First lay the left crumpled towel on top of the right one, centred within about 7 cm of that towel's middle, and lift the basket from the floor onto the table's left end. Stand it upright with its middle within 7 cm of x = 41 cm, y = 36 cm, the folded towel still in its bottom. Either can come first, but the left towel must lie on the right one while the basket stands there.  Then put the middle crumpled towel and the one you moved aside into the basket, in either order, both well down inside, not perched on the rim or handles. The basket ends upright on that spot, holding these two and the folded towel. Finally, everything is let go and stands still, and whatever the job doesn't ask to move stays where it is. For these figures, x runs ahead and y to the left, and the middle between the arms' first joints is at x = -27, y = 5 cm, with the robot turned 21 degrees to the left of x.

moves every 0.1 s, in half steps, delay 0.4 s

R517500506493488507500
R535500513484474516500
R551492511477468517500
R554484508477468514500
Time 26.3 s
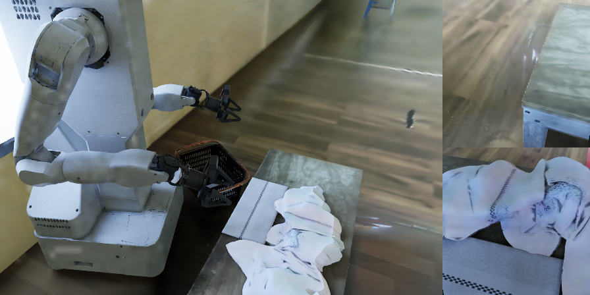C534 R510683448592537491490502401090e354672469 L522681573593536493492502400089e363671580

R551490511479468516500
R548494514479466518500
R548494508477468517500
R551490506476468516500
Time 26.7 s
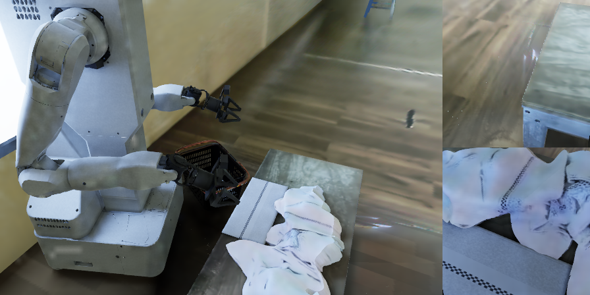C534 R517684450588547501505493400090e361674457 L522681573593536493492502400089e363671580

R551492506477468517500
R550492504477468517500
R551488500476468516500
R551490500476468516500
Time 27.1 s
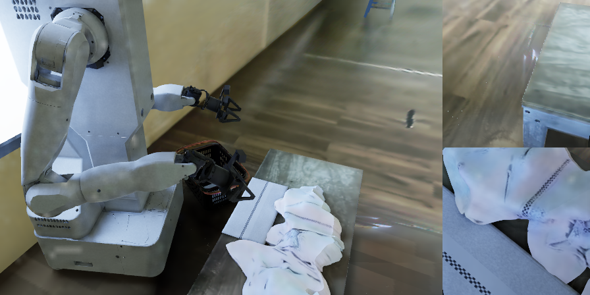C534 R524684453581558512525485405090e374675439 L522681573593536493492502400089e363671580

R552490501477468517500e616442406
R555492501476466518500e623434413
R558492501473464521500e631424419
R562492500472462523500e641416426
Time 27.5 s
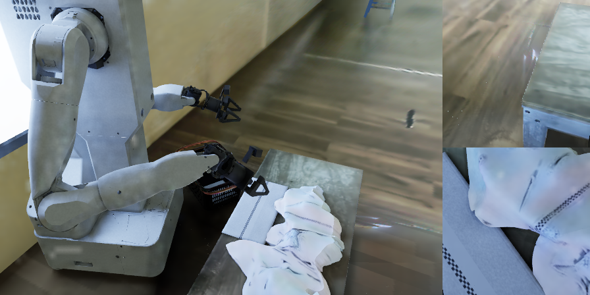C534 R534685457568570521550477417090e395669418 L522681573593536493492502400089e363671580

R566492501469458526500e651408433
R571492500468456527500e661400443
R576490500465452530500e671392456
R582490497462448533500e681386468
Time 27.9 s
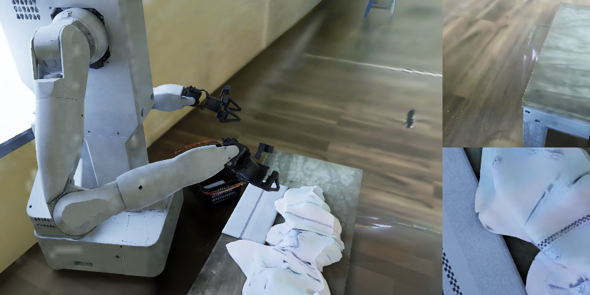C534 R540685460558578525564475428090e409662407 L522681573593536493492502400089e363671580

R588488497459444535500e689382483
R593488494455440537500e695380499
R599486494453438538500e701378516
R603484493451434541500e705376535
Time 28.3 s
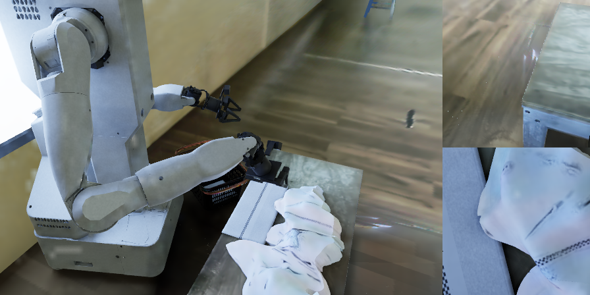C534 R547685463545585525578476442090e426653402 L522681573593536493492502400089e363671580

R589482487456444535500e675392533
R589480490455444537500e673394548
R585478491456446535500e663398555
R582476488458450531500e649404558
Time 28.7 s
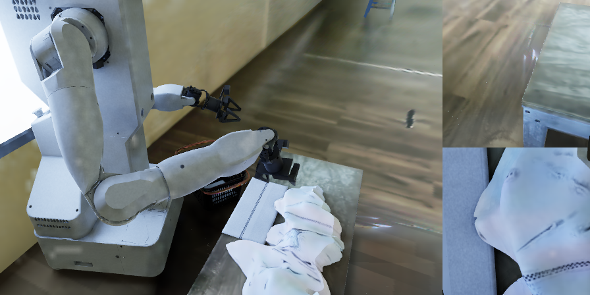C534 R553686465533591524588479458090e440646401 L522681573593536493492502400089e363671580

R568474486465460524500e620418546
R559474489470466521500e602426545
R551476491476474516500e582438539
R541478496483480511500e562452534
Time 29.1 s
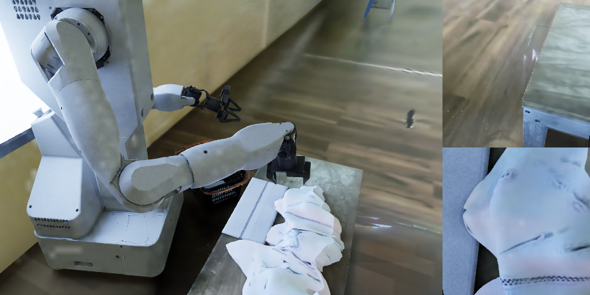C534 R560687466519597517596485477090e455638404 L522681573593536493492502400089e363671580

R531482503490486507500
R520492506494490506500
R511506503493490507500
R500510503494492506500
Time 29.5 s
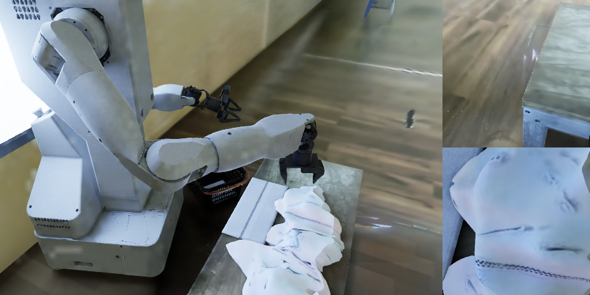C534 R567686465506600506600494495090e468629410 L522681573593536493492502400089e363671580

R497504503e506490500
Re501490493
hold
hold
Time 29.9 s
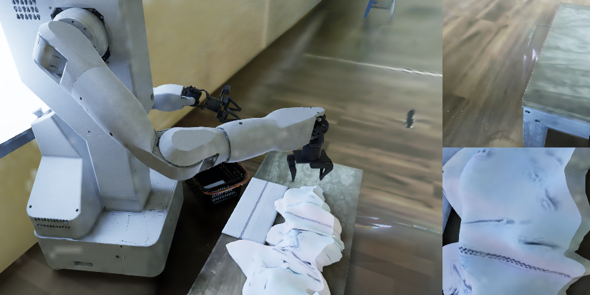C534 R573683465501600501600499503090e475624415 L522681573593536493492502400089e363671580

hold
hold
hold
hold
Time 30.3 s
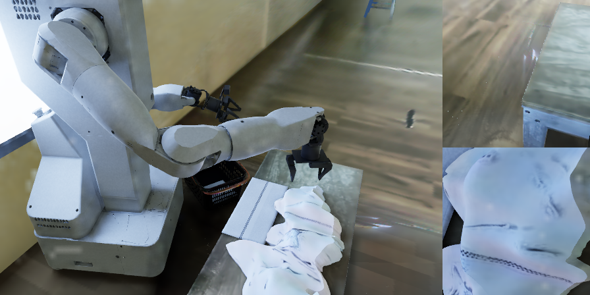C534 R572684467500600500600500505090e476623416 L522681573593536493492502400089e363671580

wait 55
R500530497500502500500
R497560494
R490580493501504501500
R484562496
R487558504500502503500
R496562504
R500548506
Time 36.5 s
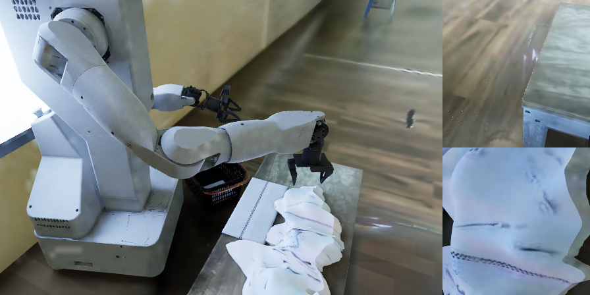C534 R574686465503600500600497504090e476624416 L522681573593536493492502400089e363671580

R494552506
R496558504
R489556506
R476548507
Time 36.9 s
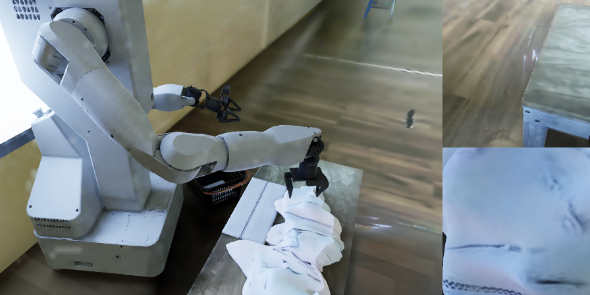C534 R572701463501600500600499502090e474629418 L522681573593536493492502400089e363671580

R476536504500500503460
R476532501500500506460
R476526501500500508460
R477524500499500507460
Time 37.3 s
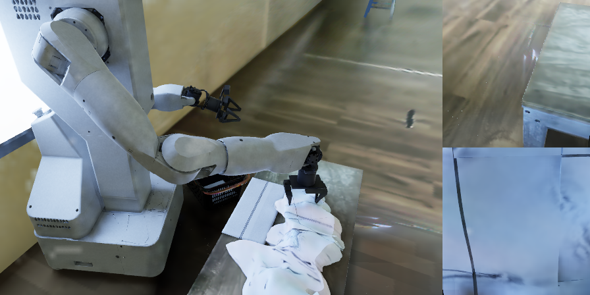C534 R572708463503600500600497502090e473632421 L522681573593536493492502400089e363671580

R477526497497500506460
R480524497497500506460
R479524499499500504460
R480524497499500504460
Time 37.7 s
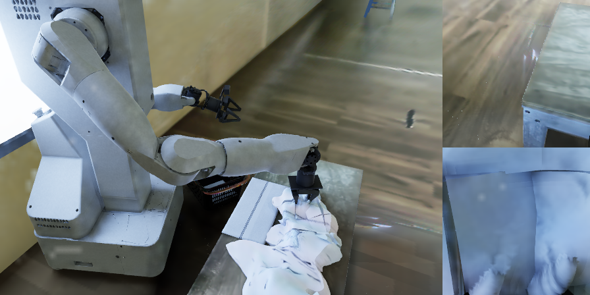C534 R572709464504600501600496502042e473633421 L522681573593536493492502400089e363671580

R489502500
R497478503
R499440499
R504408496
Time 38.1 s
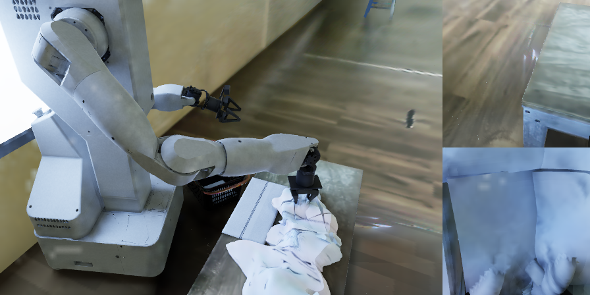C534 R572709465504600501600496502041e473633421 L522681573593536493492502400089e363671580

R510382487
R514374480
R510376482
R504384484
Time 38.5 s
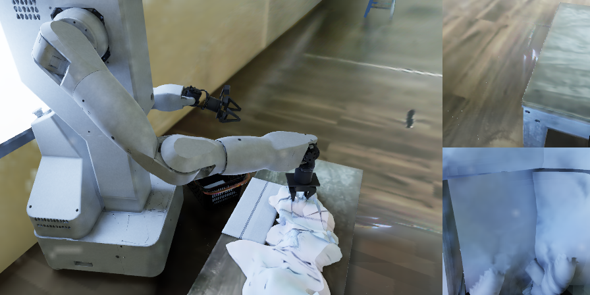C534 R569707465500600500600500503041e473632420 L522681573593536493492502400089e363671580

R503428492
R504470496e506476489
Re504488496
R494506497
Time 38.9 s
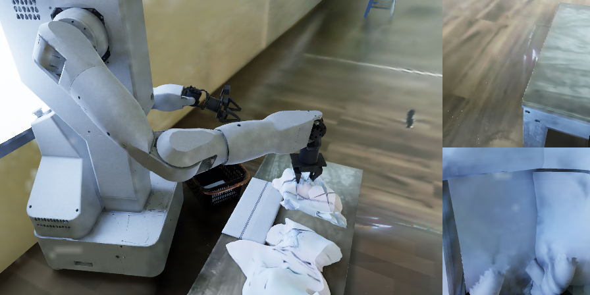C534 R570682463500600500600500503041e474623412 L522681573593536493492502400089e363671580

hold
hold
hold
hold
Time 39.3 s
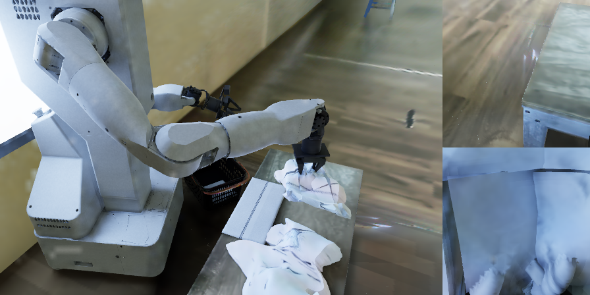C534 R571675462502600500600498503041e475618410 L522681573593536493492502400089e363671580

hold
R493500470500490500490
R484498442499478499490
R479500425496476499490
R477504418496478499490
R476504425497476497490e464474445
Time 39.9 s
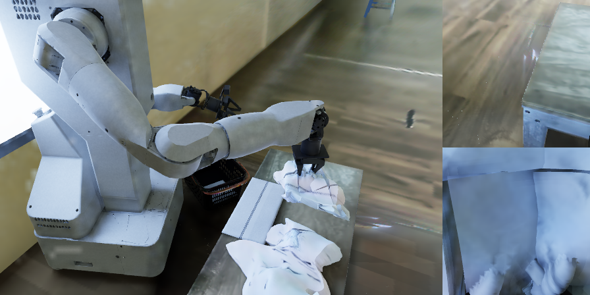C534 R570676462501600500600499502041e475619410 L522681573593536493492502400089e363671580

R474504432497476497490e466474449
R474502427496476499490
R481494425497476497490
R481494428497476497490
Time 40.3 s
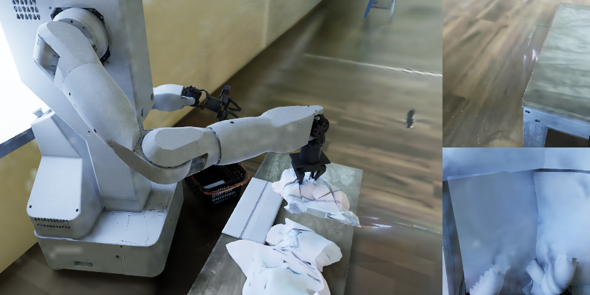C534 R567675449503600499598497520041e469616401 L522681573593536493492502400089e363671580

R477500427497476497490
R477500427497474497490
R474504429496476499490
R474504427496476499490
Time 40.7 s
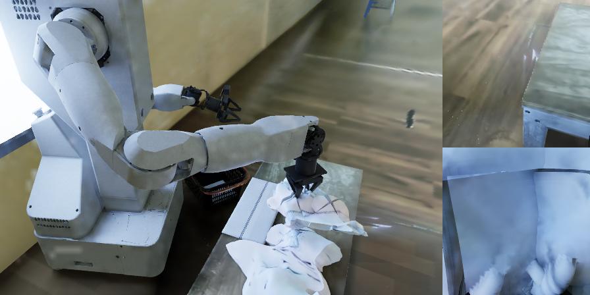C534 R562676436504600498593497537041e462612391 L522681573593536493492502400089e363671580

R474504427496474499490
R476504431496476499490
R474504427496478499490
R474502429497476497490
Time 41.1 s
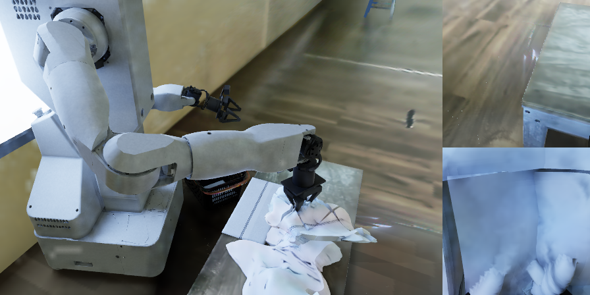C534 R559675422507600497585496553041e454609384 L522681573593536493492502400089e363671580

R474502429497476497490
R472504427496476499490
R472506427497474500490
R473506434497476500490
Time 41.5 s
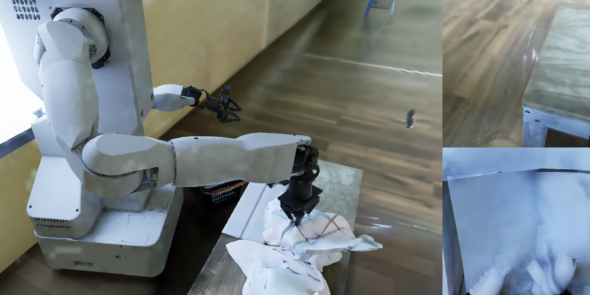C534 R555674409510599496574495567041e447606378 L522681573593536493492502400089e363671580

R474512432496472499490
R474518429496466499490
R473544439497480500490
R476566451
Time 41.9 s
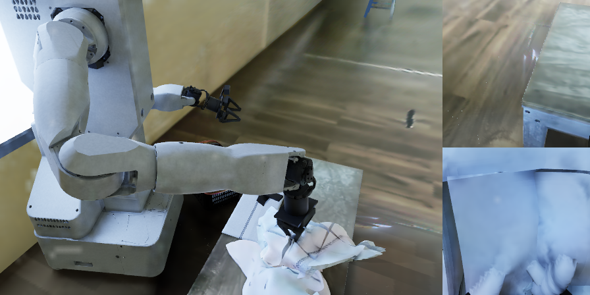C534 R551674396512599496560495579041e439603373 L522681573593536493492502400089e363671580

R483558475
R486564492
R497570508
R503568511
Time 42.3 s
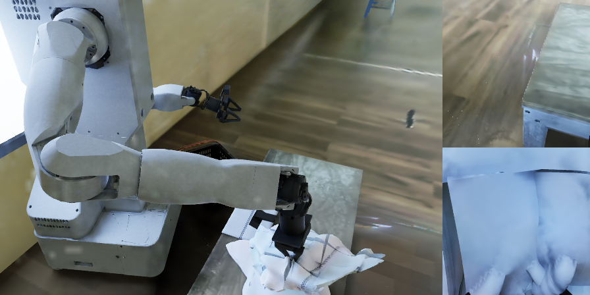C534 R548676384516599496546496589040e434601370 L522681573593536493492502400089e363671580

R500562511
R496540507500498503536
R497518506500498503536
R494512506500498503532
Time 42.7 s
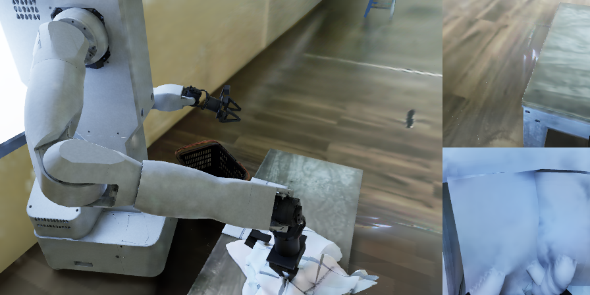C534 R546689379515599495547497588040e433605371 L522681573593536493492502400089e363671580

R496512507500498503512
R496510507
R494510506
R494508506
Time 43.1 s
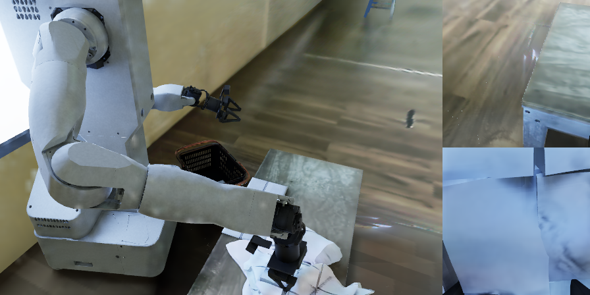C534 R546694379515599495547497588069e435607372 L522681573593536493492502400089e363671580

R496486504
R496464501
R499432504500500500507
R504408504500500497507e489454480
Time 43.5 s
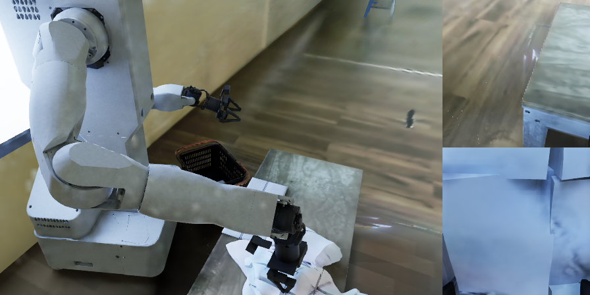C534 R546695380515599495547497588075e435607373 L522681573593536493492502400089e363671580

R507388496500502494512e484448479
R511374497500502494509
R510416499501502496505
R508462497
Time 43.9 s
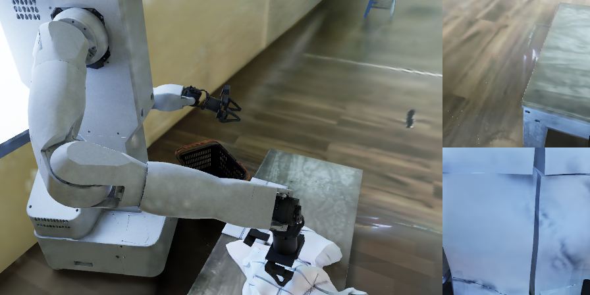C534 R544692383512599496545498589078e435606372 L522681573593536493492502400089e363671580

R500494494
R494506497
hold
R501494499
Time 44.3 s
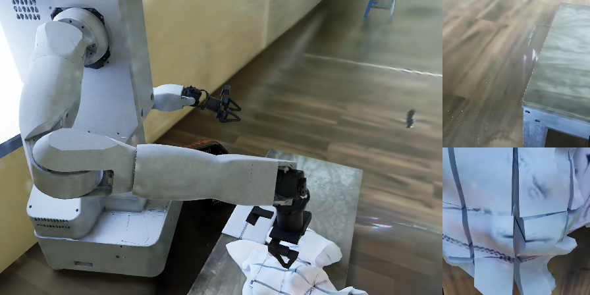C534 R546672383515599496546497589089e432598369 L522681573593536493492502400089e363671580

R501496499
hold
L504526516500510508500
L511550531503520517500
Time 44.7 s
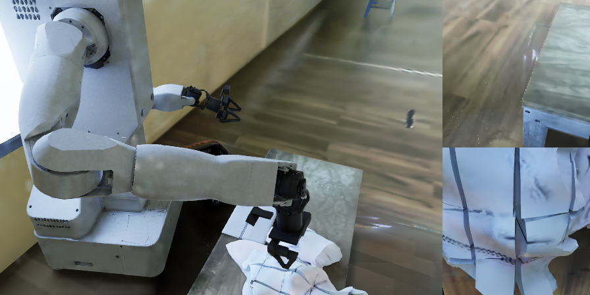C534 R545673383514599496546497589089e432598369 L522681573593536493492502400089e363671580

L513550538506516517500
L514546542506516514492
L513552532503522517492
L513548527501518516500
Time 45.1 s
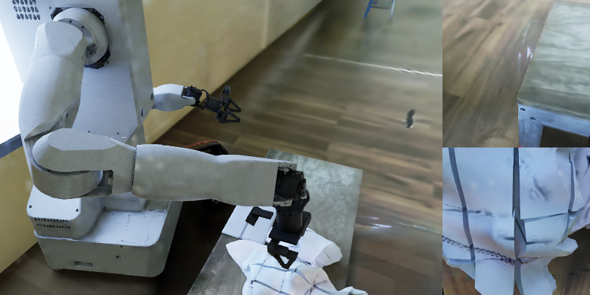C534 R545673383514599496546497589089e432598369 L522684573591539488487501401089e364671582

L513550544506516517500
L511554540504522518500
L510544527503520514500
L509550540506518514492
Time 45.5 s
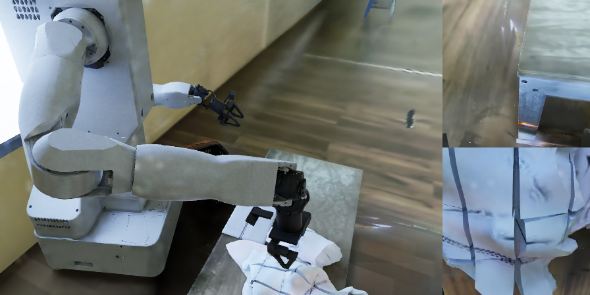C534 R545673383514599496546497589089e432598369 L524695580584549477473501404081e370671596

L506554537503520517492
L506546528503518517495
L509546540507516516500
L504552538506522517500
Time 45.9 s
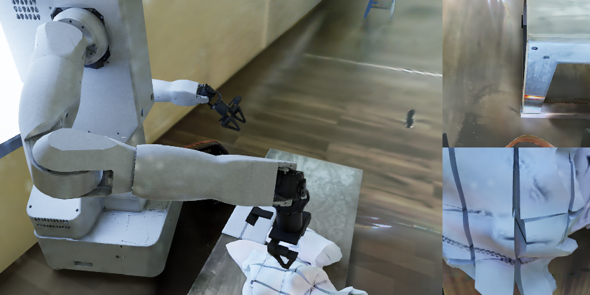C534 R545673383514599496546497589089e432598369 L526704587574559468461500408079e377670610

L503546528503518514500
L504548541509516514493
L503552540511520514493
L501542527510518513500
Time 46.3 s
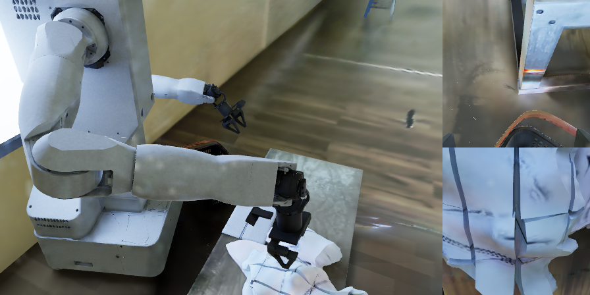C534 R545673383514599496546497589089e432598369 L526714592562567460450496414072e384667621

L503544542513516513500
L500550542514520514500
L500544528511518511500
L502542538511516511495
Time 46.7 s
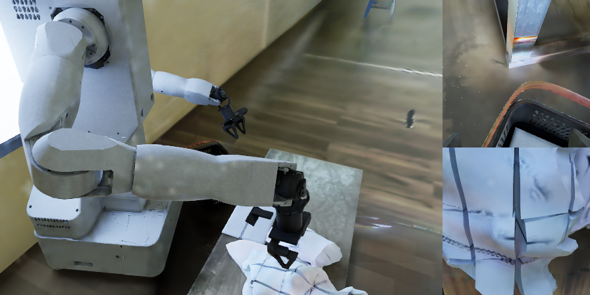C534 R545673383514599496546497589089e432598369 L525725597548575455439492421065e393663631

L499550541511520514495
L497544528510518513500
L500540537511514508500
L499540533510516510500
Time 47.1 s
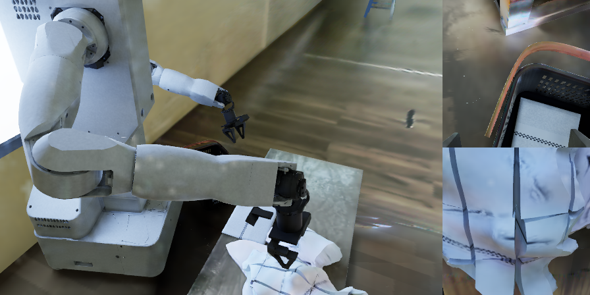C534 R545673383514599496546497589089e432598369 L523734602536582456431492428065e400659637

L496542530510518513500
L503522523506510506500
L507514518506506503494
L501518516504508504494
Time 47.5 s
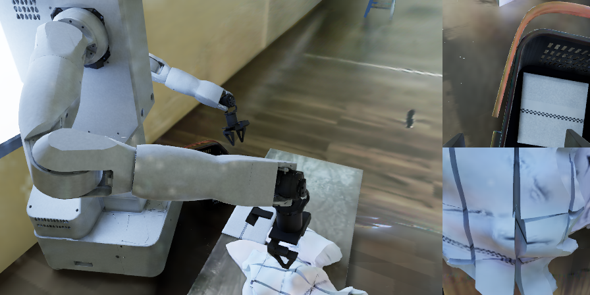C534 R545673383514599496546497589089e432598369 L521744608523588458422490438060e408657641

L499522516504508507500
L499518513504506504500
L501512513504506504500
L501510510503506503500
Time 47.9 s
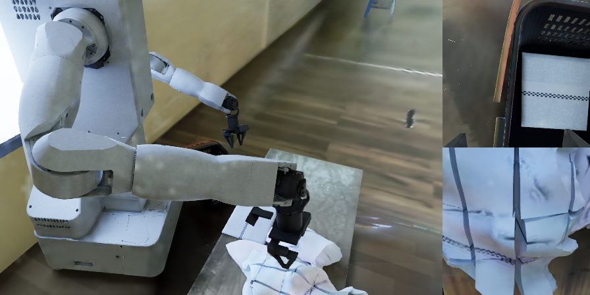C534 R545673383514599496546497589089e432598369 L520750611514591460418488444056e414656642

L501510510503504503500
L500510511503504503500
L499512510503506503500
L500506506
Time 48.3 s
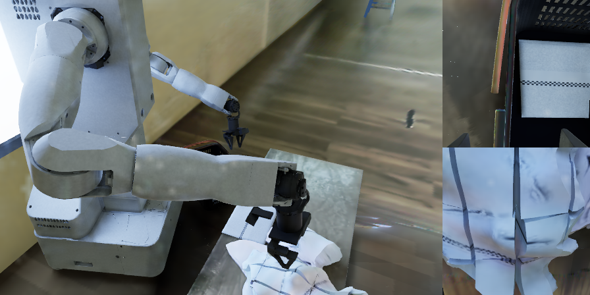C534 R545673383514599496546497589089e432598369 L519754613509592462416486447054e417656641

L503500503
hold
hold
hold
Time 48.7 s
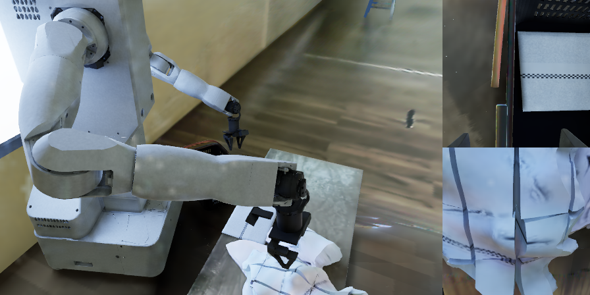C534 R545673383514599496546497589089e432598369 L519756615506593463415486450054e419656641

L499528504
L497558506
L493568504501502501500
L490570490
L491570494
L501546499
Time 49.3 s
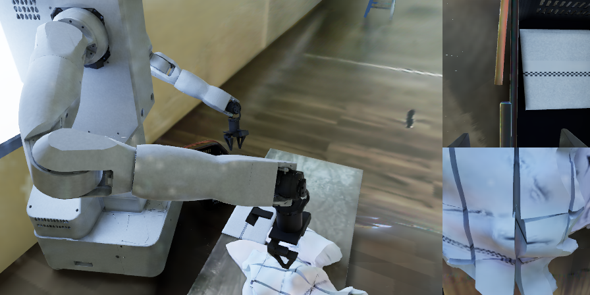C534 R545673383514599496546497589089e432598369 L519759617506593464414486450054e421656640

L497538500
L496540499
L496550504
L490554499
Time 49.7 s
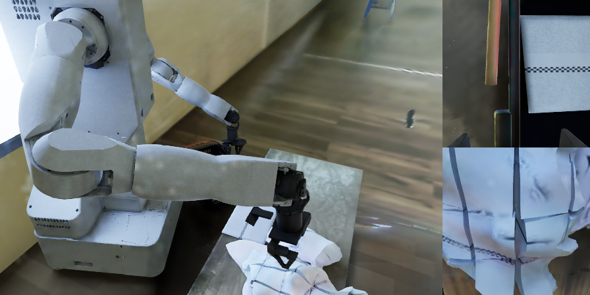C534 R545673383514599496546497589089e432598369 L517772617504593464414485451054e424661633

L491536492499502501460
L499514490497502500460
L504500496499500499460
L506498500500500500480
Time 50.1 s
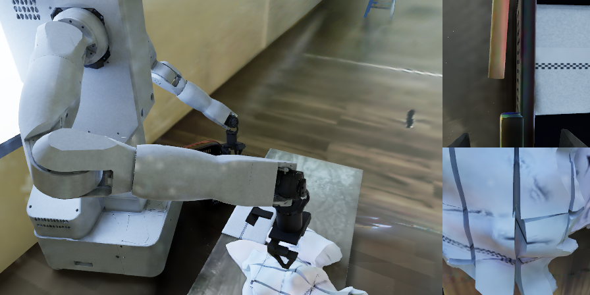C534 R545673383514599496546497589089e432598369 L516780619505593464414486451054e427663629

L501498501500500500495
L501498499499500501495
L501498499499498501495
L504468501
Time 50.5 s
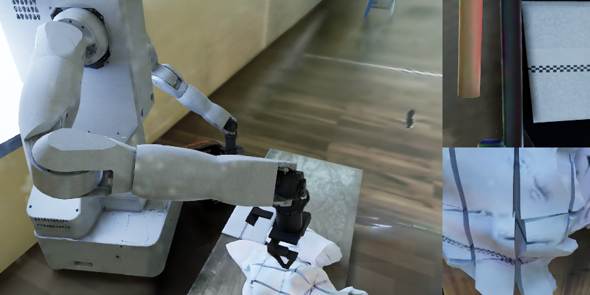C534 R545673383514599496546497589089e432598369 L515784617505593464413486452005e429664626

L507438501
L511416503
L513416510
L509448508
L500480503
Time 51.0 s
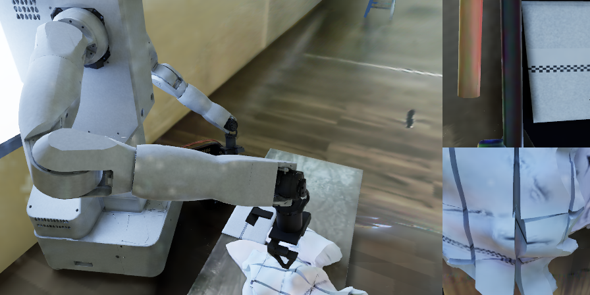C534 R545673383514599496546497589089e432598369 L515782617504593464414485452005e428664627

hold
L496502490
L499500493
L503496497
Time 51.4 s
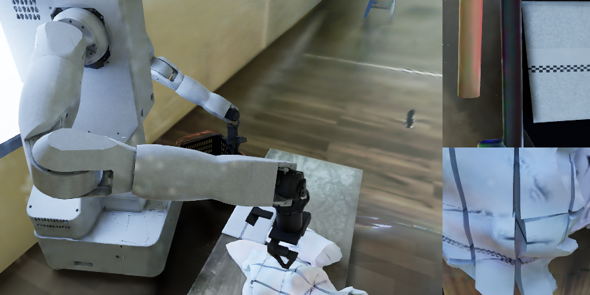C534 R545673383514599496546497589089e432598369 L517769619505593464414486452005e423659635

L504496499
L503496500
hold
hold
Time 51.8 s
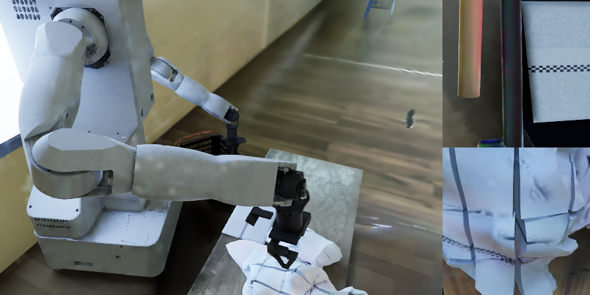C534 R545673383514599496546497589089e432598369 L516770618504593464414485452005e423660635

hold
hold
hold
hold
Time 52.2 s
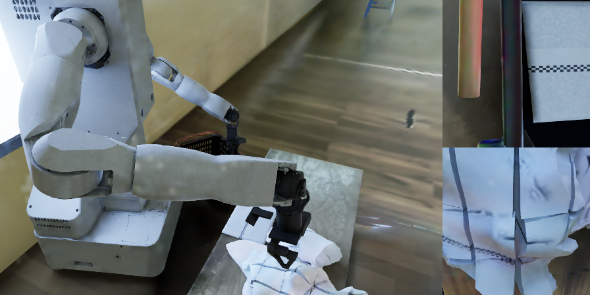C534 R545673383514599496546497589089e432598369 L517769617504593464414485452006e423660635

hold
L506452508500494500495
L510404516500488500495
L516374521500484497495
L517374528503484497495
L509382520503484500495
L500386506500486503495
L504386499500490500495
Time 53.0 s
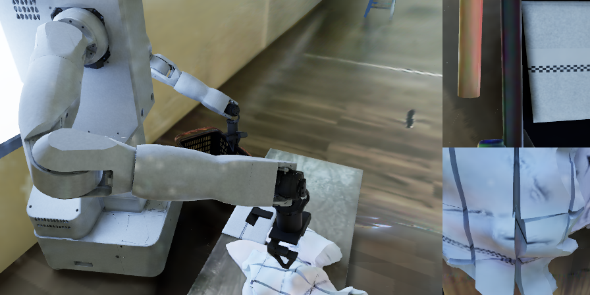C534 R545673383514599496546497589089e432598369 L517761617505593463416484448006e420657639

L510382499500492500495
L513380499500492500495
L514378497500492500495
L516378493501494499495
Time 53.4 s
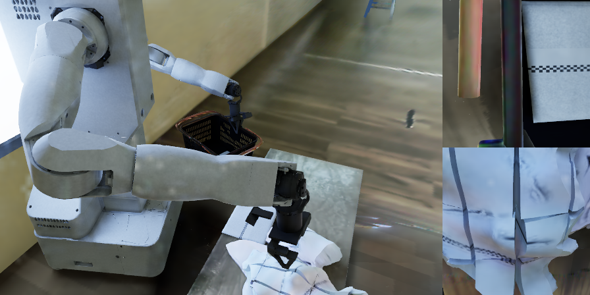C534 R545673383514599496546497589089e432598369 L522736622511593466423486437006e414649649

L514380489500494500495
L521382482499494499495
L528382477499492499495
L547392462501492499495
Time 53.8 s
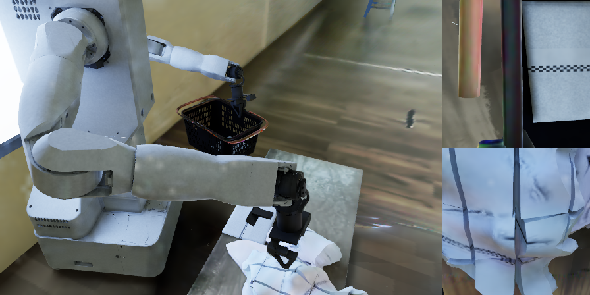C534 R545673383514599496546497589089e432598369 L525709622513593466428486432006e412640657

L559386455503490500495e618266592
L575388450506488500495e630280570
L590384446504486499495e640294552
L600386442504484499495e650300536
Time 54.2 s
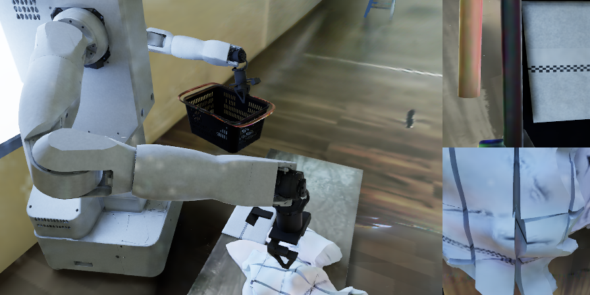C534 R545673383514599496546497589089e432598369 L529690618515593465431485429006e416632662

L590398452504482501495e639308531
L600406445504480501495e650316519
L616410437506478503495e664320508
L609414453507476501495e650326508
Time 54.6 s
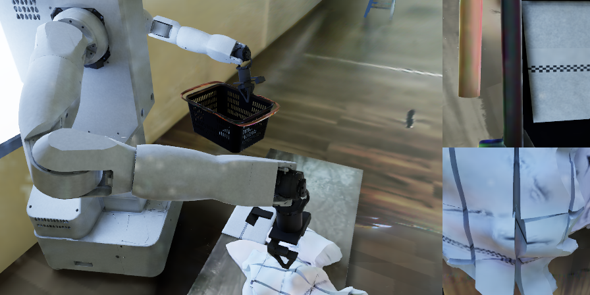C534 R545673383514599496546497589089e432598369 L533685610514592465429485431006e425621668

L623418447507474501495e664330497
L614422459508474503495e651334498
L613426466508474503495e646340495
L627430454510474501495e658346483
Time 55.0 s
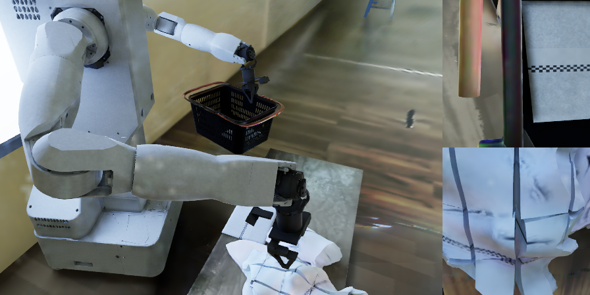C534 R545673383514599496546497589089e432598369 L537683604514592463428484433006e431617668

L620432464510474501495e648348484
L634436453510474501495e661358471
L627436463511474500495e650360474
L640440450511474500495e661370460
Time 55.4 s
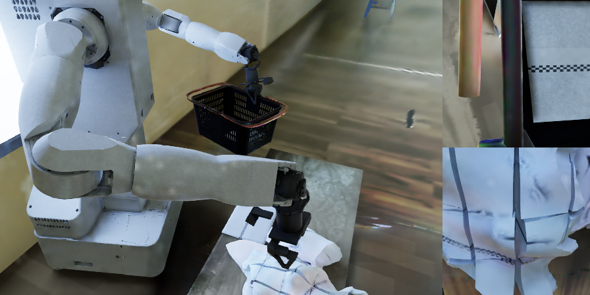C534 R545673383514599496546497589089e432598369 L541681597513592462428483433006e438613667

L634442459511476500495e651374461
L624442466511476500495e640376464
L622444466511478500495e634382464
L633446454513478499495e643394450
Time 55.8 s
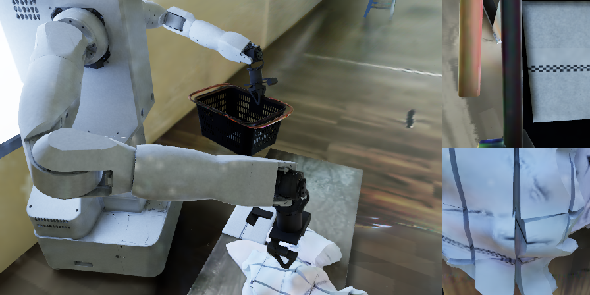C534 R545673383514599496546497589089e432598369 L544680594513592462429482432006e444610667

L627448463513480499495e631398453
L638450449511480497495e641410440
L627450457511482497495e627414446
L636452443511484497495e634426433
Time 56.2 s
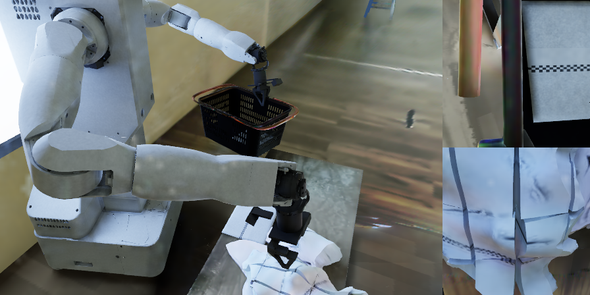C534 R545673383514599496546497589089e432598369 L548679590513592462431482430006e450607665

L627454446510486496495e623432436
L634456433510488496495e627442423
L638458420508490494495e628450413
L617460430507492493495e607458426
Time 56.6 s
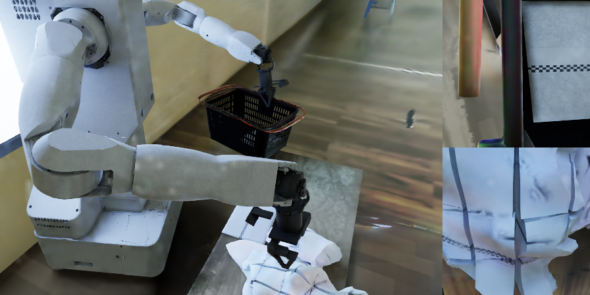C534 R545673383514599496546497589089e432598369 L555679586514592464434482428006e459603662

L612462422504496493495e600470422
L586464433501498493495e572480439
L572472433499498493495
L561486439
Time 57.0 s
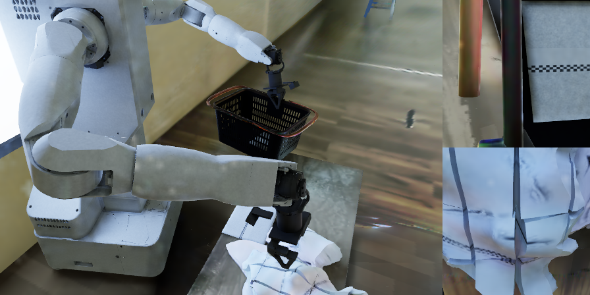C534 R545673383514599496546497589089e432598369 L566678580514594468437483424006e470599655

L559500443
L549498462
L551490449
L555488439499500499495
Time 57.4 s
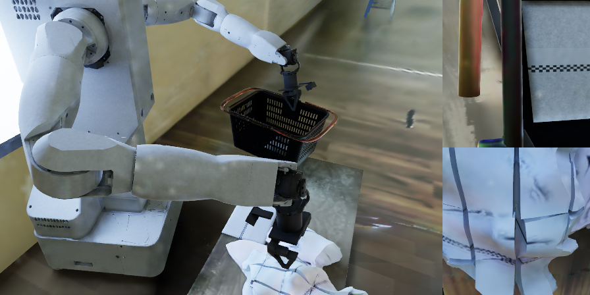C534 R545673383514599496546497589089e432598369 L580674568517593469438486423006e483596644

L568490440
L554486449499498496495
L552486445
L554494440
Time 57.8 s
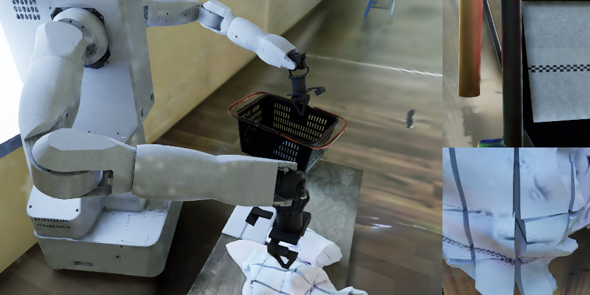C534 R545673383514599496546497589089e432598369 L586675561517594469438486423006e490597636

L566502447501496496495
L549496453
L539514452
L535536453
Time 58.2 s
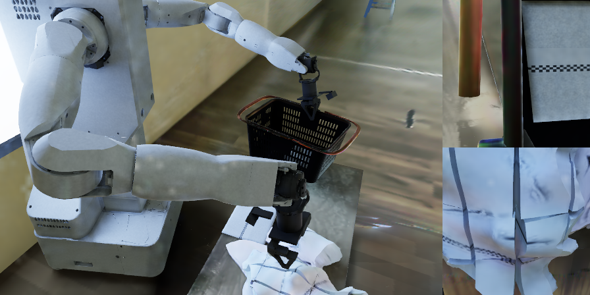C534 R545673383514599496546497589089e432598369 L596676551516594469439485422006e498598623

L532532479
L517534489e503532463
L508534486e499536473
L513540496
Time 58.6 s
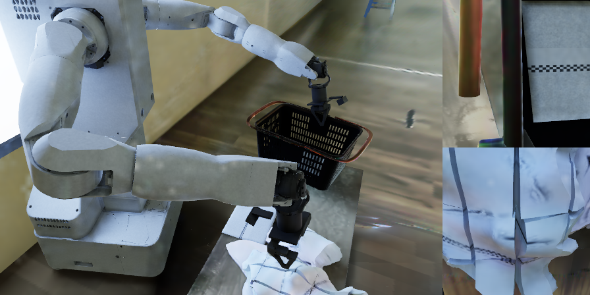C534 R545673383514599496546497589089e432598369 L605679543517593468440485422006e503600612

L507544504
L503522497500500500540
L506502491499500499540
L506502497503500497534
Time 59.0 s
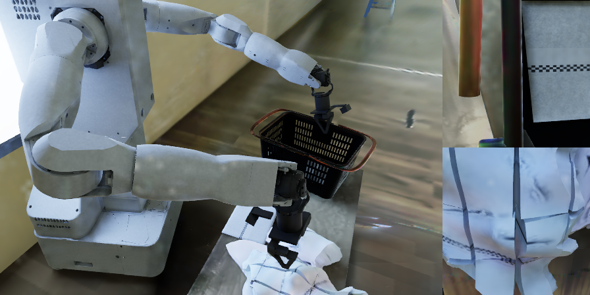C534 R545673383514599496546497589089e432598369 L607684540518593468440485422006e504605604

L506506506506500497514
L504508510506500497500
L504508510506500497500
L504506507
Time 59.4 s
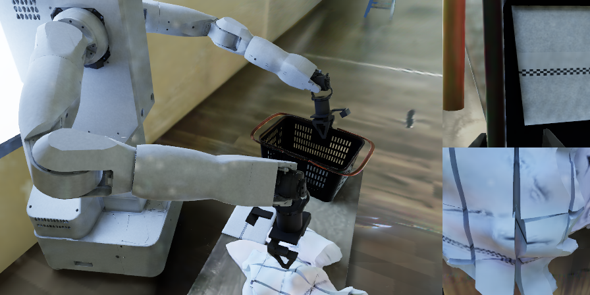C534 R545673383514599496546497589089e432598369 L608689540518593467440483422039e504607602

L501504504
L496458516
L490410527
L489380551496502493500
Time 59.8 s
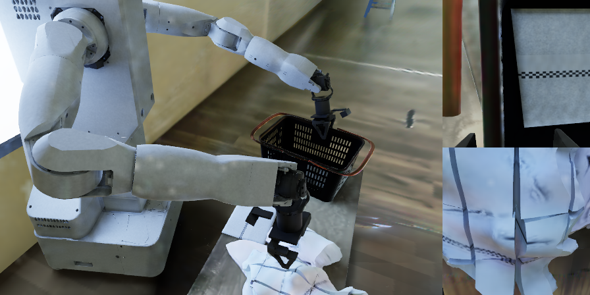C534 R545673383514599496546497589089e432598369 L608689540518593467440484421047e504607602

L500370574491502483500
L492392596487504479500
L482406606484506476500
L476410609484510473500e427470630
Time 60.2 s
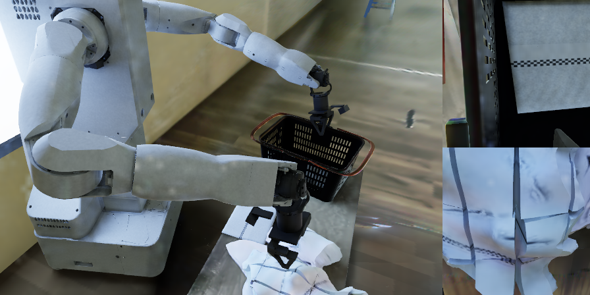C534 R545673383514599496546497589089e432598369 L605681540517593468438485423047e503603608

L476398609482512470500e420470626
L478388613480512469500e414470620
L481380619480510466500e410470613
L486418591487506476500e434478578
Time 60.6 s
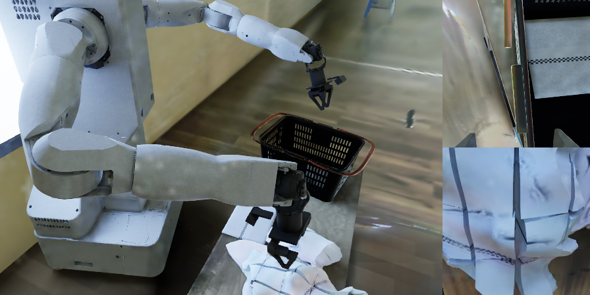C534 R545673383514599496546497589089e432598369 L605661554528587460434487426047e496595628

L489458557494502489500e461488545
L496488524
L496502490
L494504486
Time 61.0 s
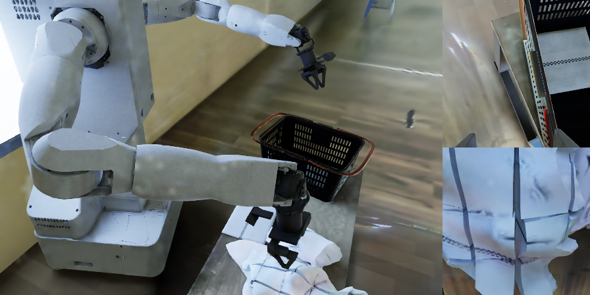C534 R545673383514599496546497589089e432598369 L602645569539576449428491432047e485591644

L496504496
L497506500
L499504501
hold
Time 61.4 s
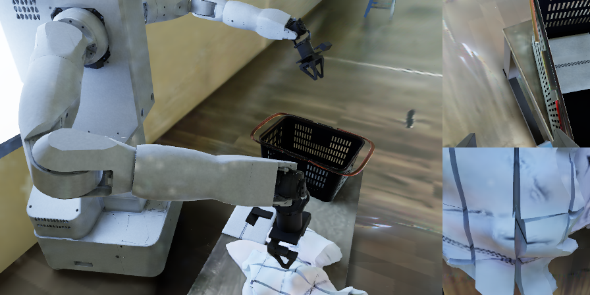C534 R545673383514599496546497589089e432598369 L602640575542574447427493432047e480590649

hold
hold
hold
R500528489500498500500
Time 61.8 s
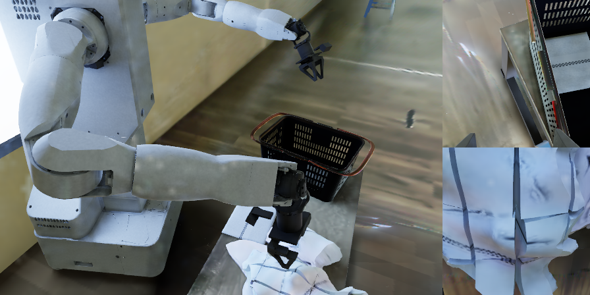C534 R545673383514599496546497589089e432598369 L601641574542574447427493432047e481590649

R499556479
R494574469499496501500
R490584476499496504500
R494582489500496503500
R500560497
R499556501
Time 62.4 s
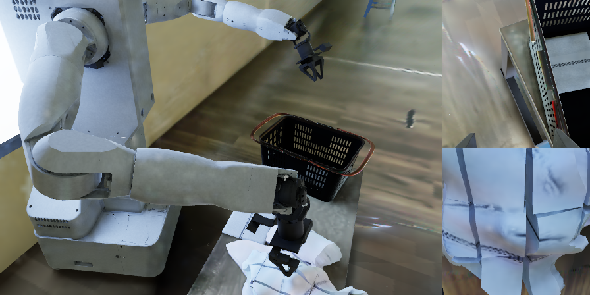C534 R546677379516599496546496589089e432599369 L601641574541574447427493432047e481590649

R499556501
R494554503e514506508
R486554506e510502504
R484540501496496504460
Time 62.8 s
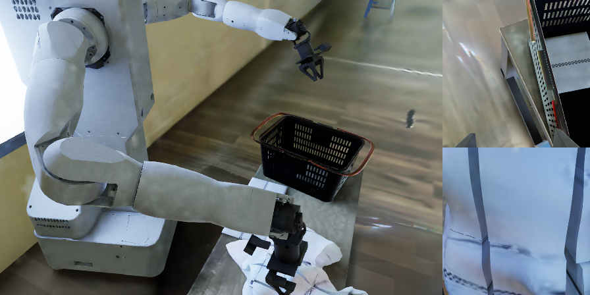C534 R545691375515599496544497590089e433603371 L601641574541574447427493432047e481590649

R483532500494496506460
R479532496493498507460
R475530489494500509460
R475528489496500507460
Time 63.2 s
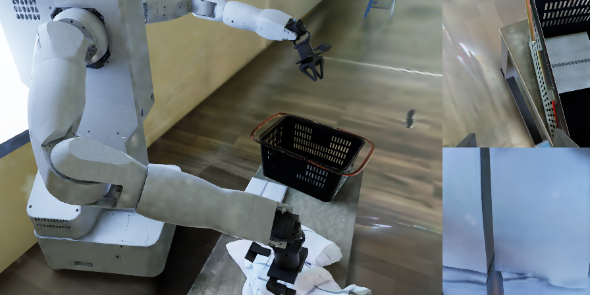C534 R546696376518598498544493589083e435604371 L601641574541574447427493432047e481590649

R479528493497500506460
R480526500497498506471
R480524500497498506472
R482526499497498506472
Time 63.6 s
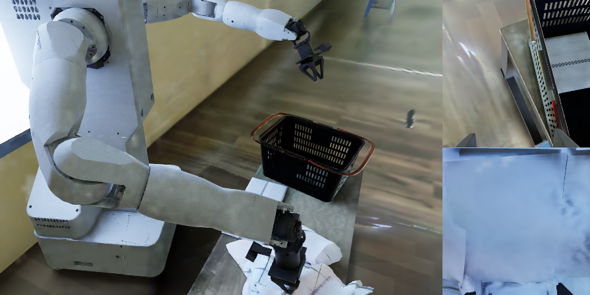C534 R547697377517598498544495590042e436604372 L601641574541574447427493432047e481590649

R482524499497500506472
R484504499
R489484500
R494454503
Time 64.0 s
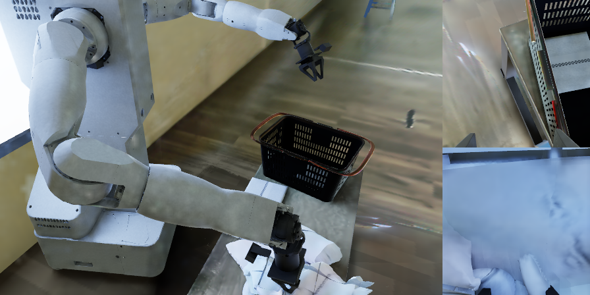C534 R546697376517598497544495590028e435604372 L601641574541574447427493432047e481590649

R503430511
R509410508
R514396506
R514394506
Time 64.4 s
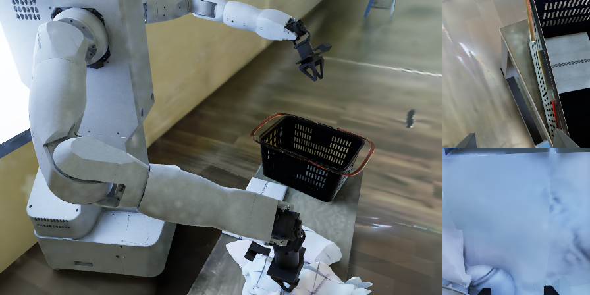C534 R545696376514599495544498590028e435603371 L601641574541574447427493432047e481590649

R511398508
R507438504
R506472503e499482496
Re500490497
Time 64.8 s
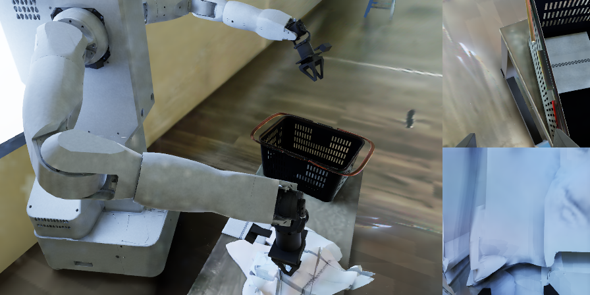C534 R545681379513599496544498590028e434599369 L601641574541574447427493432047e481590649

hold
R501496499
R501496499
hold
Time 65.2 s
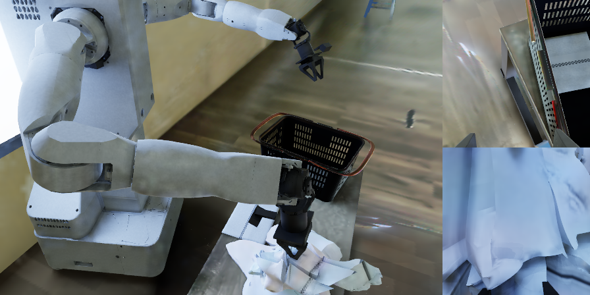C534 R547669380514599496543498590028e433594368 L601641574541574447427493432047e481590649

hold
hold
hold
R509486528501500499505
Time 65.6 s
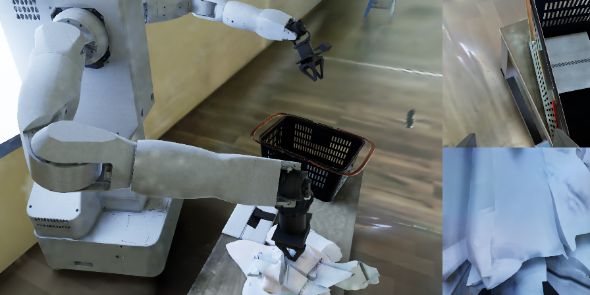C534 R546670379513599496543498590028e433594368 L601641574541574447427493432047e481590649

R514474554503502497500
R519466572
R516472549
R519472552501500499500
R519470561501504499500
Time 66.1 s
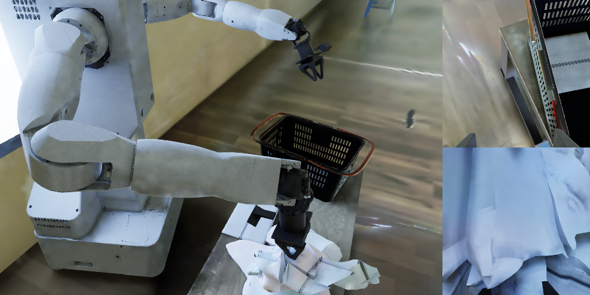C534 R546669381514599496544497590028e433594368 L601641574541574447427493432047e481590649

R523464571
R520472559
R519472558503500497500
R516472558
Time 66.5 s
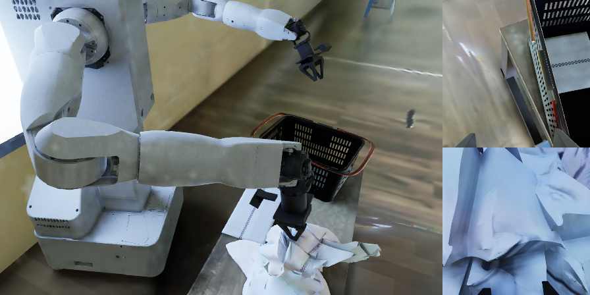C534 R548664390514599497546496589028e435593369 L601641574541574447427493432047e481590649

R517466568501502499500
R517472554
R519472561503500497500
R516472561
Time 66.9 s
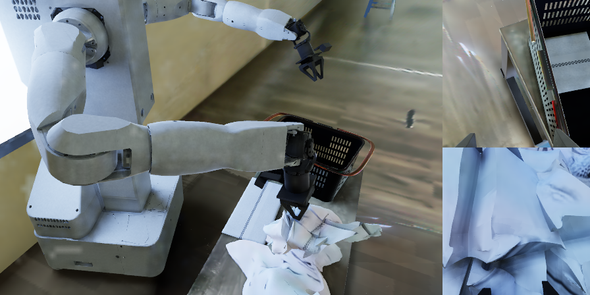C534 R551658402515599498548494588028e440592371 L601641574541574447427493432047e481590649

R519466569501502499500
R519470558
R519472558503500497500
R516474561
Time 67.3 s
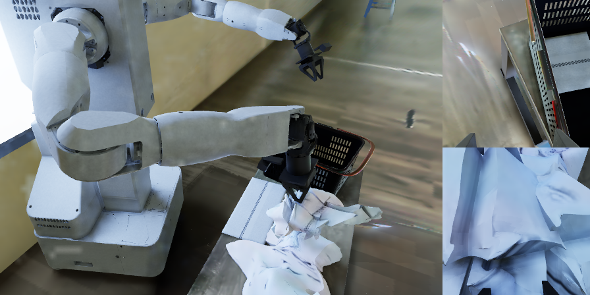C534 R554653412516599499550493586028e444592373 L601641574541574447427493432047e481590649

R517470571500502497500
R517474559
R516474564503500497500
R516478564
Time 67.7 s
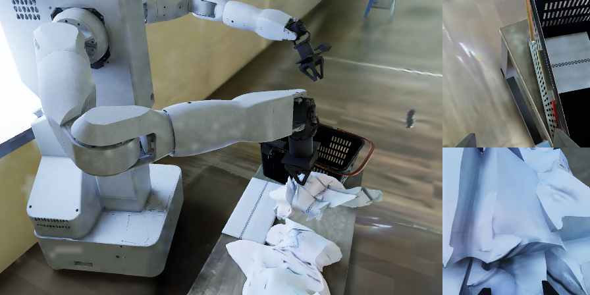C534 R557648423517599500551491585028e450591376 L601641574541574447427493432047e481590649

R519474572501502499500
R517480559
R517480562501500499500
R517482565501502499500
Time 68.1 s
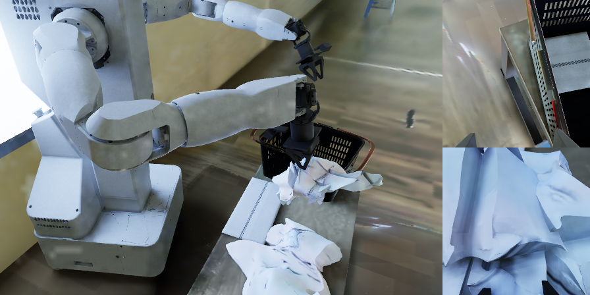C534 R559644433518598501552490585028e455591379 L601641574541574447427493432047e481590649

R519480575
R516484561501500499500
R514486562501500499500
R516488566501502499500
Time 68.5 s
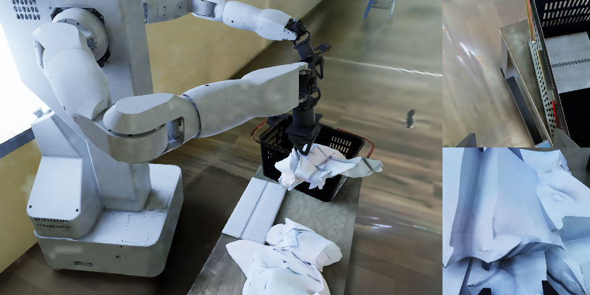C534 R562640445519598501553488584028e461590383 L601641574541574447427493432047e481590649

R519488575501504499500
R514490562
R513490566501500499500
R517492568501502499500
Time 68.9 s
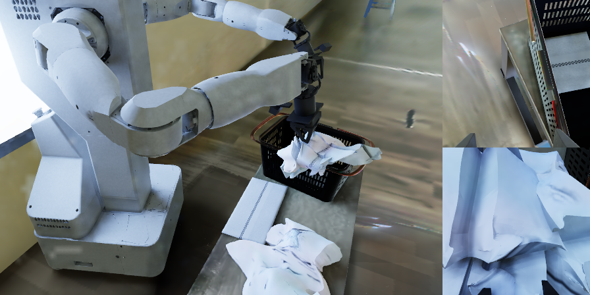C534 R565637457520598502555487582028e469590390 L601641574541574447427493432047e481590649

R520492576501502499500
R514494562
R514494565501500499500
R517496568503504497500e534488542
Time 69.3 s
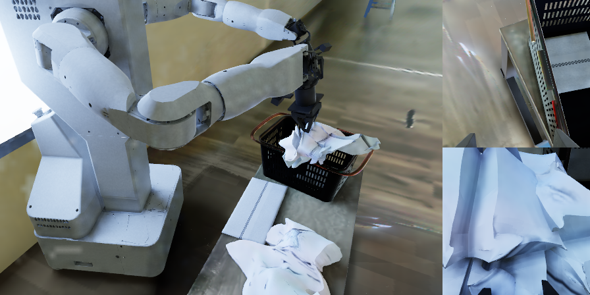C534 R568636469521598503557485581028e475590396 L601641574541574447427493432047e481590649

R521498575e537486551
R514492559
R513494566501500499500
R514498571504502499500
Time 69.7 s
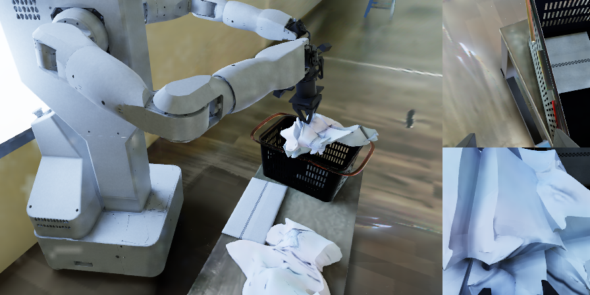C534 R571635481522597504559484579028e481591404 L601641574541574447427493432047e481590649

R521500578503504497500
R513500564
R510508566501500499500
R514516568501502499500
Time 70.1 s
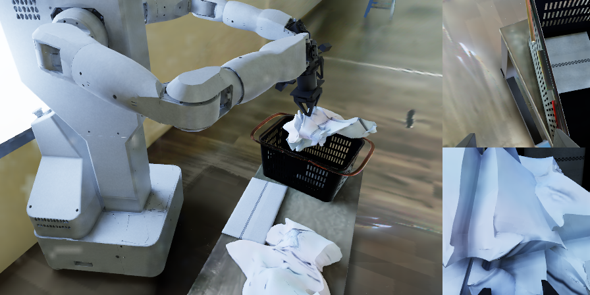C534 R574635492523597504560482578028e487589412 L601641574541574447427493432047e481590649

R520522573501504499500
R513516558
R506534554
R510552547501500499500
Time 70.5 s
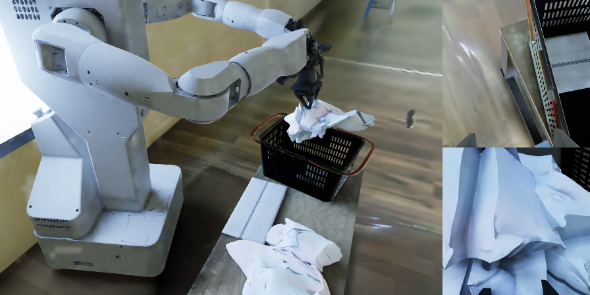C534 R577635504524597506562480576028e491590421 L601641574541574447427493432047e481590649

R513566547
R503578534
R501580527
R500576520
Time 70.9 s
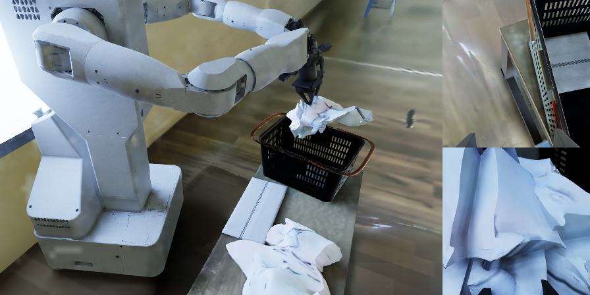C534 R580638516526596507562478575028e495592430 L601641574541574447427493432047e481590649

R503578511
R501580507
R499580507
R497580508
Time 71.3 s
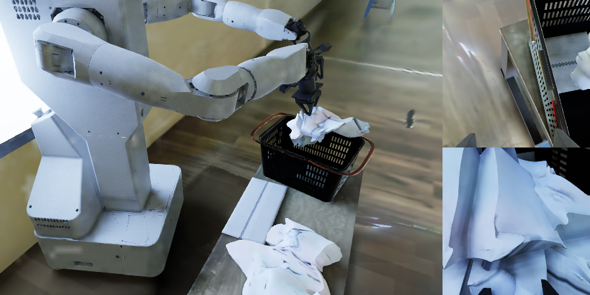C534 R582652520526596507563477574028e495598435 L601641574541574447427493432047e481590649

R499580510
R499578510
R499580510
R499580510e487552530
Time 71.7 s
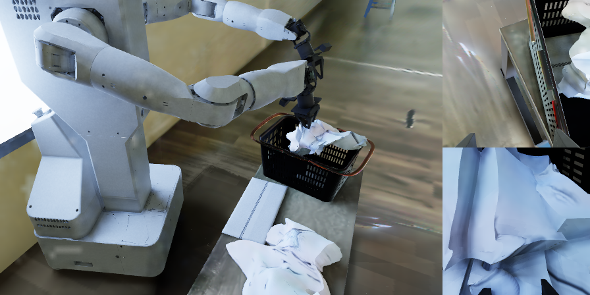C534 R583666521526596507564477574028e495604438 L601641574541574447427493432047e481590649

R497566508e487546527
R492564509
R494562506
R501556504
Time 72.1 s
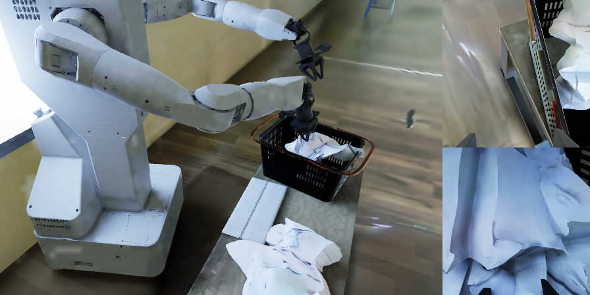C534 R585680521527596506563477574028e493611442 L601641574541574447427493432047e481590649

R500558503
R497538503499500501538
R494520506499500501538
R494508506500498500526
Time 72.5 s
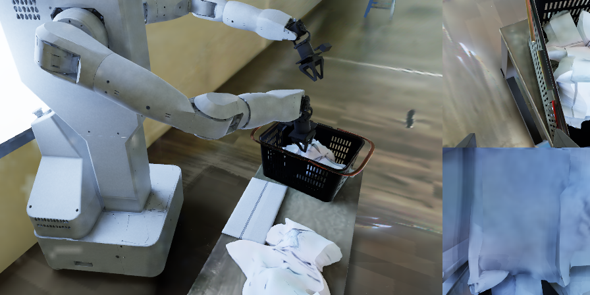C534 R584691521526596507563478574028e492617446 L601641574541574447427493432047e481590649

R496504507500498500506
R497502506
R497502503
R497502503
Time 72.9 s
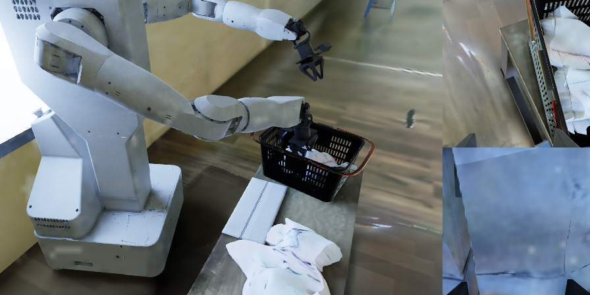C534 R585698521526596506564478574059e491620448 L601641574541574447427493432047e481590649

R494460497
R490418493
R491388489e504468450
R506374475e504464450
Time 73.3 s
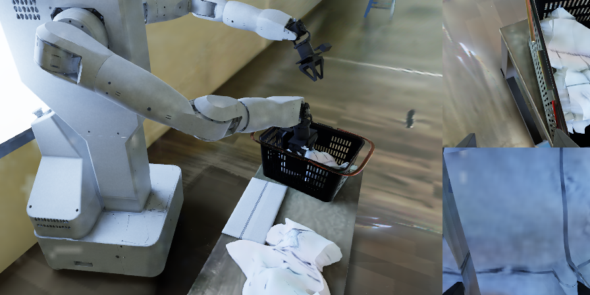C534 R585698521526596506564478574064e491620448 L601641574541574447427493432047e481590649

R503386466
R490400470
R493438484
R500476492
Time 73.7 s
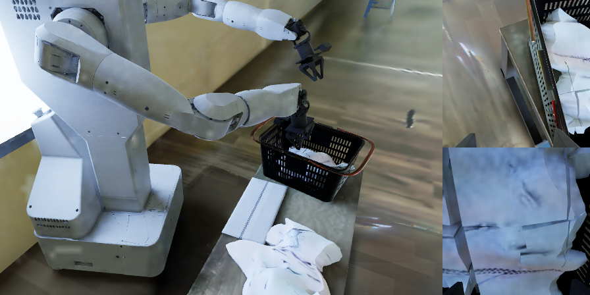C534 R581683524525596508562478575064e492616443 L601641574541574447427493432047e481590649

R500500492
R496510496
R497508494
R499504496
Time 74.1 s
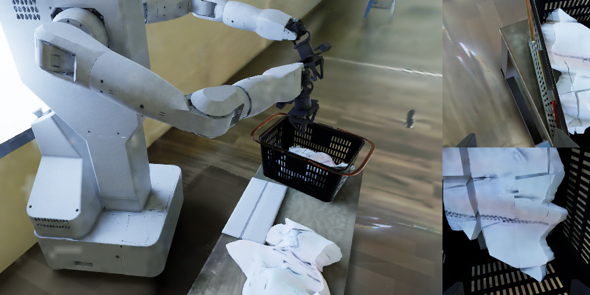C534 R581666520527596507562477575064e492609437 L601641574541574447427493432047e481590649

hold
hold
hold
hold
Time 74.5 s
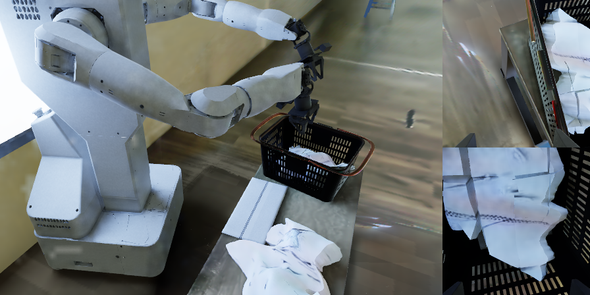C534 R581666520526596507562477575064e492609436 L601641574541574447427493432047e481590649

R493496470500500500505
R487492442500500500505
R484492417
R494496438
R491496443500500500505
R486494441500500500505
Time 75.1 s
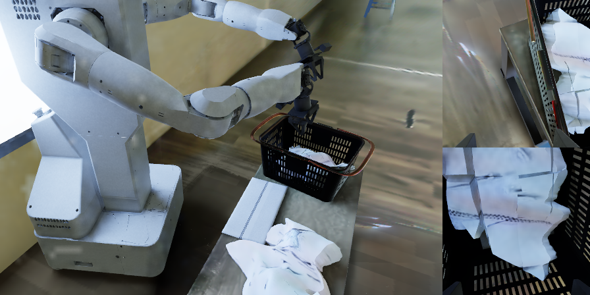C534 R580666519526596507562477575066e492609435 L601641574541574447427493432047e481590649

R480490435
R491494449
R493496439
R486496438
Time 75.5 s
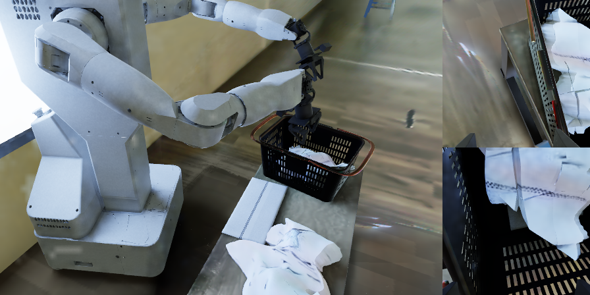C534 R578666504526596506563478574072e487608423 L601641574541574447427493432047e481590649

R480496432e463508446
R490498453e474510466
R490506442500500500508
R484508436499498501508
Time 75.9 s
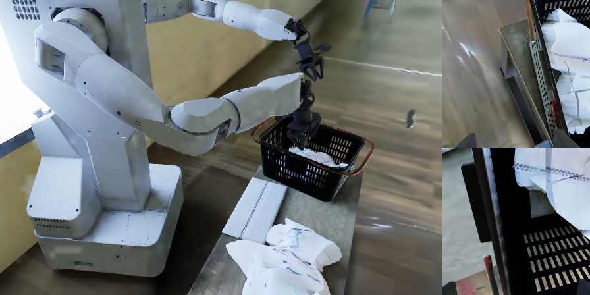C534 R575665492526596506564479574073e483607414 L601641574541574447427493432047e481590649

R481506428500498500505
R490504448
R489506443499502501500
R486510441497498503500
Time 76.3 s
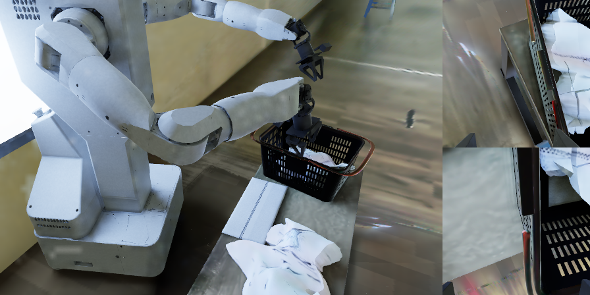C534 R573664483526596507564478574076e478608407 L601641574541574447427493432047e481590649

R481510434496496504500
R489508458
R490512448496498504505
R486516441494496506505
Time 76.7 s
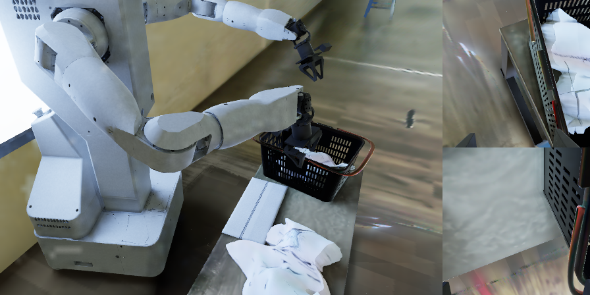C534 R570665470525597506563479574080e472607399 L601641574541574447427493432047e481590649

R481520428494496509500e469508475
R489514449e477510483
R489520446496500504500
R484524442494496506500
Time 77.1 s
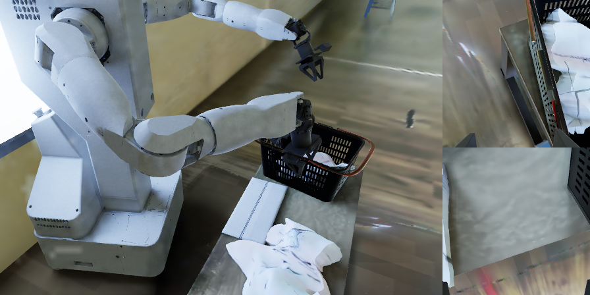C534 R568667460523597504562482577083e468606394 L601641574541574447427493432047e481590649

R484524431494496506500
R493516451
R490520445494500503500
R487524445494496506500
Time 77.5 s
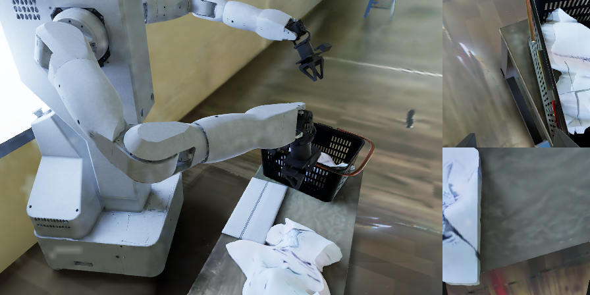C534 R564671450518598502561488578085e463607390 L601641574541574447427493432047e481590649

R486526438494494506500
R490520453
R491516458497500503505
R493514465497498503505
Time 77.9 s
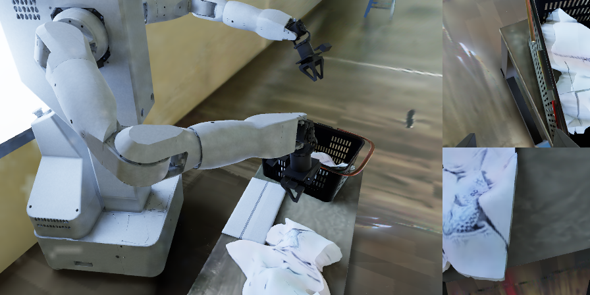C534 R562674439515599498560492579085e460607387 L601641574541574447427493432047e481590649

R494514469
R494512472497498503500e490510496
R494512475e492510497
R494512483
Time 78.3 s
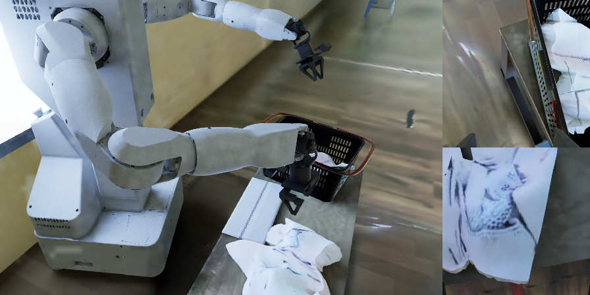C534 R560678430512599496559496581088e457607385 L601641574541574447427493432047e481590649

R497508486499498501500
R499504484
R499506484
R499506484497498500500
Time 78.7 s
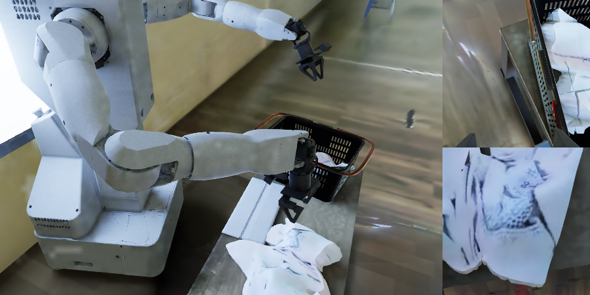C534 R559680425510599495558498581089e455608384 L601641574541574447427493432047e481590649

R497504489
R499502496
hold
hold
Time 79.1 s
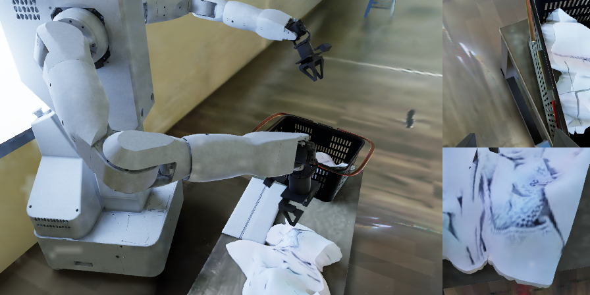C534 R558681423510599495558498582089e455608384 L601641574541574447427493432047e481590649

hold
R521522499500502500500
R542544494500504500500
R552560490499508501500
R530542513
R526544517
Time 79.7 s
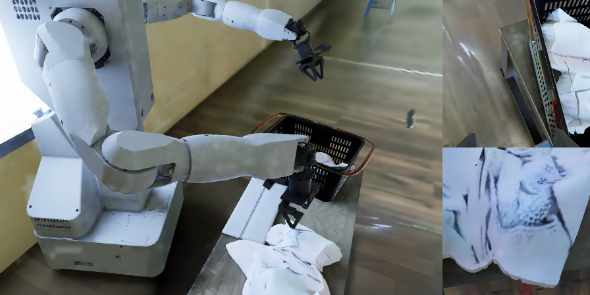C534 R558682421510599494558499582089e455608384 L601641574541574447427493432047e481590649

R531552508501500499500
R527548493
R511552500
R509556508
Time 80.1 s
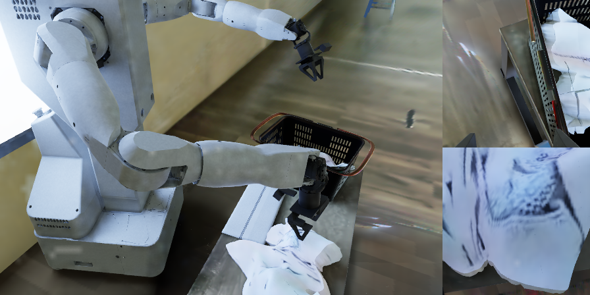C534 R566691419509599493561500579089e460612390 L601641574541574447427493432047e481590649

R509562508
R503566506
R501566504
R501566501
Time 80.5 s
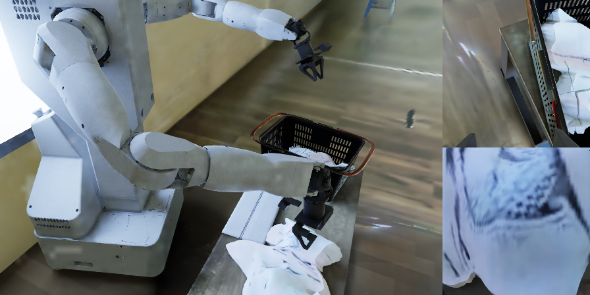C534 R570700417510599493562500578089e463615394 L601641574541574447427493432047e481590649

R492552503499500504495
R492526506499500504495
R497506506500500503492
R500502503500500500492
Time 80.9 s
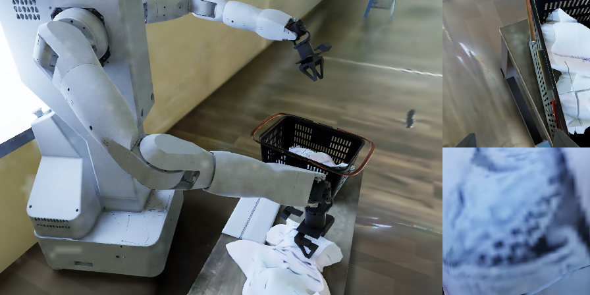C534 R572710417511599493562498578089e466619399 L601641574541574447427493432047e481590649

R499502504500500500492
R500502503500500500492
R500502503500500500492
R500502503500500500492
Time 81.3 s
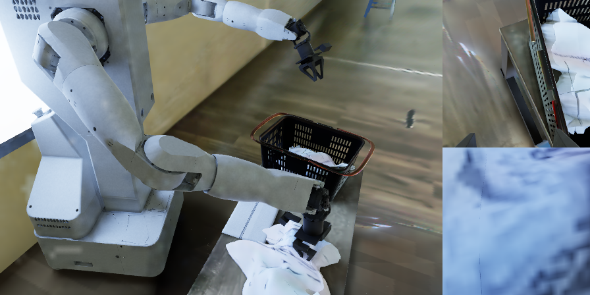C534 R571715417509599493562500578080e467622402 L601641574541574447427493432047e481590649

R500502503500500500492
R500500503500500500495
R500500503500500500495
R501474504500500500506
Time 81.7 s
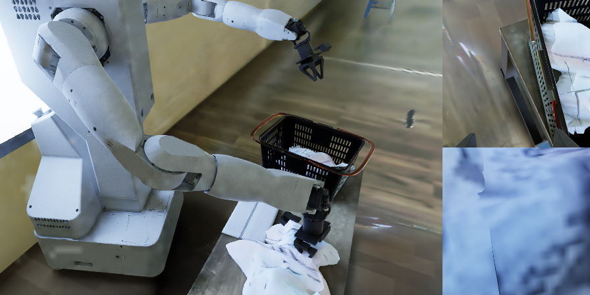C534 R571715417509599493562500578071e467622402 L601641574541574447427493432047e481590649

R503446508
R503410517
R511378517e489468466
R514364508e487464465
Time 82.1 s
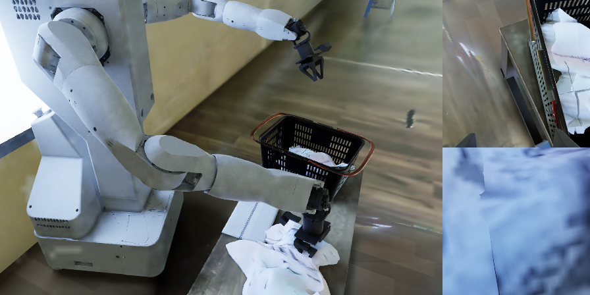C534 R571715417509599493562500578071e467622402 L601641574541574447427493432047e481590649

R507372513
R497382517
R500380520
R506422508
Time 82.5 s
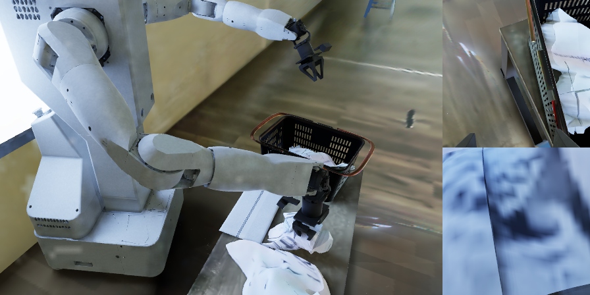C534 R570700423507599493561501579071e465618398 L601641574541574447427493432047e481590649

R511458497
R504488493
R497502492
R499500493
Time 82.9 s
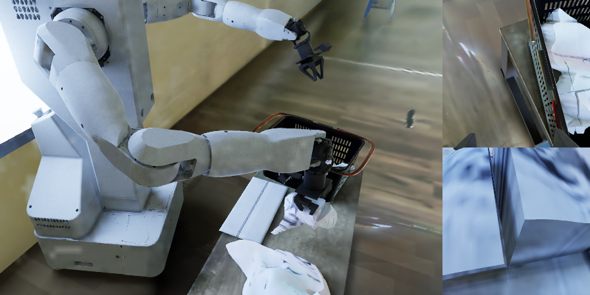C534 R569680428507599493561501579071e464612393 L601641574541574447427493432047e481590649

R503496494
R501496496
hold
hold
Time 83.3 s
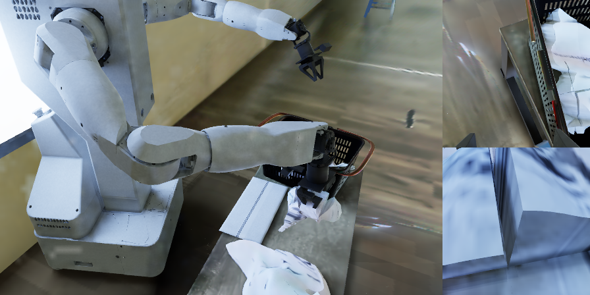C534 R570676428509599493561500579071e465610393 L601641574541574447427493432047e481590649

hold
hold
hold
R506460525503500497500
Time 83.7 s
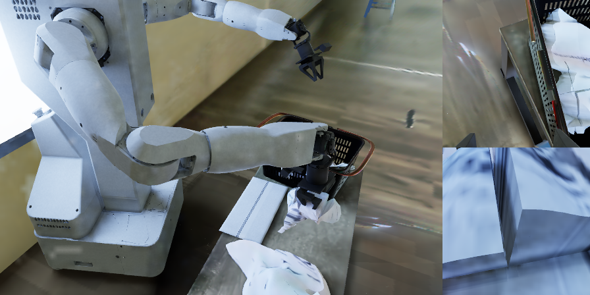C534 R570676427508599493562500579071e464610392 L601641574541574447427493432047e481590649

R510420549506500494500
R516390569506498491500
R523380571506498489500
R519396575504498490500
R514412582506498491500
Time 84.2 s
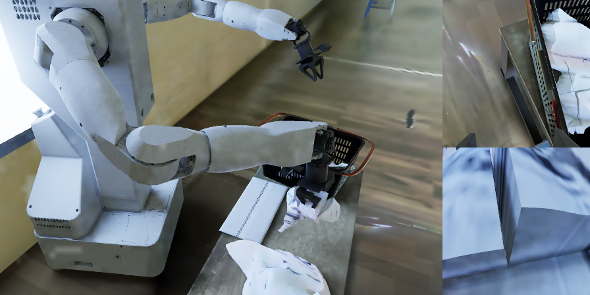C534 R569674429508599494562500578071e465609392 L601641574541574447427493432047e481590649

R516422600506498491500
R516428609506498491500
R516446600504498493500
R516458589503496494500e537474534
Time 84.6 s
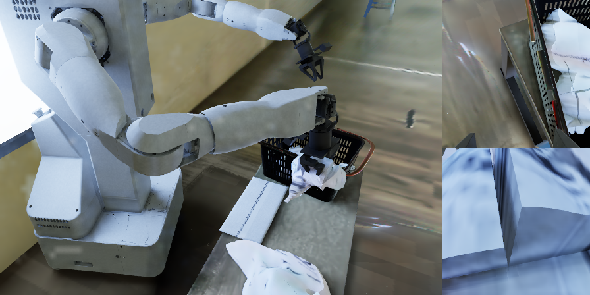C534 R572655438514599497563494578071e467604392 L601641574541574447427493432047e481590649

R512470579503498497500e535474532
R510476549
R513478555501498496500
R513486564501500496500
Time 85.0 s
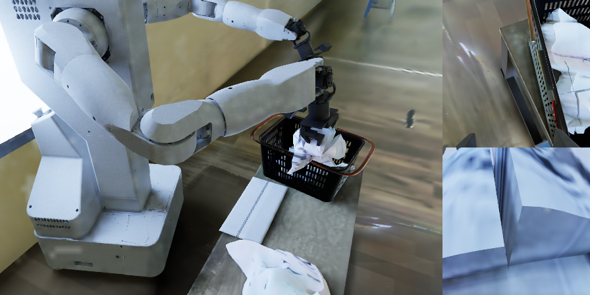C534 R575641459520598501562487577071e474601399 L601641574541574447427493432047e481590649

R514486576501500496500
R507490564e526482528
R509492562501496496500e526480528
R513490566
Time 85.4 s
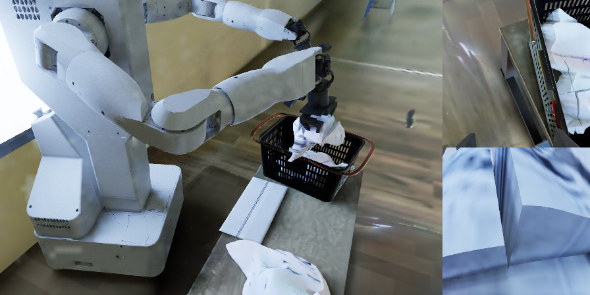C534 R577638469521598502562485577071e479597404 L601641574541574447427493432047e481590649

R519490575503500494500
R511494557
R506498568
R509498571503498497500
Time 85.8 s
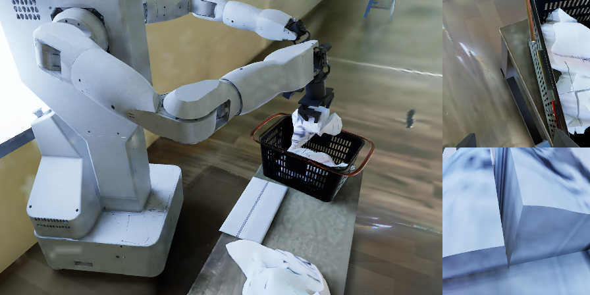C534 R579637482523597504561483578071e484596410 L601641574541574447427493432047e481590649

R513498578e527490549
R507498561e521486535
R507504561501498496500
R513512566503500494500
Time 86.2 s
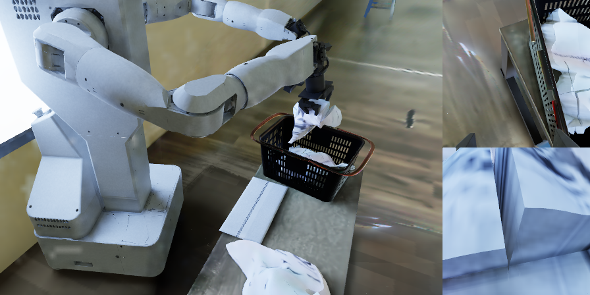C534 R581636493525597505561480577071e488596417 L601641574541574447427493432047e481590649

R514522573503500494500
R509518551
R502538547
R507556538
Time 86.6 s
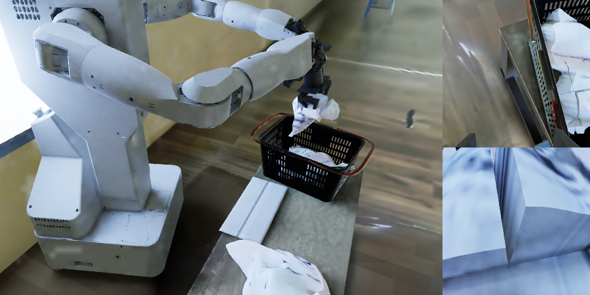C534 R582637504526596507560478577070e492595424 L601641574541574447427493432047e481590649

R511572537
R503552525
R499552521
R501560513
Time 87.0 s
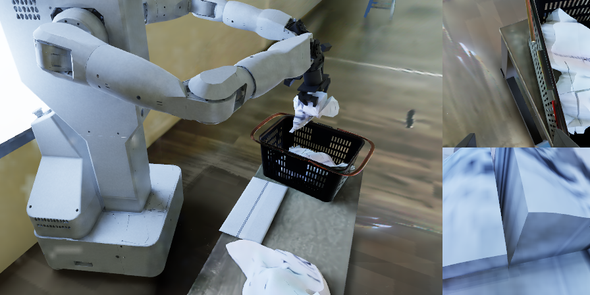C534 R586641514530595508559475576070e494597432 L601641574541574447427493432047e481590649

R507572507
R501554504
R501562504
R510564501
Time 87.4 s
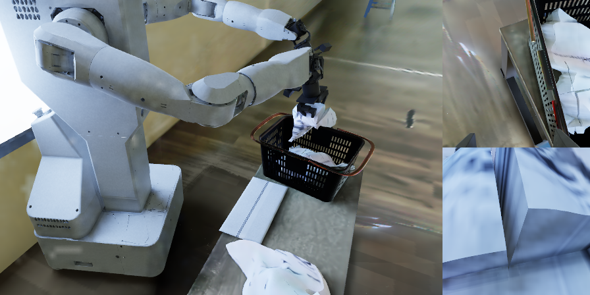C534 R587653518529595508560475576070e495602436 L601641574541574447427493432047e481590649

R517570500
R518570493
R523570486
R518560487e494532528
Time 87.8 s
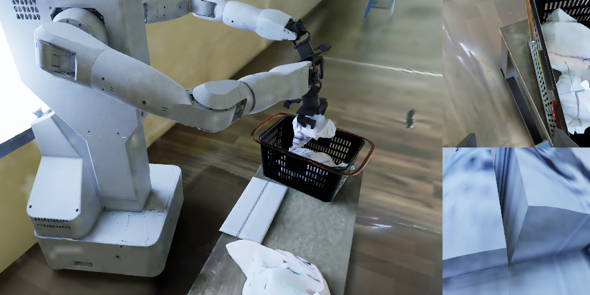C534 R589665517529595507560476576070e494607439 L601641574541574447427493432047e481590649

R521560484e494530531
R524566487
R518552493
R513544496
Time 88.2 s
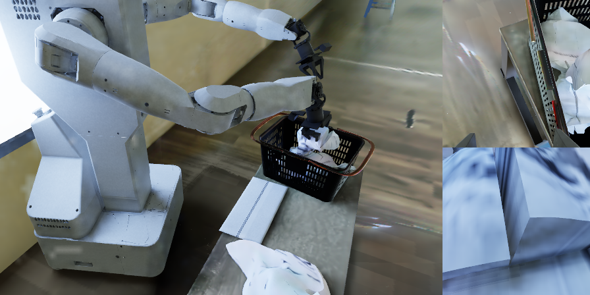C534 R594677514530595507560475576070e493611443 L601641574541574447427493432047e481590649

R511544497
R513550496
R511554494
R503538500499498501520
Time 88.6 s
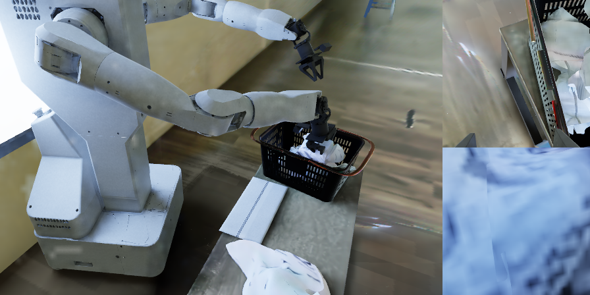C534 R598687510529595507561475576070e493616448 L601641574541574447427493432047e481590649

R493522501497498503520
R492510506499498501513
R496504504
R497502503
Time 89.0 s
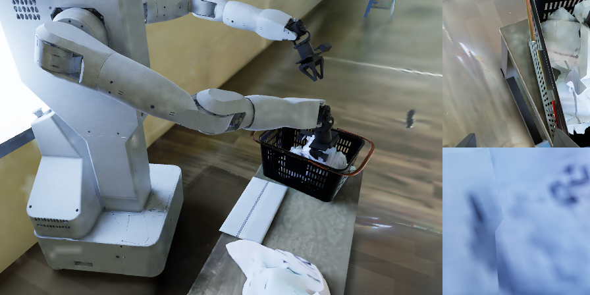C534 R602694509530595508560474576073e493618453 L601641574541574447427493432047e481590649

hold
hold
R504466496
R511430491
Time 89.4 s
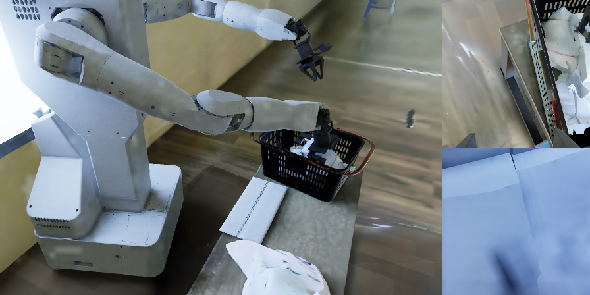C534 R601696509529595508560475576089e492619454 L601641574541574447427493432047e481590649

R507398496
R504376493
R486378489
R472388492e497474438
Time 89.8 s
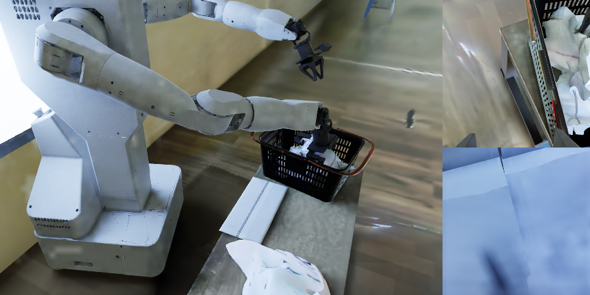C534 R600695510528596507559477577089e493617453 L601641574541574447427493432047e481590649

R462390487e491478435
R458400480
R455404469
R457398466
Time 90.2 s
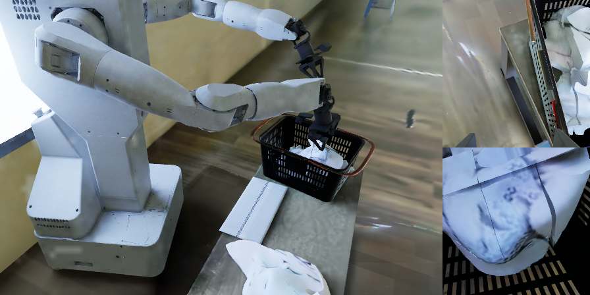C534 R598672511529595507559476577089e494610444 L601641574541574447427493432047e481590649

R479430476
R499466487
R504496493
R496512499
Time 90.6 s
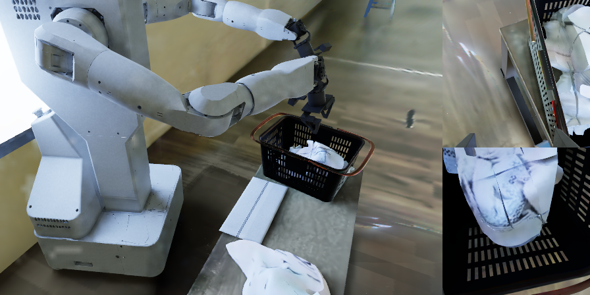C534 R589654508528596507559477577089e492606433 L601641574541574447427493432047e481590649

R497506500
R501496501
R503494500
R503496500
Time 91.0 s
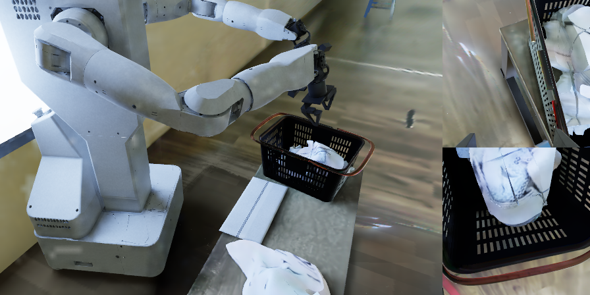C534 R588645505530595508559475577089e492602428 L601641574541574447427493432047e481590649

hold
hold
hold
hold
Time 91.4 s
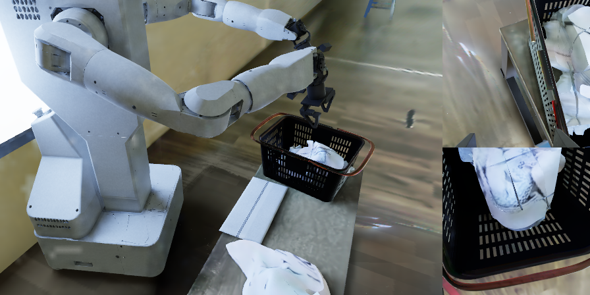C534 R587647505529595507560476577089e491603428 L601641574541574447427493432047e481590649

hold
hold
hold
hold
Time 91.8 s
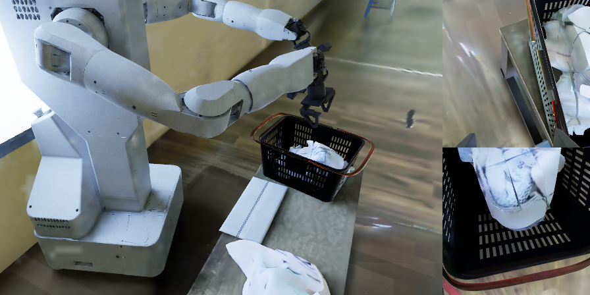C534 R587647505529595507560476577089e491603428 L601641574541574447427493432047e481590649

hold
hold
hold
hold
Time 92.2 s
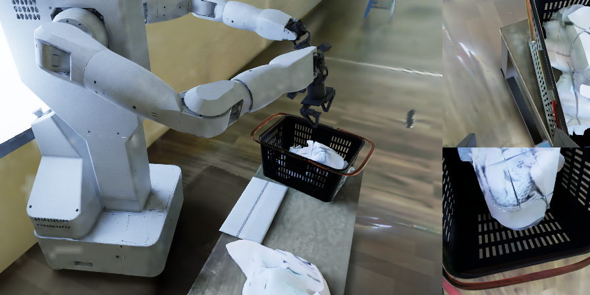C534 R587647505529595507560476577089e491603428 L601641574541574447427493432047e481590649

done
